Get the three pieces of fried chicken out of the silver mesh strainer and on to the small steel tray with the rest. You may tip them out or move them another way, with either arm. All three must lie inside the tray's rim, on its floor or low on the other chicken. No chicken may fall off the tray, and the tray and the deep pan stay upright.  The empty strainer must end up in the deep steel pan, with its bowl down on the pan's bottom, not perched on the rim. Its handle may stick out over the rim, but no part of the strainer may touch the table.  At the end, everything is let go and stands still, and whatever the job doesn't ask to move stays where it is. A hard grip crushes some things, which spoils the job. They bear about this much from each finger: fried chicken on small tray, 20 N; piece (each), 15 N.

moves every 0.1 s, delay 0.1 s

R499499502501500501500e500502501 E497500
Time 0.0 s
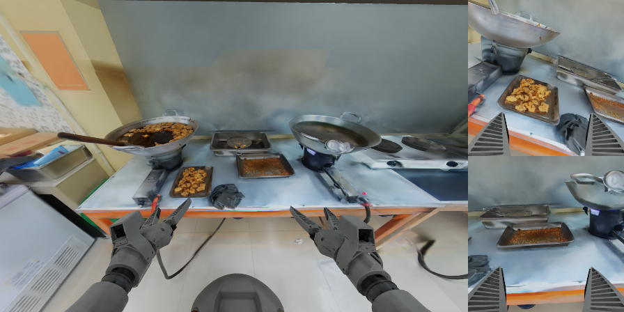C535 R572616324500538593600503499119e550564164 L444614327501535594594468511119e458565164 E500536

R498495509503502504500e501508503
R496489518506503508500e503516508
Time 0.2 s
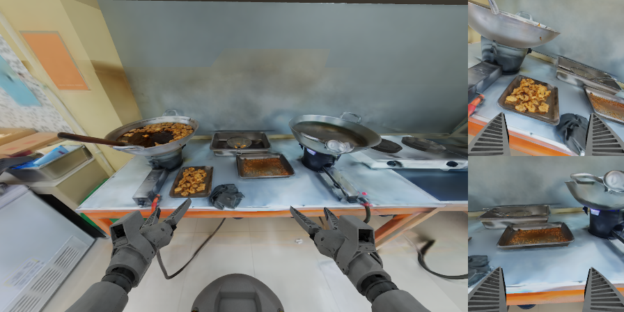C535 R572616324500537593600504498119e550564164 L444614327501535594594468511119e458565164 E500536

R493483528509504511500e504525512
R492478535511505515500e505532517
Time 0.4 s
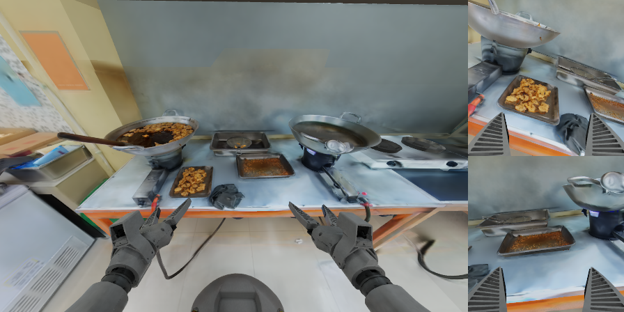C535 R571614328501533594599510496119e551568166 L444614327501535594594468511119e458565164 E500536

R490475541512506518500e507538523
R489473545513507521500e508542529
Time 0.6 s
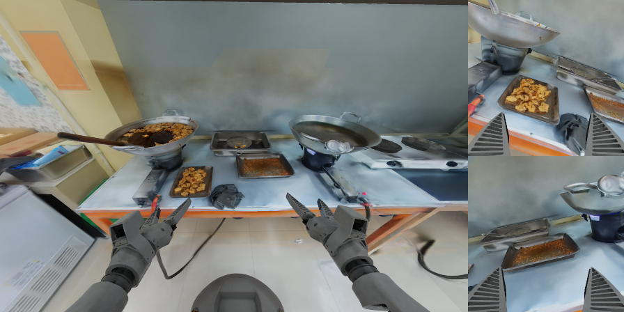C535 R569610335501526597597522493119e552574169 L444614327501535594594468511119e458565164 E500536

R488473549512506523500e509545535
R487475551511505525500e510546542
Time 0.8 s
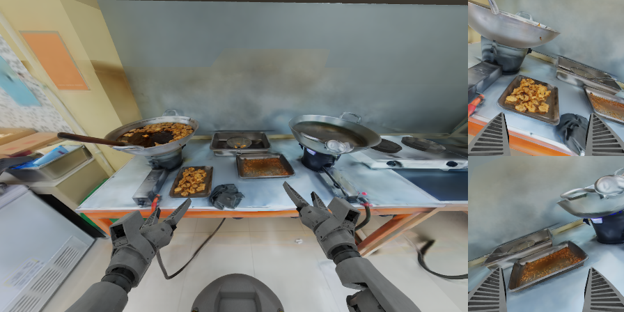C535 R567605344503519598592538490119e553582175 L444614327501535594594468511119e458565164 E500536

R482477554509504526500e511546548
R478480556507502527500e512544554
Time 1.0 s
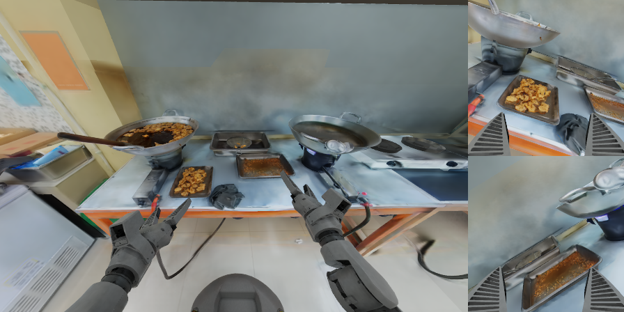C535 R564602353503513599583555490119e555591183 L444614327501535594594468511119e458565164 E500536

R473483557504500527500e512540560
R468487557501499525500e512536564
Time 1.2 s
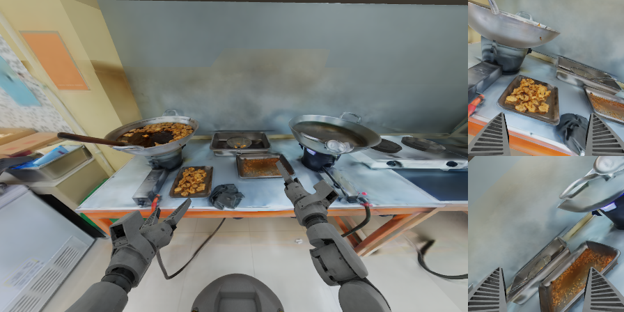C535 R559599364502510599570571491119e557599193 L444614327501535594594468511119e458565164 E500536

R462490556498497523500e513530567
R459493553496495521500e513524568
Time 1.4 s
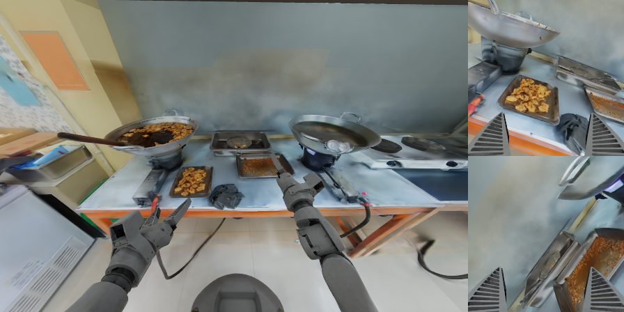C535 R552599375499512599556582491119e560605205 L444614327501535594594468511119e458565164 E500536

R456494549494493518500e513517568
R455496545492492515500e512511567
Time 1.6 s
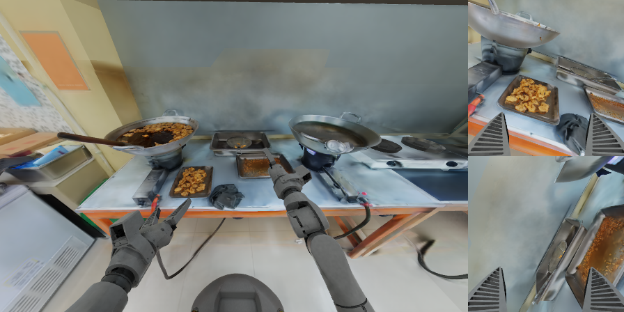C535 R543599384492516598544589489119e562609218 L444614327501535594594468511119e458565164 E500536

R455497540491492513500e512506565
R458498533490492510500e512501561
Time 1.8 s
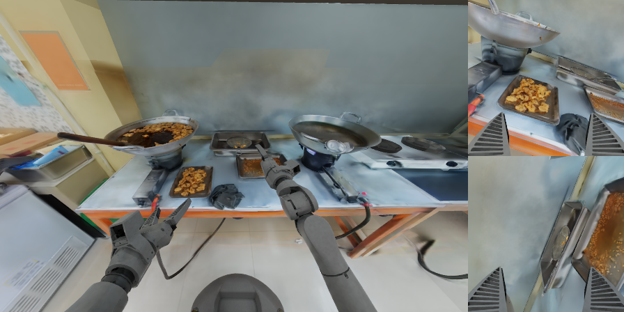C535 R534600392484521596534593485119e565611230 L444614327501535594594468511119e458565164 E500536

R464499527490493507500e511497555
R469498522491494505500e509494549
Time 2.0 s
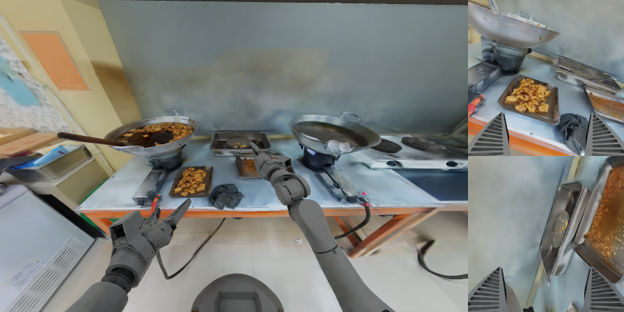C535 R525601398477528593529594479119e567612241 L444614327501535594594468511119e458565164 E500536

R475499518492495503500e508493542
R481499513493495502500e507493534
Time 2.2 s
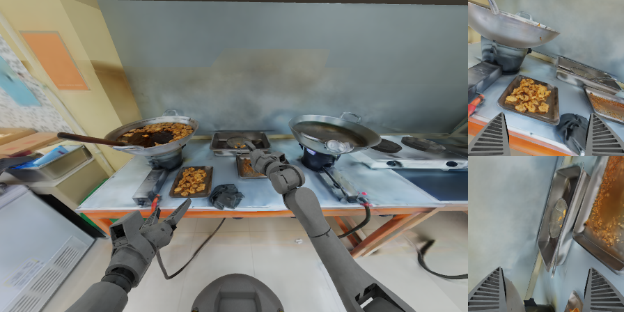C535 R518602401472533590526593474119e569611250 L444614327501535594594468511119e458565164 E500536

R488499509495497501500e505494524
R493499505497498501500e503496514
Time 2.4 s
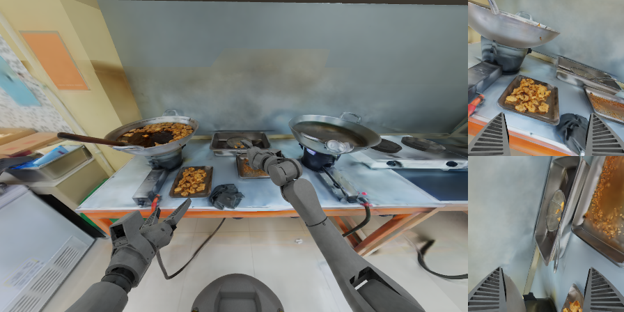C535 R515602403469537588526592471119e570609256 L444614327501535594594468511119e458565164 E500536

R497499503e502498507
hold
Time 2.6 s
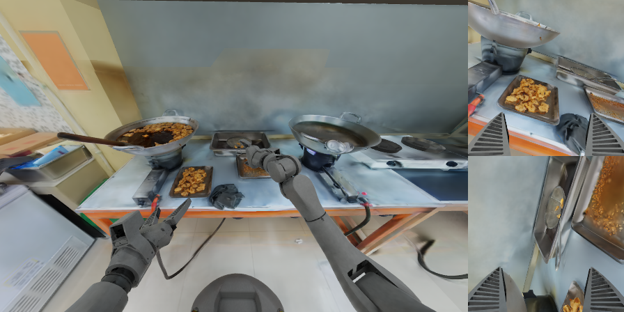C535 R514601404467538587525592470119e570609258 L444614327501535594594468511119e458565164 E500536

hold
hold
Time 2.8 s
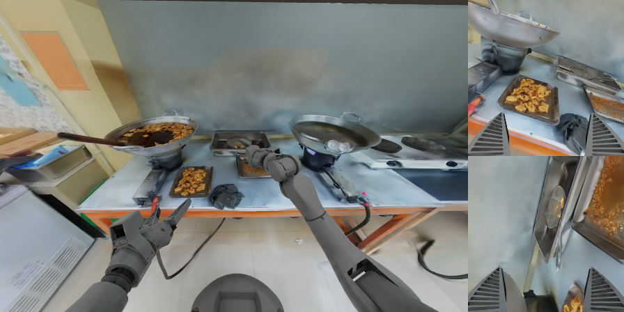C535 R514601404467538587525592470119e571608259 L444614327501535594594468511119e458565164 E500536

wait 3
R503504505499501501490
R506508510499502502490
R510512520499503505484
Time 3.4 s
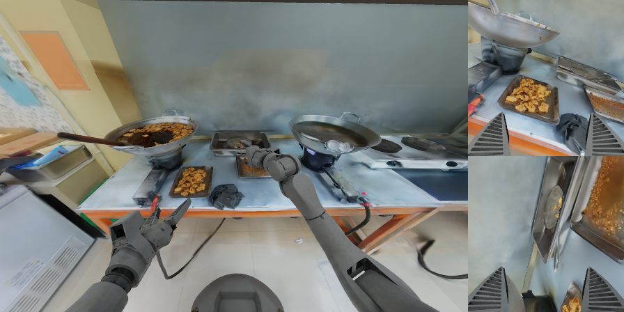C535 R514603405468539586525592468111e570608259 L444614327501535594594468511119e458565164 E500536

R514515526498503508490
R512513523498502507495e503496511
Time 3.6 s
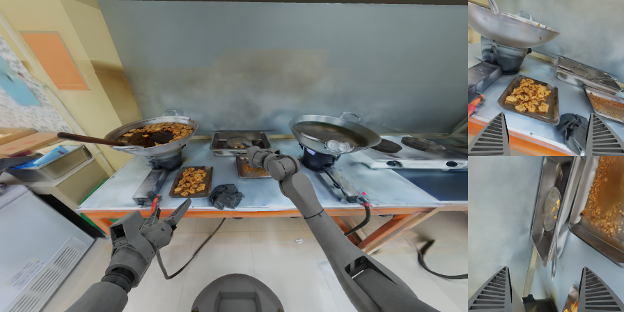C535 R516606409468538586520592467100e570608261 L444614327501535594594468511119e458565164 E500536

R511513523498502506490e503496512
R514516527498503506490
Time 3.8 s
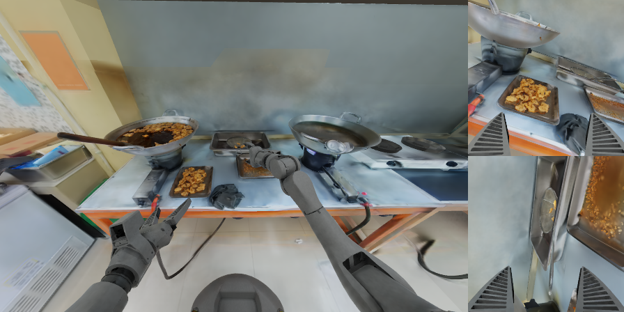C535 R519609414467538586515592465094e570607263 L444614327501535594594468511119e458565164 E500536

R516517528497504507495
R510516529498503507479
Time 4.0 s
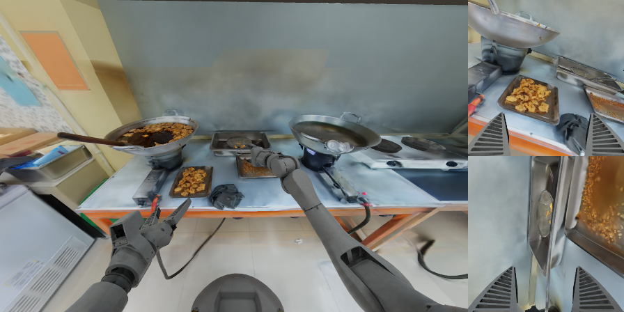C535 R522613419467539586510592462086e570606265 L444614327501535594594468511119e458565164 E500536

R506516531498503507479
R504514526498502506491
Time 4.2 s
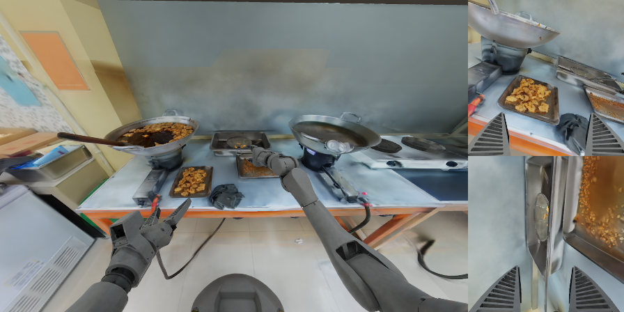C535 R524617425467539586505592460068e568605269 L444614327501535594594468511119e458565164 E500536

R494511526499501504481
R484511528500500502479
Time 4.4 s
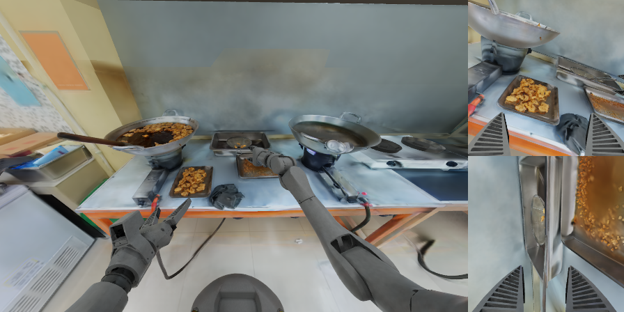C535 R525620430467539586501591459058e566604272 L444614327501535594594468511119e458565164 E500536

R480508524501500501490
R479505521501500501489
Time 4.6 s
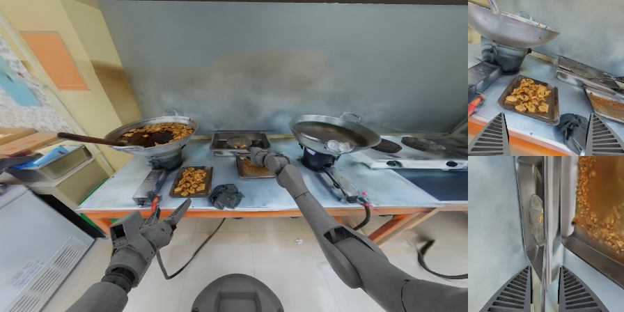C535 R522623435467539586499591458041e564601276 L444614327501535594594468511119e458565164 E500536

R479505518501500500487
R481504516501499500493
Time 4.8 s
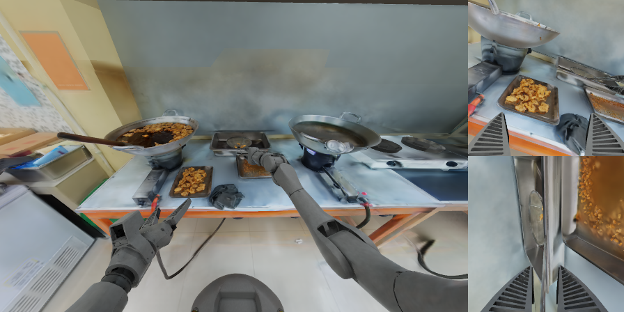C535 R519625439467539586498591458031e561599280 L444614327501535594594468511119e458565164 E500536

R486502512
R487501509
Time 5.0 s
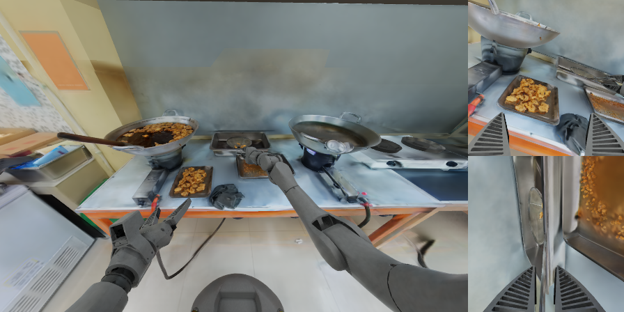C535 R516626442467539586498591459027e558597282 L444614327501535594594468511119e458565164 E500536

R487500508
R488500507
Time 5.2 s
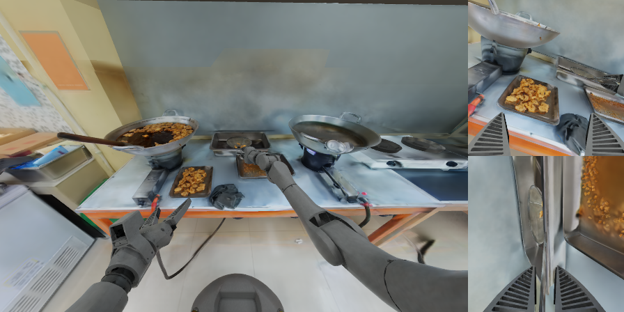C535 R514627443467539586498591459027e557596284 L444614327501535594594468511119e458565164 E500536

R489499505
R491499504
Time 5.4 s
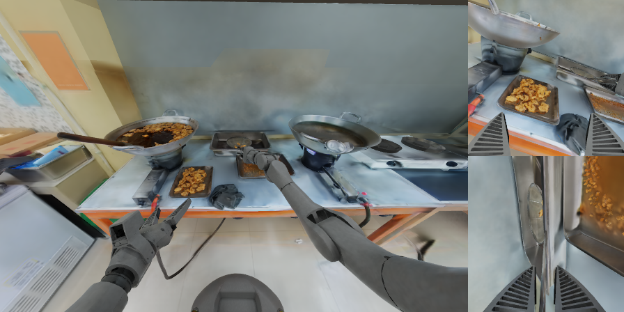C535 R513627445467539586498591459027e556595286 L444614327501535594594468511119e458565164 E500536

R492499504
R494499502
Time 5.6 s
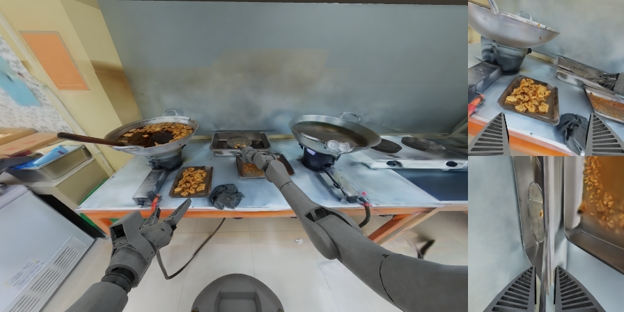C535 R512628445467539586498591459027e555594286 L444614327501535594594468511119e458565164 E500536

R493498502
R493499502
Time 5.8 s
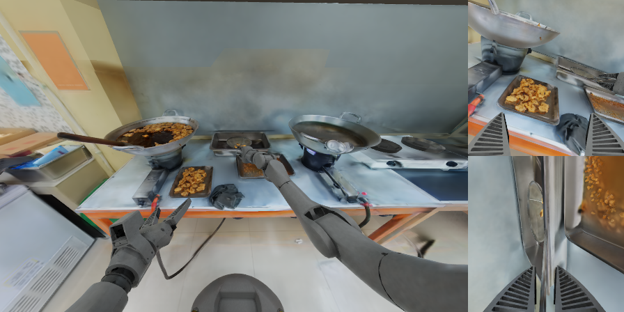C535 R511628446467539586498591459027e555594287 L444614327501535594594468511119e458565164 E500536

R492499503
R494499502
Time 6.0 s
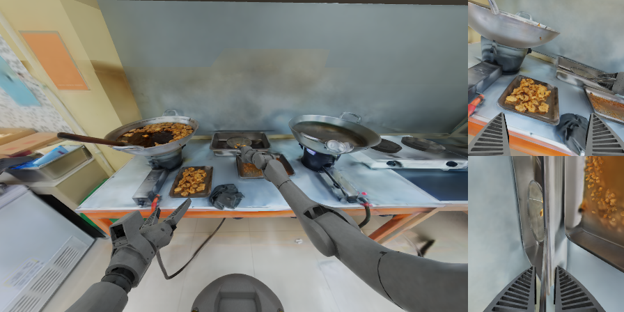C535 R511628446467539586498591459027e554593287 L444614327501535594594468511119e458565164 E500536

R495498501501500499473
R496498500501500499473
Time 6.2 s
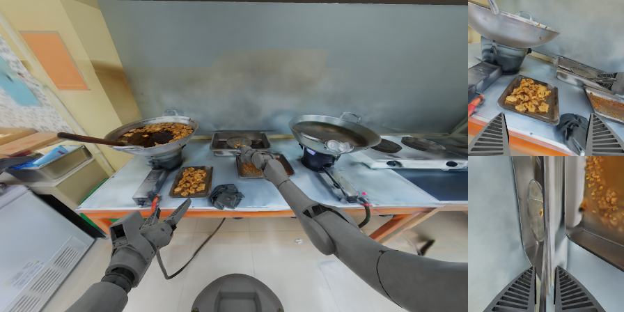C535 R510628447467539586498591459019e554593288 L444614327501535594594468511119e458565164 E500536

R497499500500499500490
R497499500500499500492
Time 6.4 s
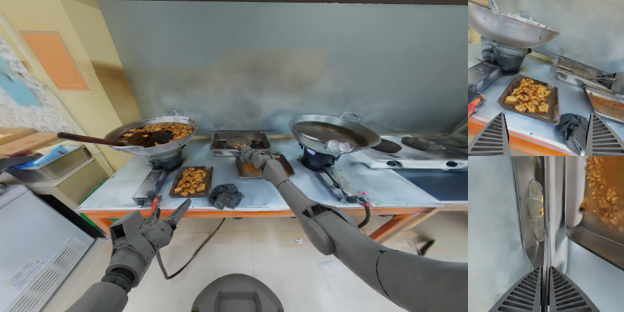C535 R510628447467539586498591459009e553593288 L444614327501535594594468511119e458565164 E500536

R497499499500499500492
R498499499500500500492
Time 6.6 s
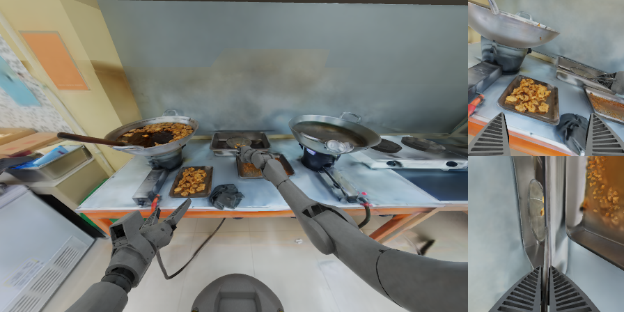C535 R510628447467538586499591459009e553592288 L444614327501535594594468511119e458565164 E500536

hold
hold
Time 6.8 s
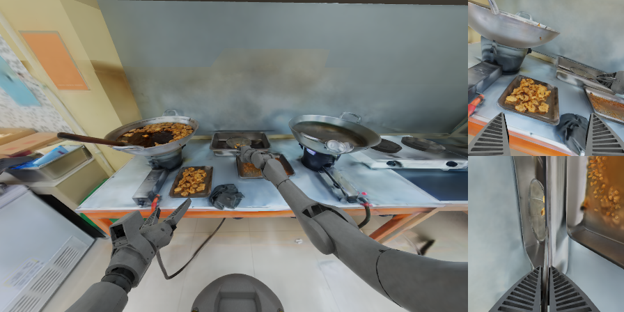C535 R509627447467538586499591459009e553592288 L444614327501535594594468511119e458565164 E500536

hold
hold
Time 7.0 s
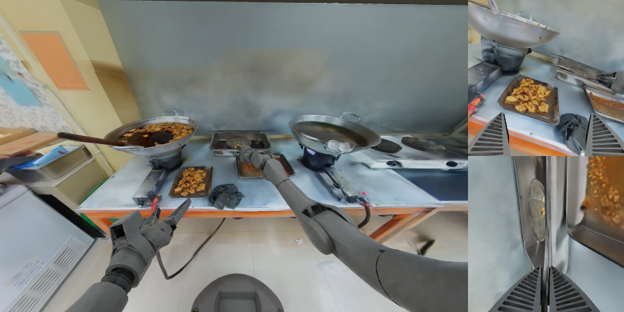C535 R509627447467538586498591459009e553593288 L444614327501535594594468511119e458565164 E500536

R502498498502499499492
R503494496503499499492
R507485491505497499492
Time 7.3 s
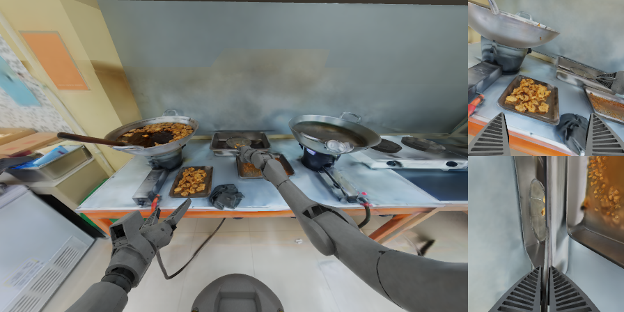C535 R509627446467538586499592460009e554593287 L444614327501535594594468511119e458565164 E500536

R509478486507496498492
R512476479509494497492
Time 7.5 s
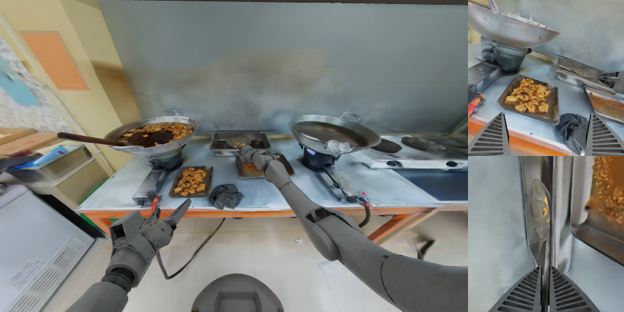C535 R510623444465535587501593463009e557596285 L444614327501535594594468511119e458565164 E500536

R513476473510494497492
R509483467508494497492
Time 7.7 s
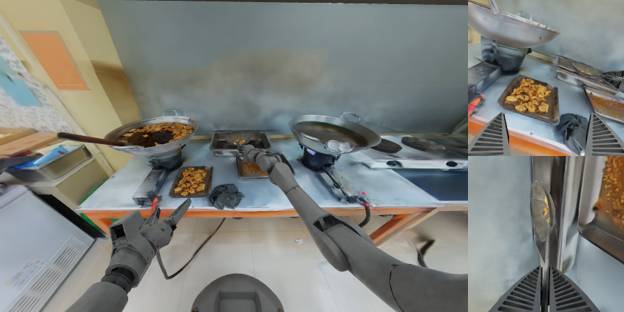C535 R511618439462530587504595469009e561599280 L444614327501535594594468511119e458565164 E500536

R505489464506494497492
R503495470504495497492
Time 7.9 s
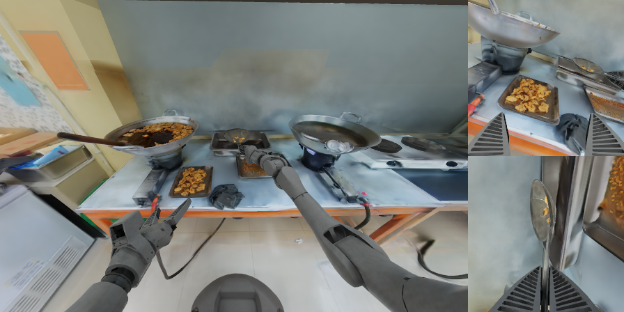C535 R512615433459526587507596475009e566602275 L444614327501535594594468511119e458565164 E500536

R502498470503496497492
R500499466503496497492
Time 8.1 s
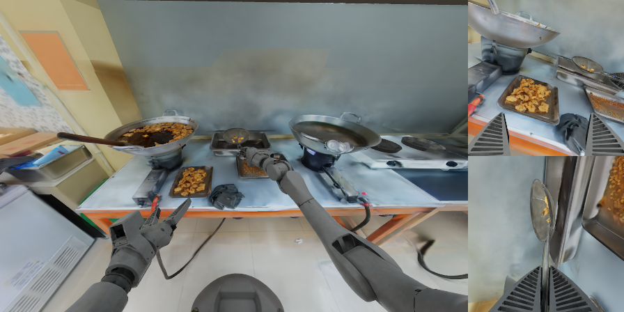C535 R512614427456525586510597477009e570605270 L444614327501535594594468511119e458565164 E500536

R499500462503495496492
R501501477502497498492
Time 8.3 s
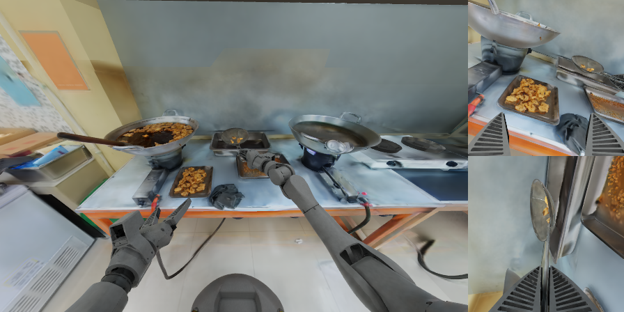C535 R511614420454524585513597479009e573606265 L444614327501535594594468511119e458564164 E500536

R501500477502497498492
R500497470503496497492
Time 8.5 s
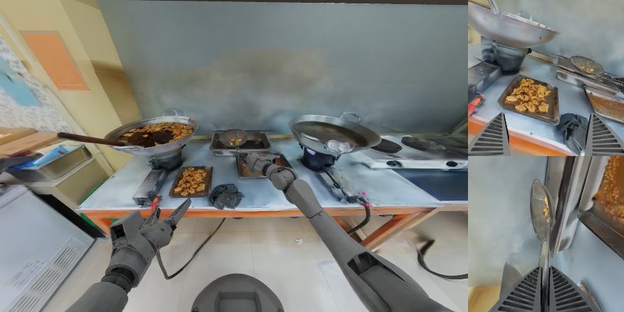C535 R511614415452524585515597480009e575607260 L444614327501535594594468511119e458564164 E500536

R498498463504495497492
R500500477502497498492
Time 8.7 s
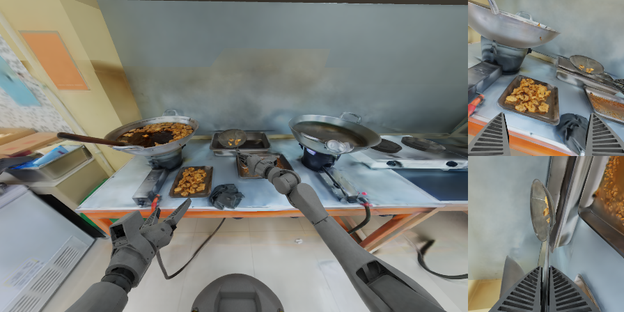C535 R510614408450524584517597483009e578608256 L444614327501535594594468511119e458564164 E500536

R500499477502497498492
R500497471503496497492
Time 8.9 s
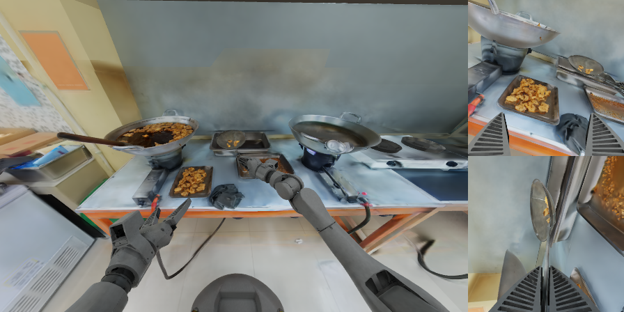C535 R509614403449523583519597484009e580609252 L444614327501535594594468511119e458564164 E500536

R498499463503495497492
R500499476502497498492
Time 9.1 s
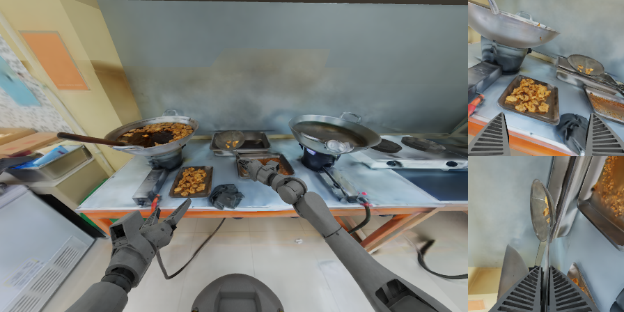C535 R509614397447523581522597487009e583609248 L444614327501535594594468511119e458564164 E500536

R499500476503496497492
R498499471504495496492
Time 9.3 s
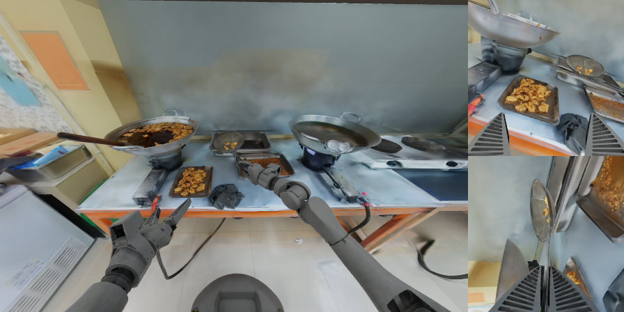C535 R508615392445523580523596488009e585609243 L444614327501535594594468511119e458564164 E500536

R496500465504495496492
R494504465504495494492
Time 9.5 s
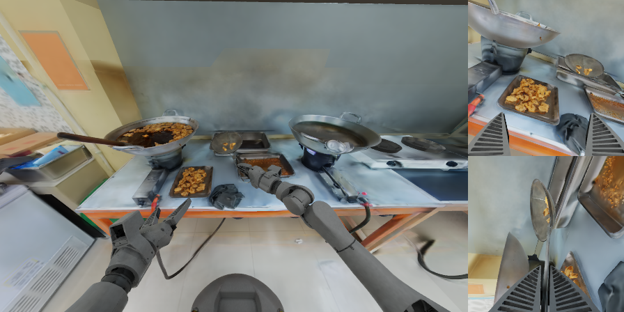C535 R507615386443523579527596491009e588608239 L444614327501535594594468511119e458564164 E500536

R492506464505494492492
R492506468505494492492
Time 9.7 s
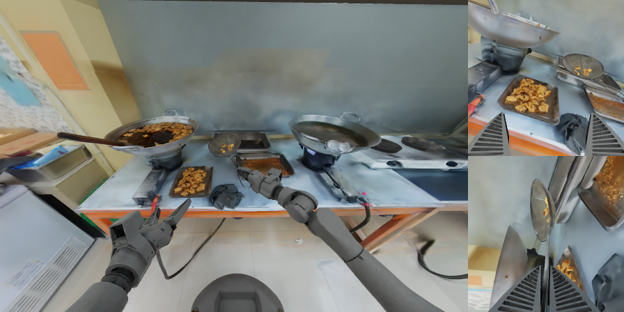C535 R506616379442523578531595495009e591607235 L444614327501535594594468511119e458564164 E500536

R490509468505493492492
R487512467506493490492
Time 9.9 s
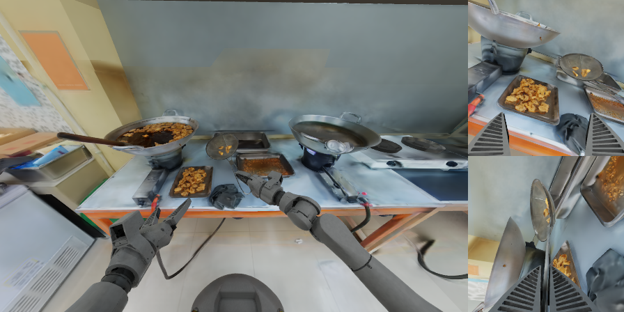C535 R505617373440524576537593500009e593606231 L444614327501535594594468511119e458564164 E500536

R487511470505494491492
R488510470505494491492
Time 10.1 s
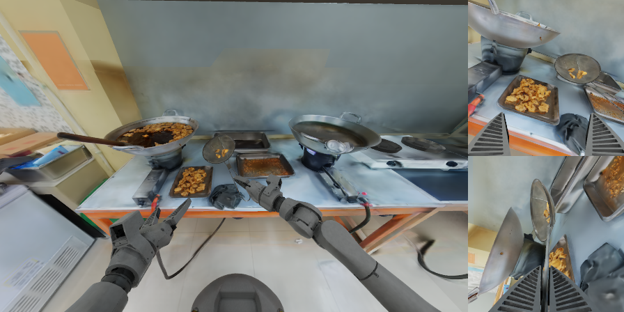C535 R502620367438526575544590505009e596604228 L444614327501535594594468511119e458564164 E500536

R488510471506494491492
R488509472505494492492
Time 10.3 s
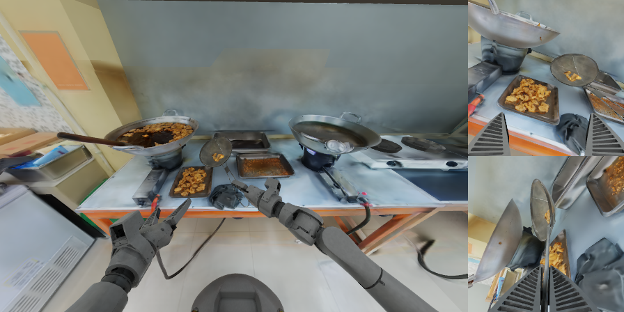C535 R500622361438527573549586510009e597603225 L444614327501535594594468511119e458564164 E500536

R493505483503496495492
R495503487503497496492
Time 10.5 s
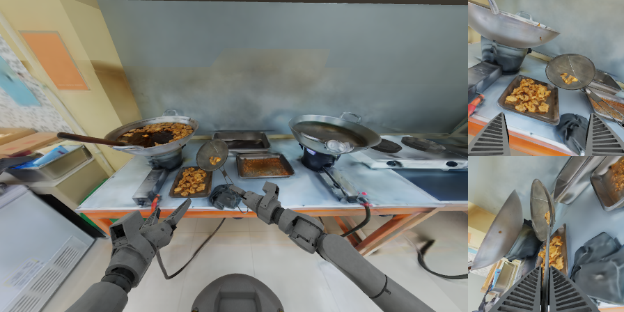C535 R498624357437529572553583514009e599602223 L444614327501535594594468511119e458564164 E500536

R494504486503497496492
R493504486503497496492
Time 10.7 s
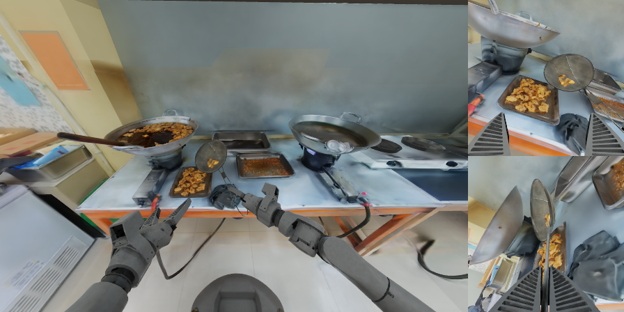C535 R497625354436529571556581516009e600601222 L444614327501535594594468511119e458564164 E500536

R495502489502497497492
R496500492502498498492
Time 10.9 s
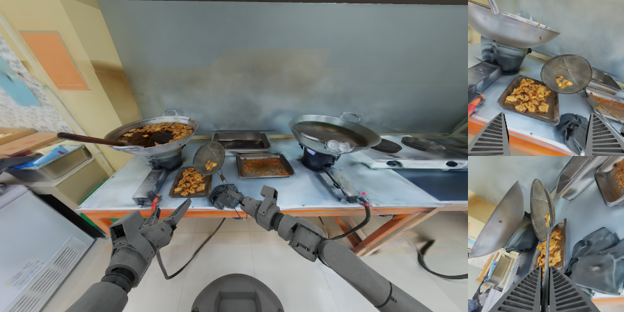C535 R496626352436530570558579519009e600601221 L444614327501535594594468511119e458564164 E500536

R497500493502498498492
R497500494
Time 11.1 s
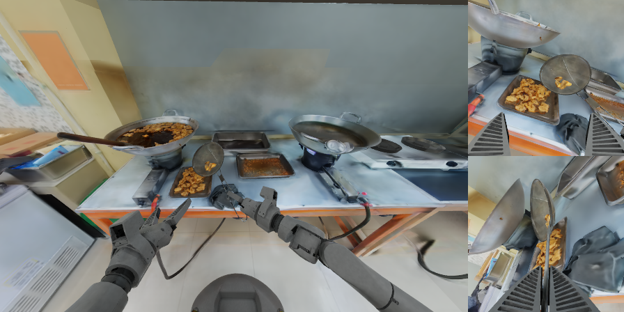C535 R495627350435531570559578520009e601600221 L444614327501535594594468511119e458564164 E500536

R497500495501499499492
R497500495501499498492
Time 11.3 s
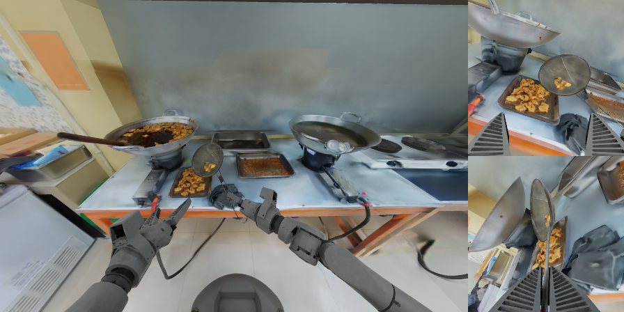C535 R495627349435531570560578521009e601600220 L444614327501535594594468511119e458564164 E500536

R498500495502499498492
R498500495
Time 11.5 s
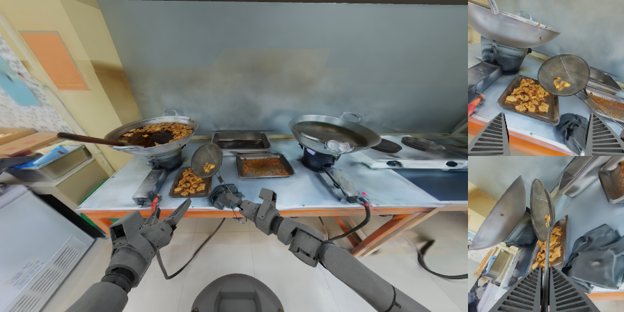C535 R495628348435531570561576522009e601600220 L444614327501535594594468511119e458564164 E500536

R498499497
R499497500
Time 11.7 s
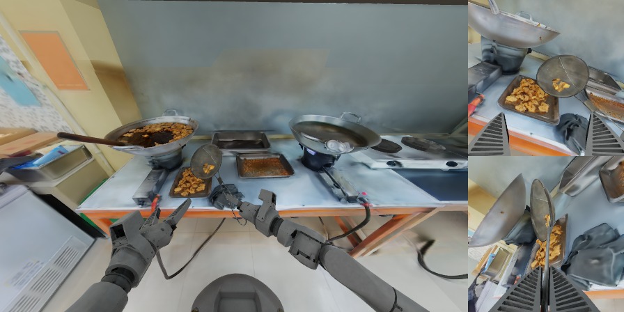C535 R494628347435532569561576523009e601600219 L444614327501535594594468511119e458564164 E500536

R499497501
R499497501
R500497501
R500497501
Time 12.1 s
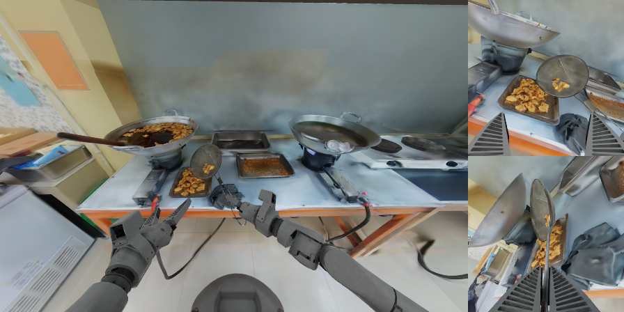C535 R494628347435531569561576523009e601600219 L444614327501535594594468511119e458564164 E500536

hold
hold
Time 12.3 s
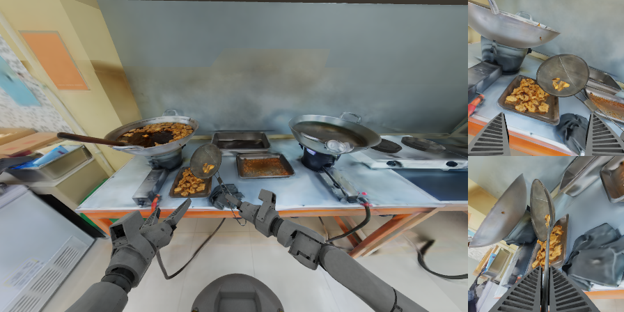C535 R494628347435531569561576523009e601600219 L444614327501535594594468511119e458564164 E500536

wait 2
R500499499502500497492
R500498498504500495492
R498498495506500492492
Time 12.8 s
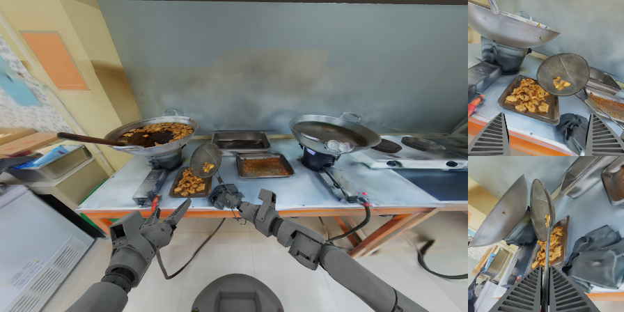C535 R494627347436531570563574525009e602599219 L444614327501535594594468511119e458564164 E500536

R498498493508500490492
R497498491508500489492
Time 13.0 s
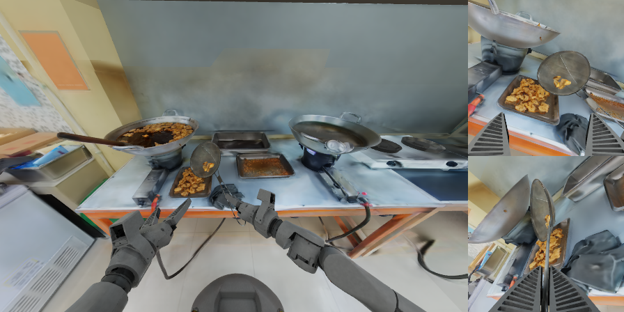C535 R494626346438531572567568529009e602599219 L444614327501535594594468511119e458564164 E500536

R498498491508500488492
R496499491508500488492
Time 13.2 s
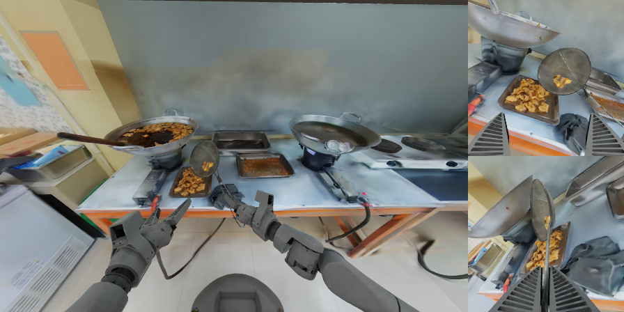C535 R493626345440532574572561533009e602599218 L444614327501535594594468511119e458564164 E500536

R495500490508499488492
R495498490508499487492
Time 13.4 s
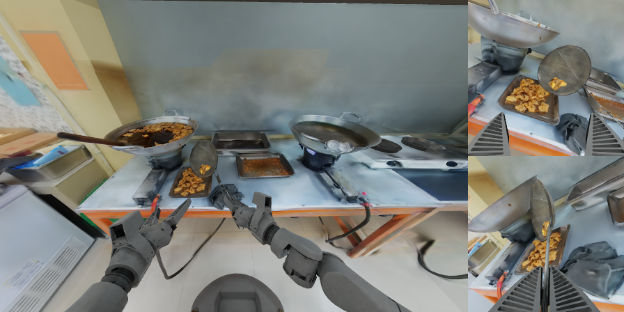C535 R492625343443532575577552536009e602599217 L444614327501535594594468511119e458564164 E500536

R495497490508499487492
R495497488508500487492
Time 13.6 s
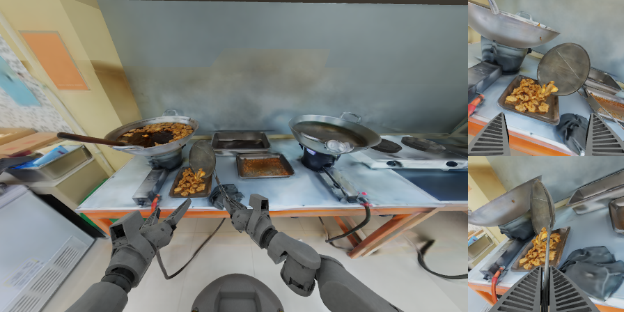C535 R491625341445533577581543539009e601599216 L444614327501535594594468511119e458564164 E500536

R496496488508500487492
R496495487507500488492
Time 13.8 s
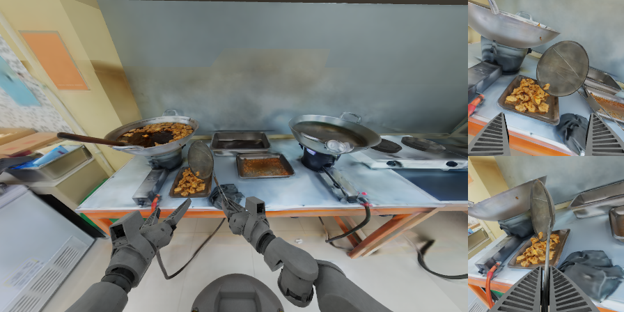C535 R490624338448533579585533542009e601599216 L444614327501535594594468511119e458564164 E500536

R497495488507500488492
R498497493504500492492
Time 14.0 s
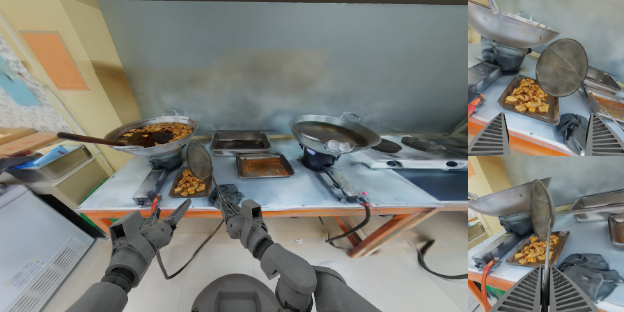C535 R489623335451534580587524544009e600599215 L444614327501535594594468511119e458564164 E500536

R499497496503501493492
R500497495504501493492
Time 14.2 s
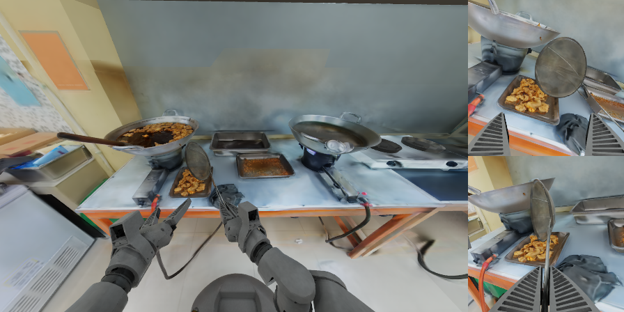C535 R489623334452534581588518544009e599600215 L444614327501535594594468511119e458564164 E500536

R499497495503500494492
R500498496502500495492
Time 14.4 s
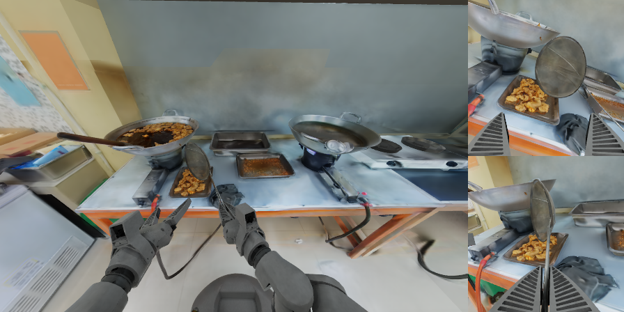C535 R488622332454534582589513544009e599600215 L444614327501535594594468511119e458564164 E500536

R500498497502501495492
R500498497503501495492e491503493
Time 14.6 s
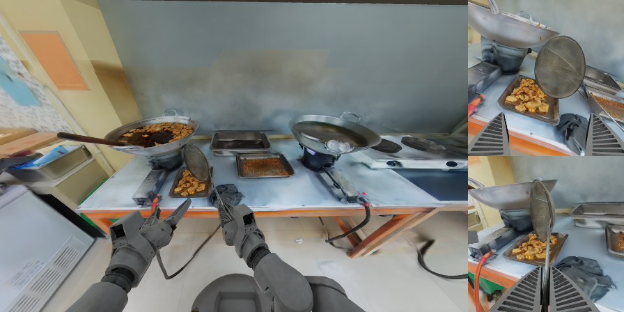C535 R488622331455535582589510545009e598600215 L444614327501535594594468511119e458564164 E500536

R500498498503500496492e491502492
R499500494501500496492
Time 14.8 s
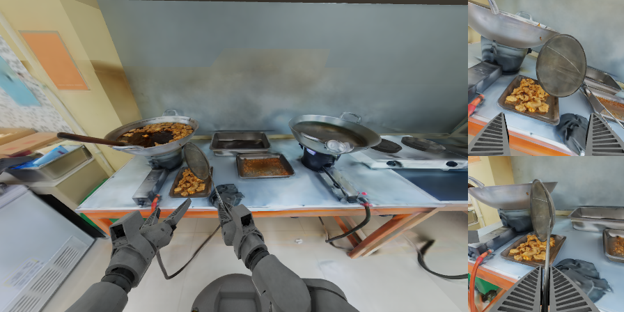C535 R488621331456534583589506545009e596601214 L444614327501535594594468511119e458564164 E500536

R500501496500501497492
R501501498
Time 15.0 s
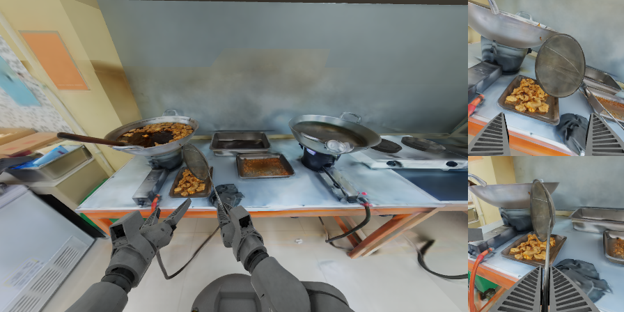C535 R487621330457534583589503545009e595601213 L444614327501535594594468511119e458564164 E500536

R502501501
R502502501
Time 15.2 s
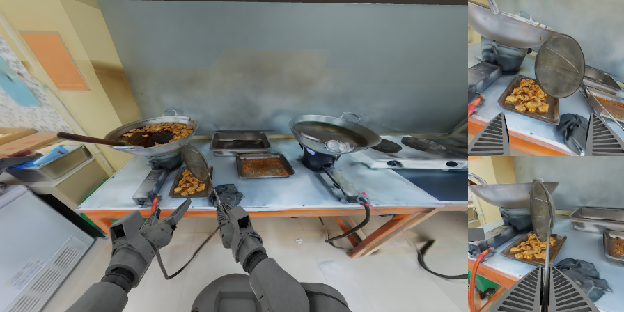C535 R487621330457534584589503545009e595601213 L444614327501535594594468511119e458564164 E500536

R502502500
R502502500
R502502500
hold
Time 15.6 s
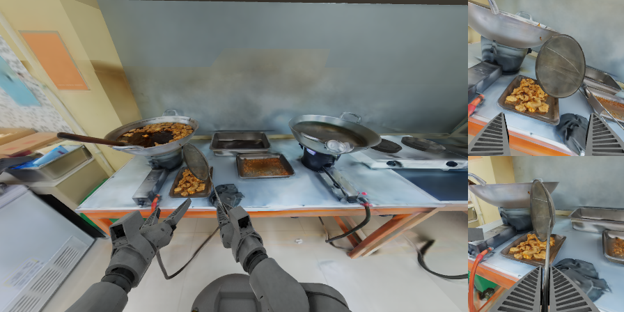C535 R487621330457534584590503544009e595601213 L444614327501535594594468511119e458564164 E500536

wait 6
R502500502499500502492
R503500504498500503492
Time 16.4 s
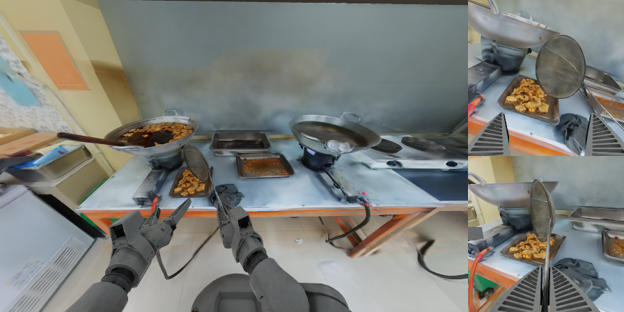C535 R488621330458535584590503544009e595601213 L444614327501535594594468511119e458564164 E500536

R506497508495500508492
R509496512493500512492
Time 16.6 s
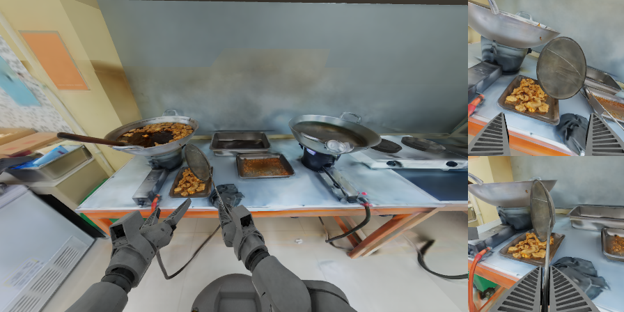C535 R489622331457536583590507544009e596601213 L444614327501535594594468511119e458564164 E500536

R513494515492500515492
R515495516491500516492
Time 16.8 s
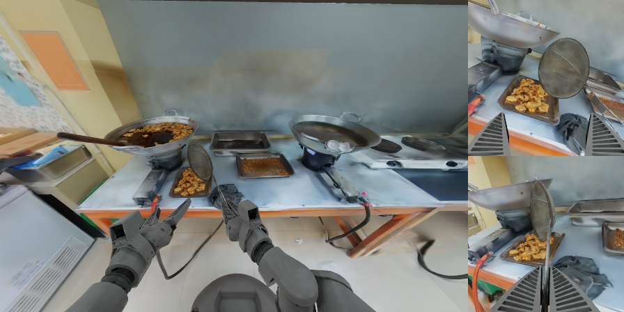C535 R492621334454536581589517543009e598600213 L444614327501535594594468511119e458564164 E500536

R516496517490501517492
R515496518490501517492
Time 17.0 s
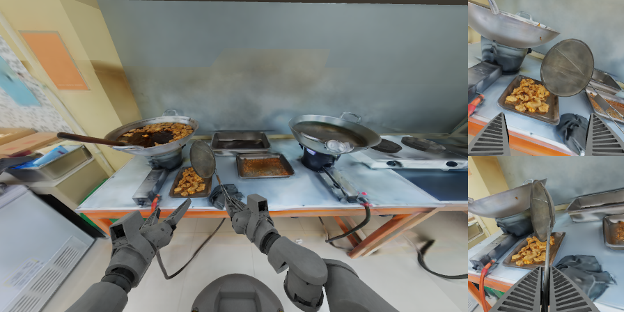C535 R495620338450536579586530541009e601598214 L444614327501535594594468511119e458564164 E500536

R514496522490502517492
R513495525490503517492
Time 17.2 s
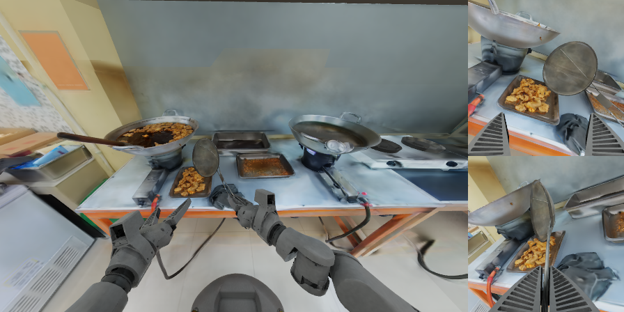C535 R498619342447535577582543537009e602598215 L444614327501535594594468511119e458564164 E500536

R510493530491504517492
R509490535492506517492
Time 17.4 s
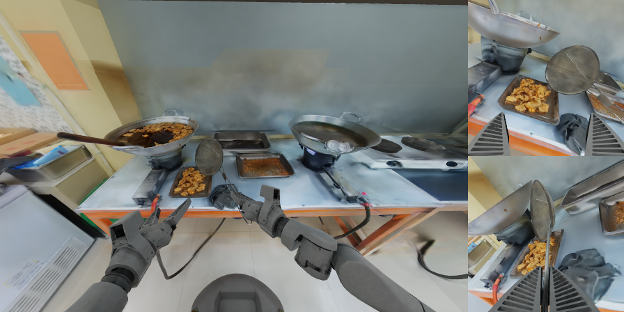C535 R501620346444535575577555532009e602598216 L444614327501535594594468511119e458564164 E500536

R509487540492507517492
R508486541492507517492
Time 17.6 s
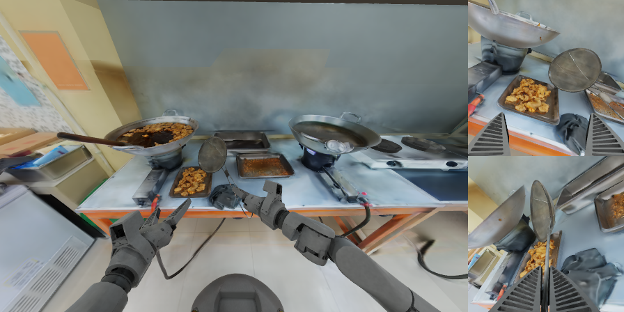C535 R502619353444534575572565524009e600601219 L444614327501535594594468511119e458564164 E500536

R505488527497504510492
R505489526496504510492
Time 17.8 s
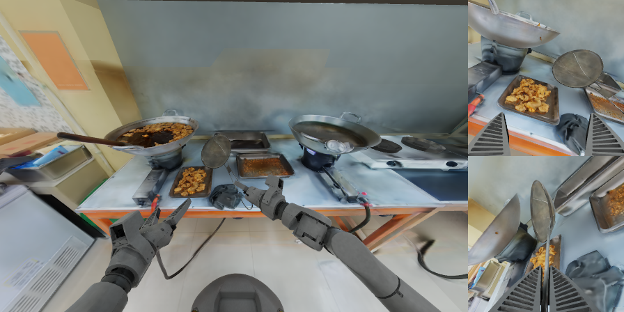C535 R504618359443532576566573518009e597603223 L444614327501535594594468511119e458564164 E500536

R506489532493506514492
R506490526496505510492
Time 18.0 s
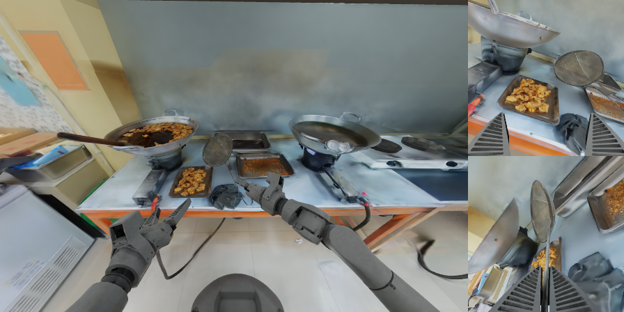C535 R505617364443532576561579512009e594604225 L444614327501535594594468511119e458564164 E500536

R505489527497504510492
R506489533494505514492
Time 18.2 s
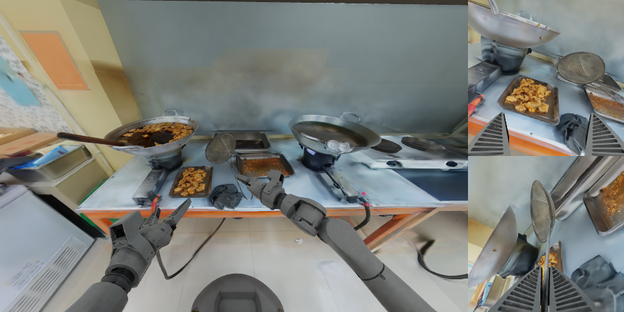C535 R506616368444531577556583508009e592606228 L444614327501535594594468511119e458564164 E500536

R505488527496505510492
R505489528497505508492
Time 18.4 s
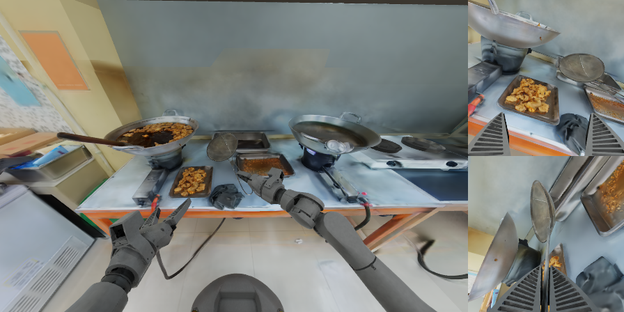C535 R507615374444530577549587502009e589607232 L444614327501535594594468511119e458564164 E500536

R504491534496505510492
R504491534497505509492
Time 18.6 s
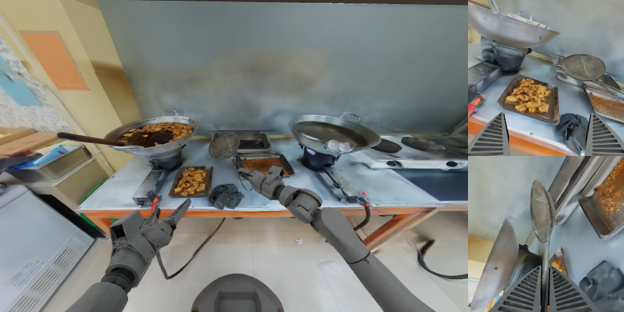C535 R508615379445529578544590498009e587608235 L444614327501535594594468511119e458564164 E500536

R503491534498505507492
R501493536498505507492
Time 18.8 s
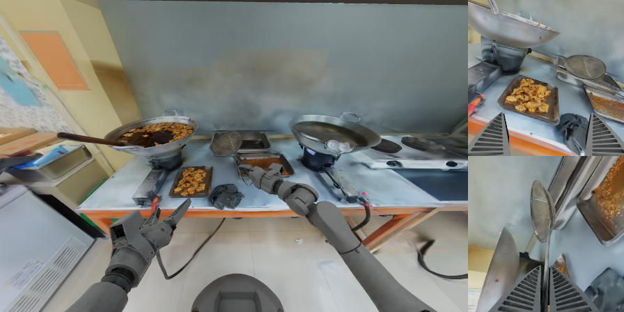C535 R510614386446529579540592494009e584609239 L444614327501535594594468511119e458564164 E500536

R501493540498506508492
R500492526499503505492
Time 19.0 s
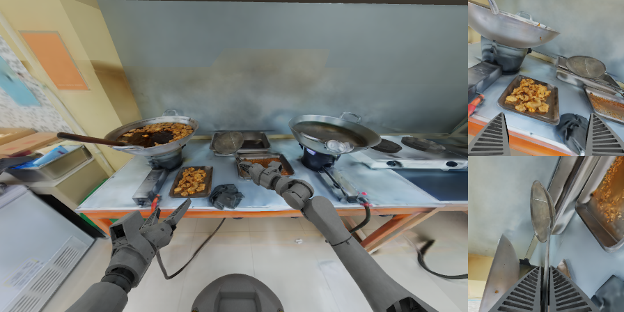C535 R511615393448528581536593490009e581610244 L444614327501535594594468511119e458564164 E500536

R499492525499503505492
R500495532498504505492
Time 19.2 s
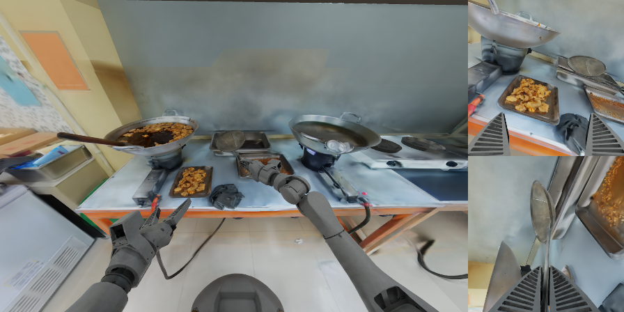C535 R511614398450528582533594488009e578610248 L444614327501535594594468511119e458564164 E500536

R500495539498505506492
R499492527499504505492
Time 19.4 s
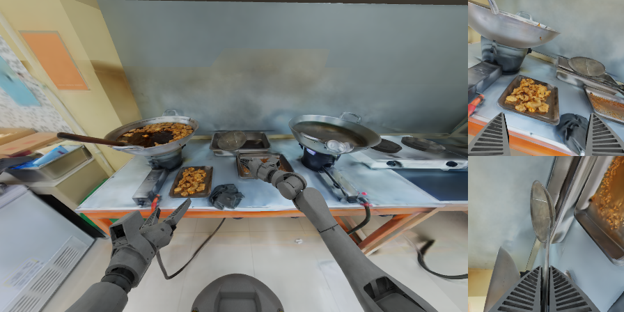C535 R512615404452528583530594485009e575610252 L444614327501535594594468511119e458564164 E500536

R498491527499504505492
R499493533499504506492
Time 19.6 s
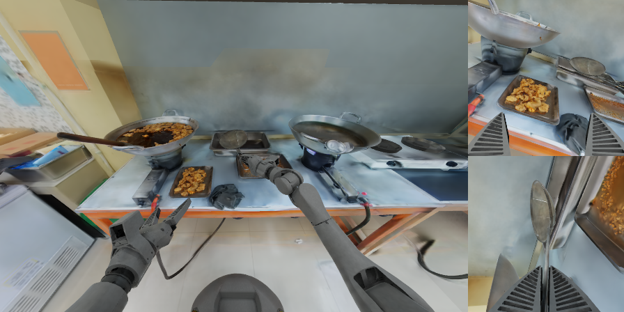C535 R513615409453528584527595483009e572609256 L444614327501535594594468511119e458564164 E500536

R500493539498505506492
R498491527500503505492
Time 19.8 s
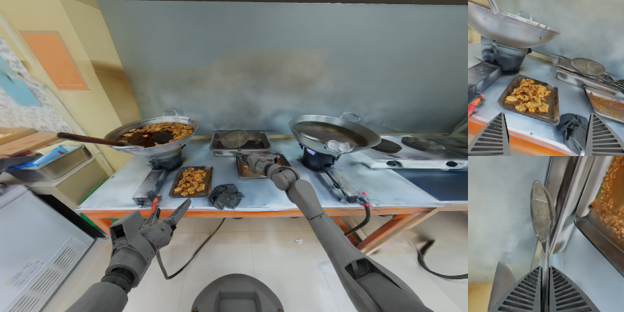C535 R514616416455528585523595480009e570608261 L444614327501535594594468511119e458564164 E500536

R497491527499504505492
R498495533498505506492
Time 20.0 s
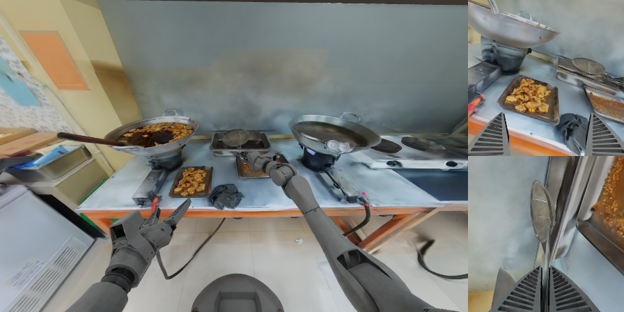C535 R514616421457528586520596479009e567607265 L444614327501535594594468511119e458564164 E500536

R498494539498505507492
R495497539497505507492
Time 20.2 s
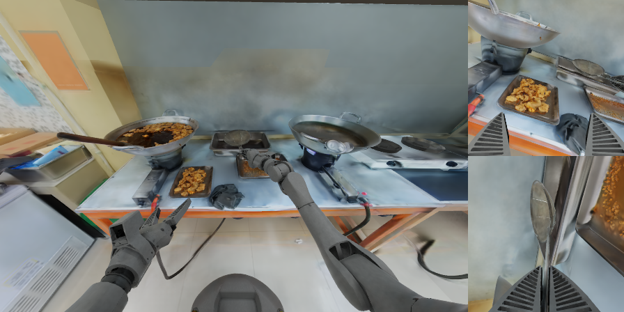C535 R515617427459529587516596475009e564605270 L444614327501535594594468511119e458564164 E500536

R492501538495506507492
R491499529496505506492
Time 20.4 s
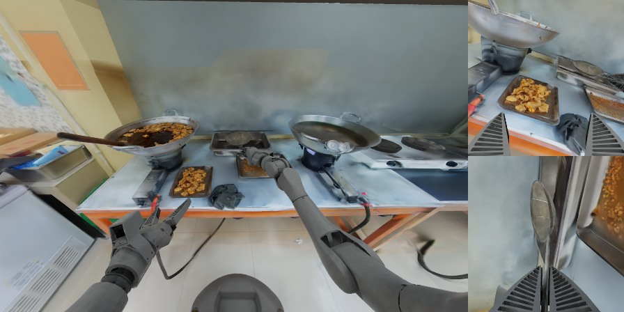C535 R515619435462531587511595471009e560602275 L444614327501535594594468511119e458564164 E500536

R488500522496504505492
R488505517496503504492
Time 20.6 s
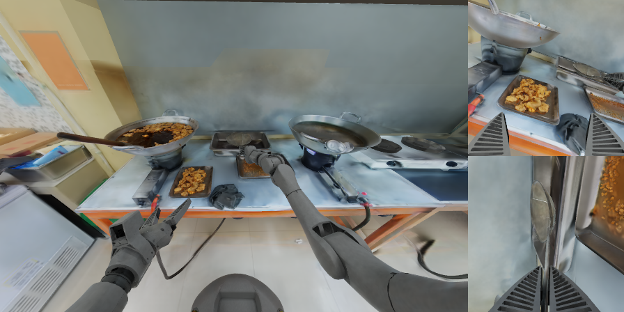C535 R514621440464533587507594467009e556599280 L444614327501535594594468511119e458564164 E500536

R488506514496503504492
R490502512497502503492
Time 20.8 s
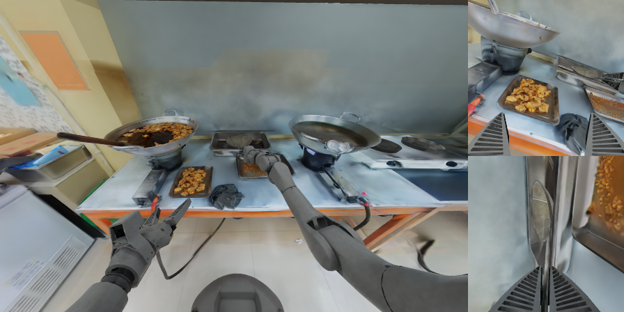C535 R512624442465535587504593463009e554597283 L444614327501535594594468511119e458564164 E500536

R491500510499501502492
R493500508499501502492
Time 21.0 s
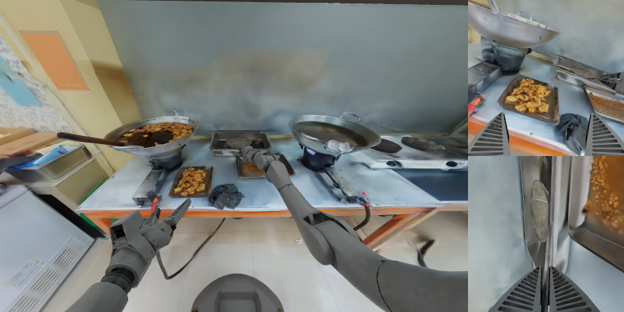C535 R511626444466537586502592461009e552595285 L444614327501535594594468511119e458564164 E500536

R494500506
R495500504
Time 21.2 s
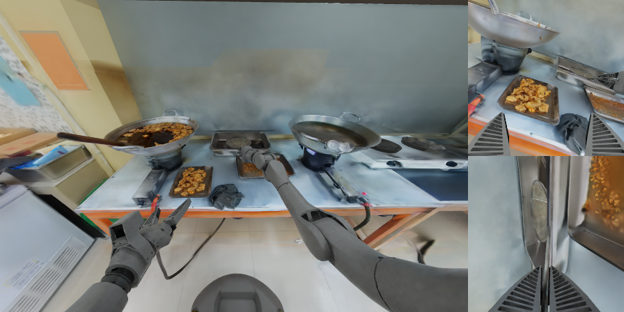C535 R510626445466538586501592460009e551594286 L444614327501535594594468511119e458564164 E500536

R496501503499501501492
R496502503
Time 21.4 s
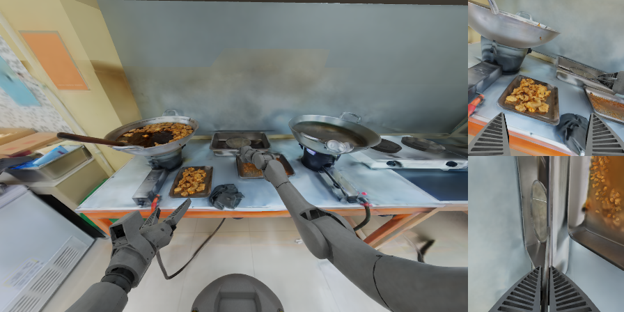C535 R510627446466538586500592460009e550593286 L444614327501535594594468511119e458564164 E500536

R496501502
R497502501
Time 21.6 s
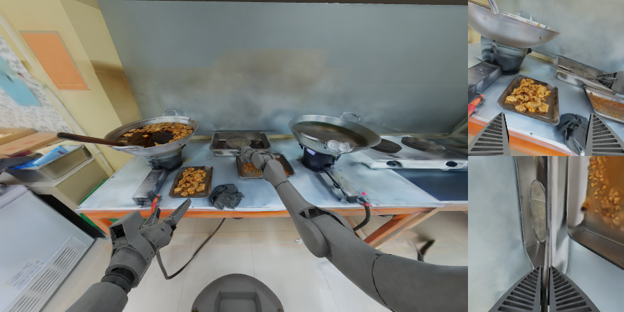C535 R509627446467538586500591459009e549592287 L444614327501535594594468511119e458564164 E500536

R497503501
R497503500
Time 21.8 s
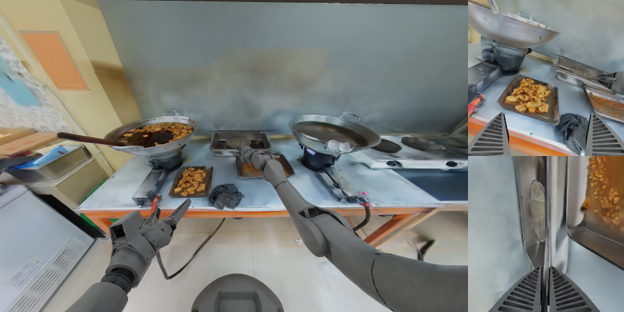C535 R509628447467538586500591460009e549592287 L444614327501535594594468511119e458564164 E500536

R497501500
R497500500
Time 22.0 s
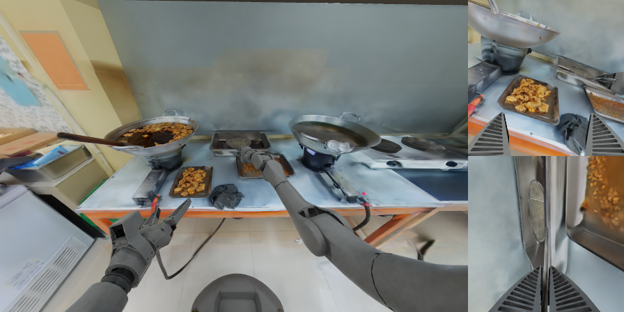C535 R509628447467538586500591460009e549592287 L444614327501535594594468511119e458564164 E500536

R497500500
R497500499
R497499499
R498499500
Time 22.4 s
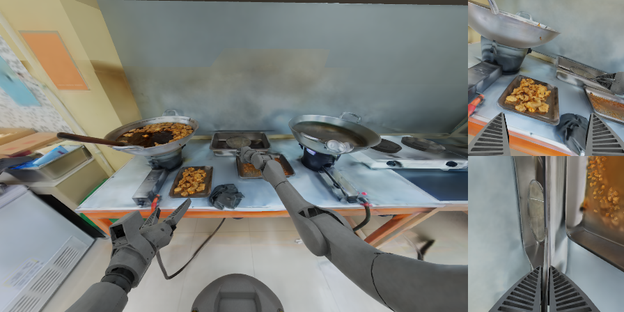C535 R509628447467538586500591460009e549592287 L444614327501535594594468511119e458564164 E500536

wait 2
R499499500500500501537
R499499500500500501537
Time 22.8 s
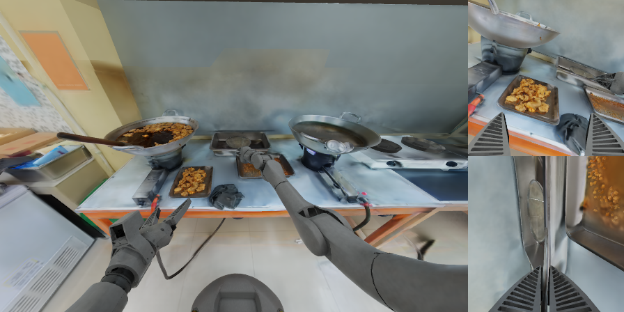C535 R509628447467538586500591459013e549592287 L444614327501535594594468511119e458564164 E500536

R500499500500500501528
R500499500500500500506
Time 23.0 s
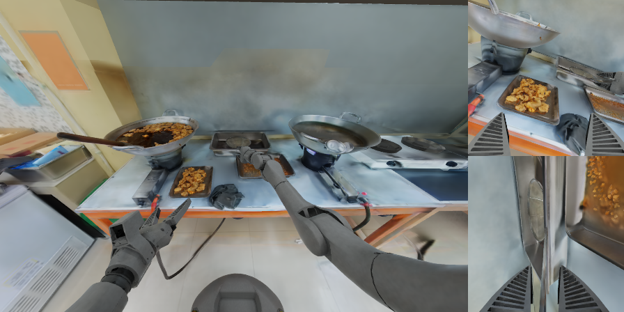C535 R509628447467538586499591459041e549592287 L444614327501535594594468511119e458564164 E500536

hold
hold
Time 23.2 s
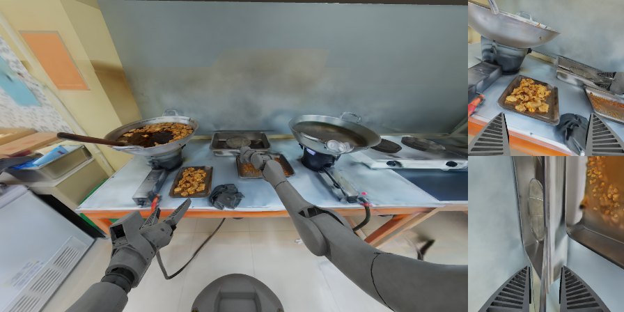C535 R508628447466538586499591459044e549592287 L444614327501535594594468511119e458564164 E500536

hold
R510498496500500500511
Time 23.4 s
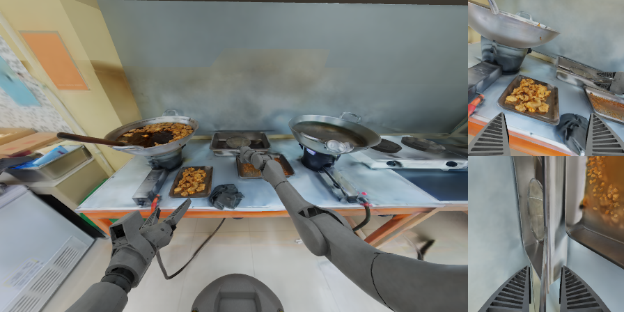C535 R508628447466538586499591459044e549592287 L444614327501535594594468511119e458564164 E500536

R519496491500500500511
R528495485500500500520
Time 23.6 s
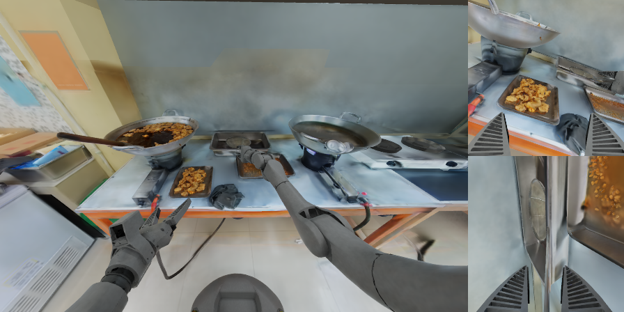C535 R510627446466538586499591460051e550593286 L444614327501535594594468511119e458564164 E500536

R531494482499500500515
R530494482499500500508
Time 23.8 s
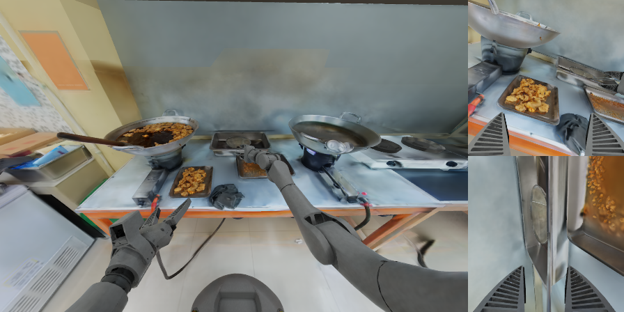C535 R516625443466538586499591460064e553596284 L444614327501535594594468511119e458564164 E500536

R525480482500500500518
R521467482500500500517
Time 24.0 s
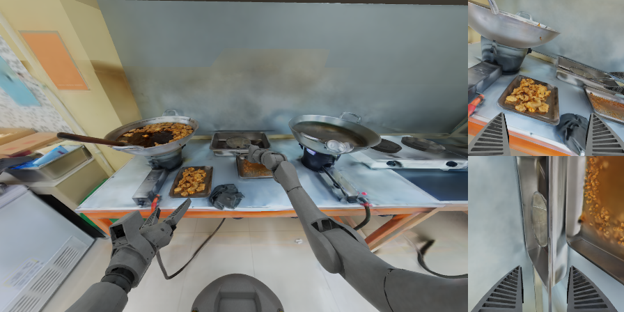C535 R521622440466538586499591459071e557598281 L444614327501535594594468511119e458564164 E500536

R518456483500500500525
R516453483500501500517
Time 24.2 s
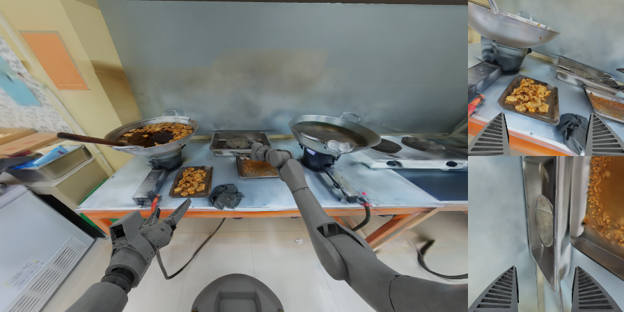C535 R525615436466538586500591459086e559600279 L444614327501535594594468511119e458564164 E500536

R513461487500501501510
R509472491e512501500
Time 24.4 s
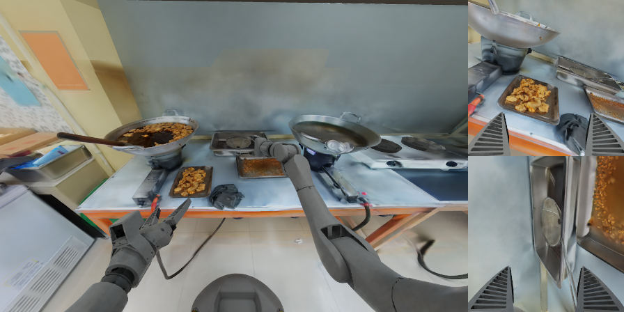C535 R527605433466538586500591459098e560600278 L444614327501535594594468511119e458564164 E500536

R506488496e511500500
R504496499
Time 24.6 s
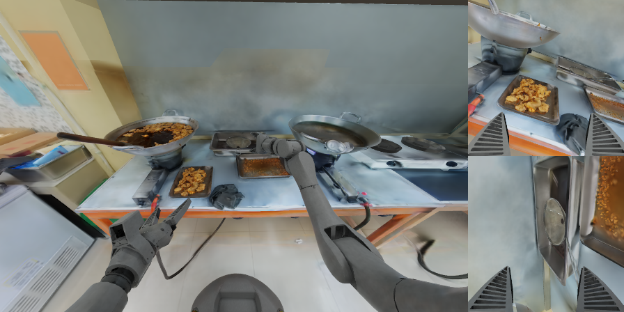C535 R529601431466538586499591459099e562601278 L444614327501535594594468511119e458564164 E500536

hold
hold
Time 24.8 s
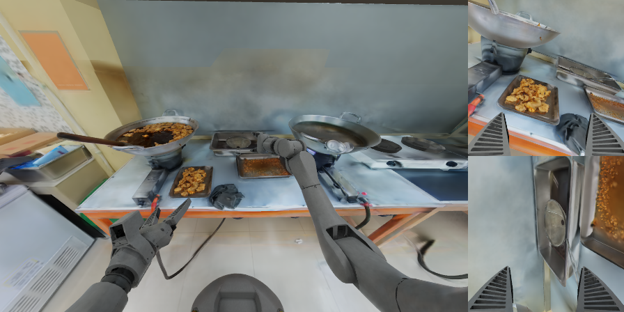C535 R530601431467538586499591459099e563601278 L444614327501535594594468511119e458564164 E500536

hold
hold
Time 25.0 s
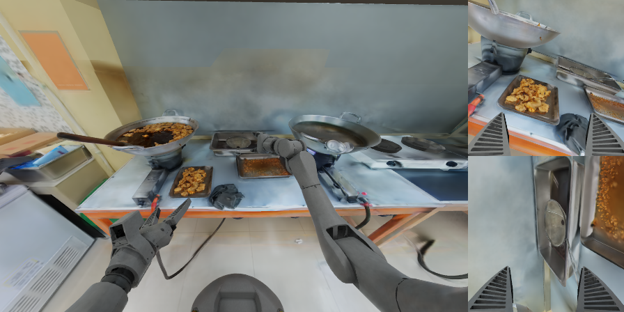C535 R530601431467538586499591459099e563601278 L444614327501535594594468511119e458564164 E500536

hold
hold
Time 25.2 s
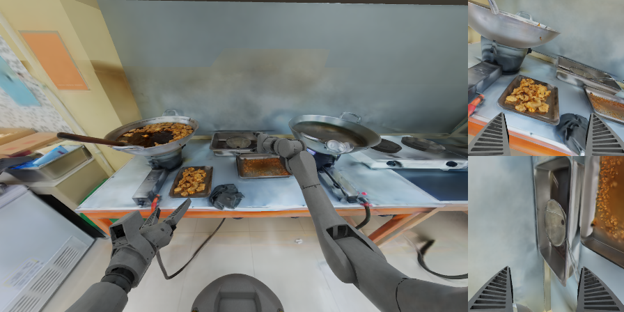C535 R529601431466538586499591459099e563601278 L444614327501535594594468511119e458564164 E500536

hold
hold
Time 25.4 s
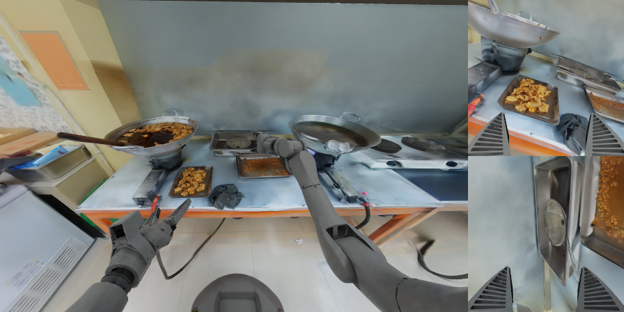C535 R529601431466538586499591459099e563601278 L444614327501535594594468511119e458564164 E500536

hold
hold
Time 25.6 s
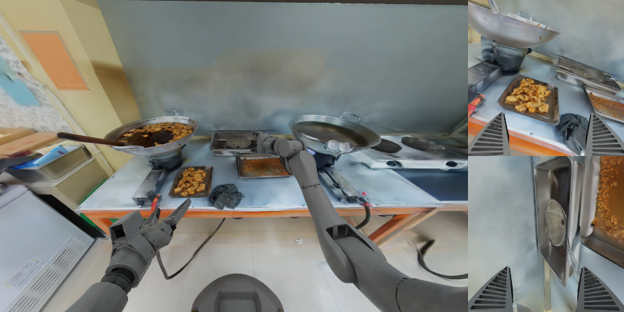C535 R529601431466538586499591459099e563601278 L444614327501535594594468511119e458564164 E500536

hold
hold
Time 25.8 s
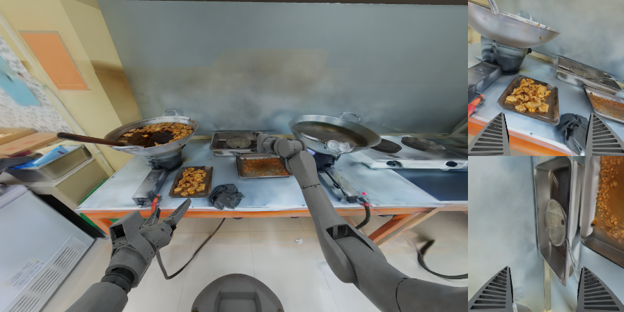C535 R529601431466538586499591459099e563601278 L444614327501535594594468511119e458564164 E500536

hold
hold
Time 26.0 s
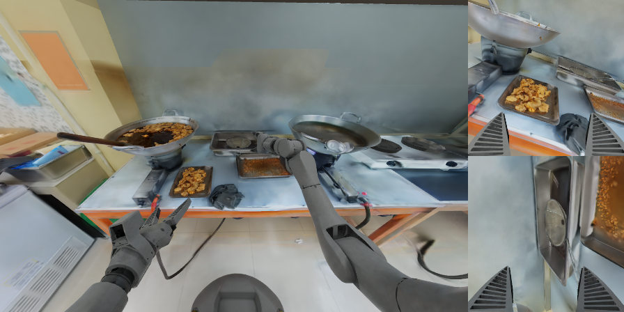C535 R529601431466538586499591459099e563601278 L444614327501535594594468511119e458564164 E500536

done
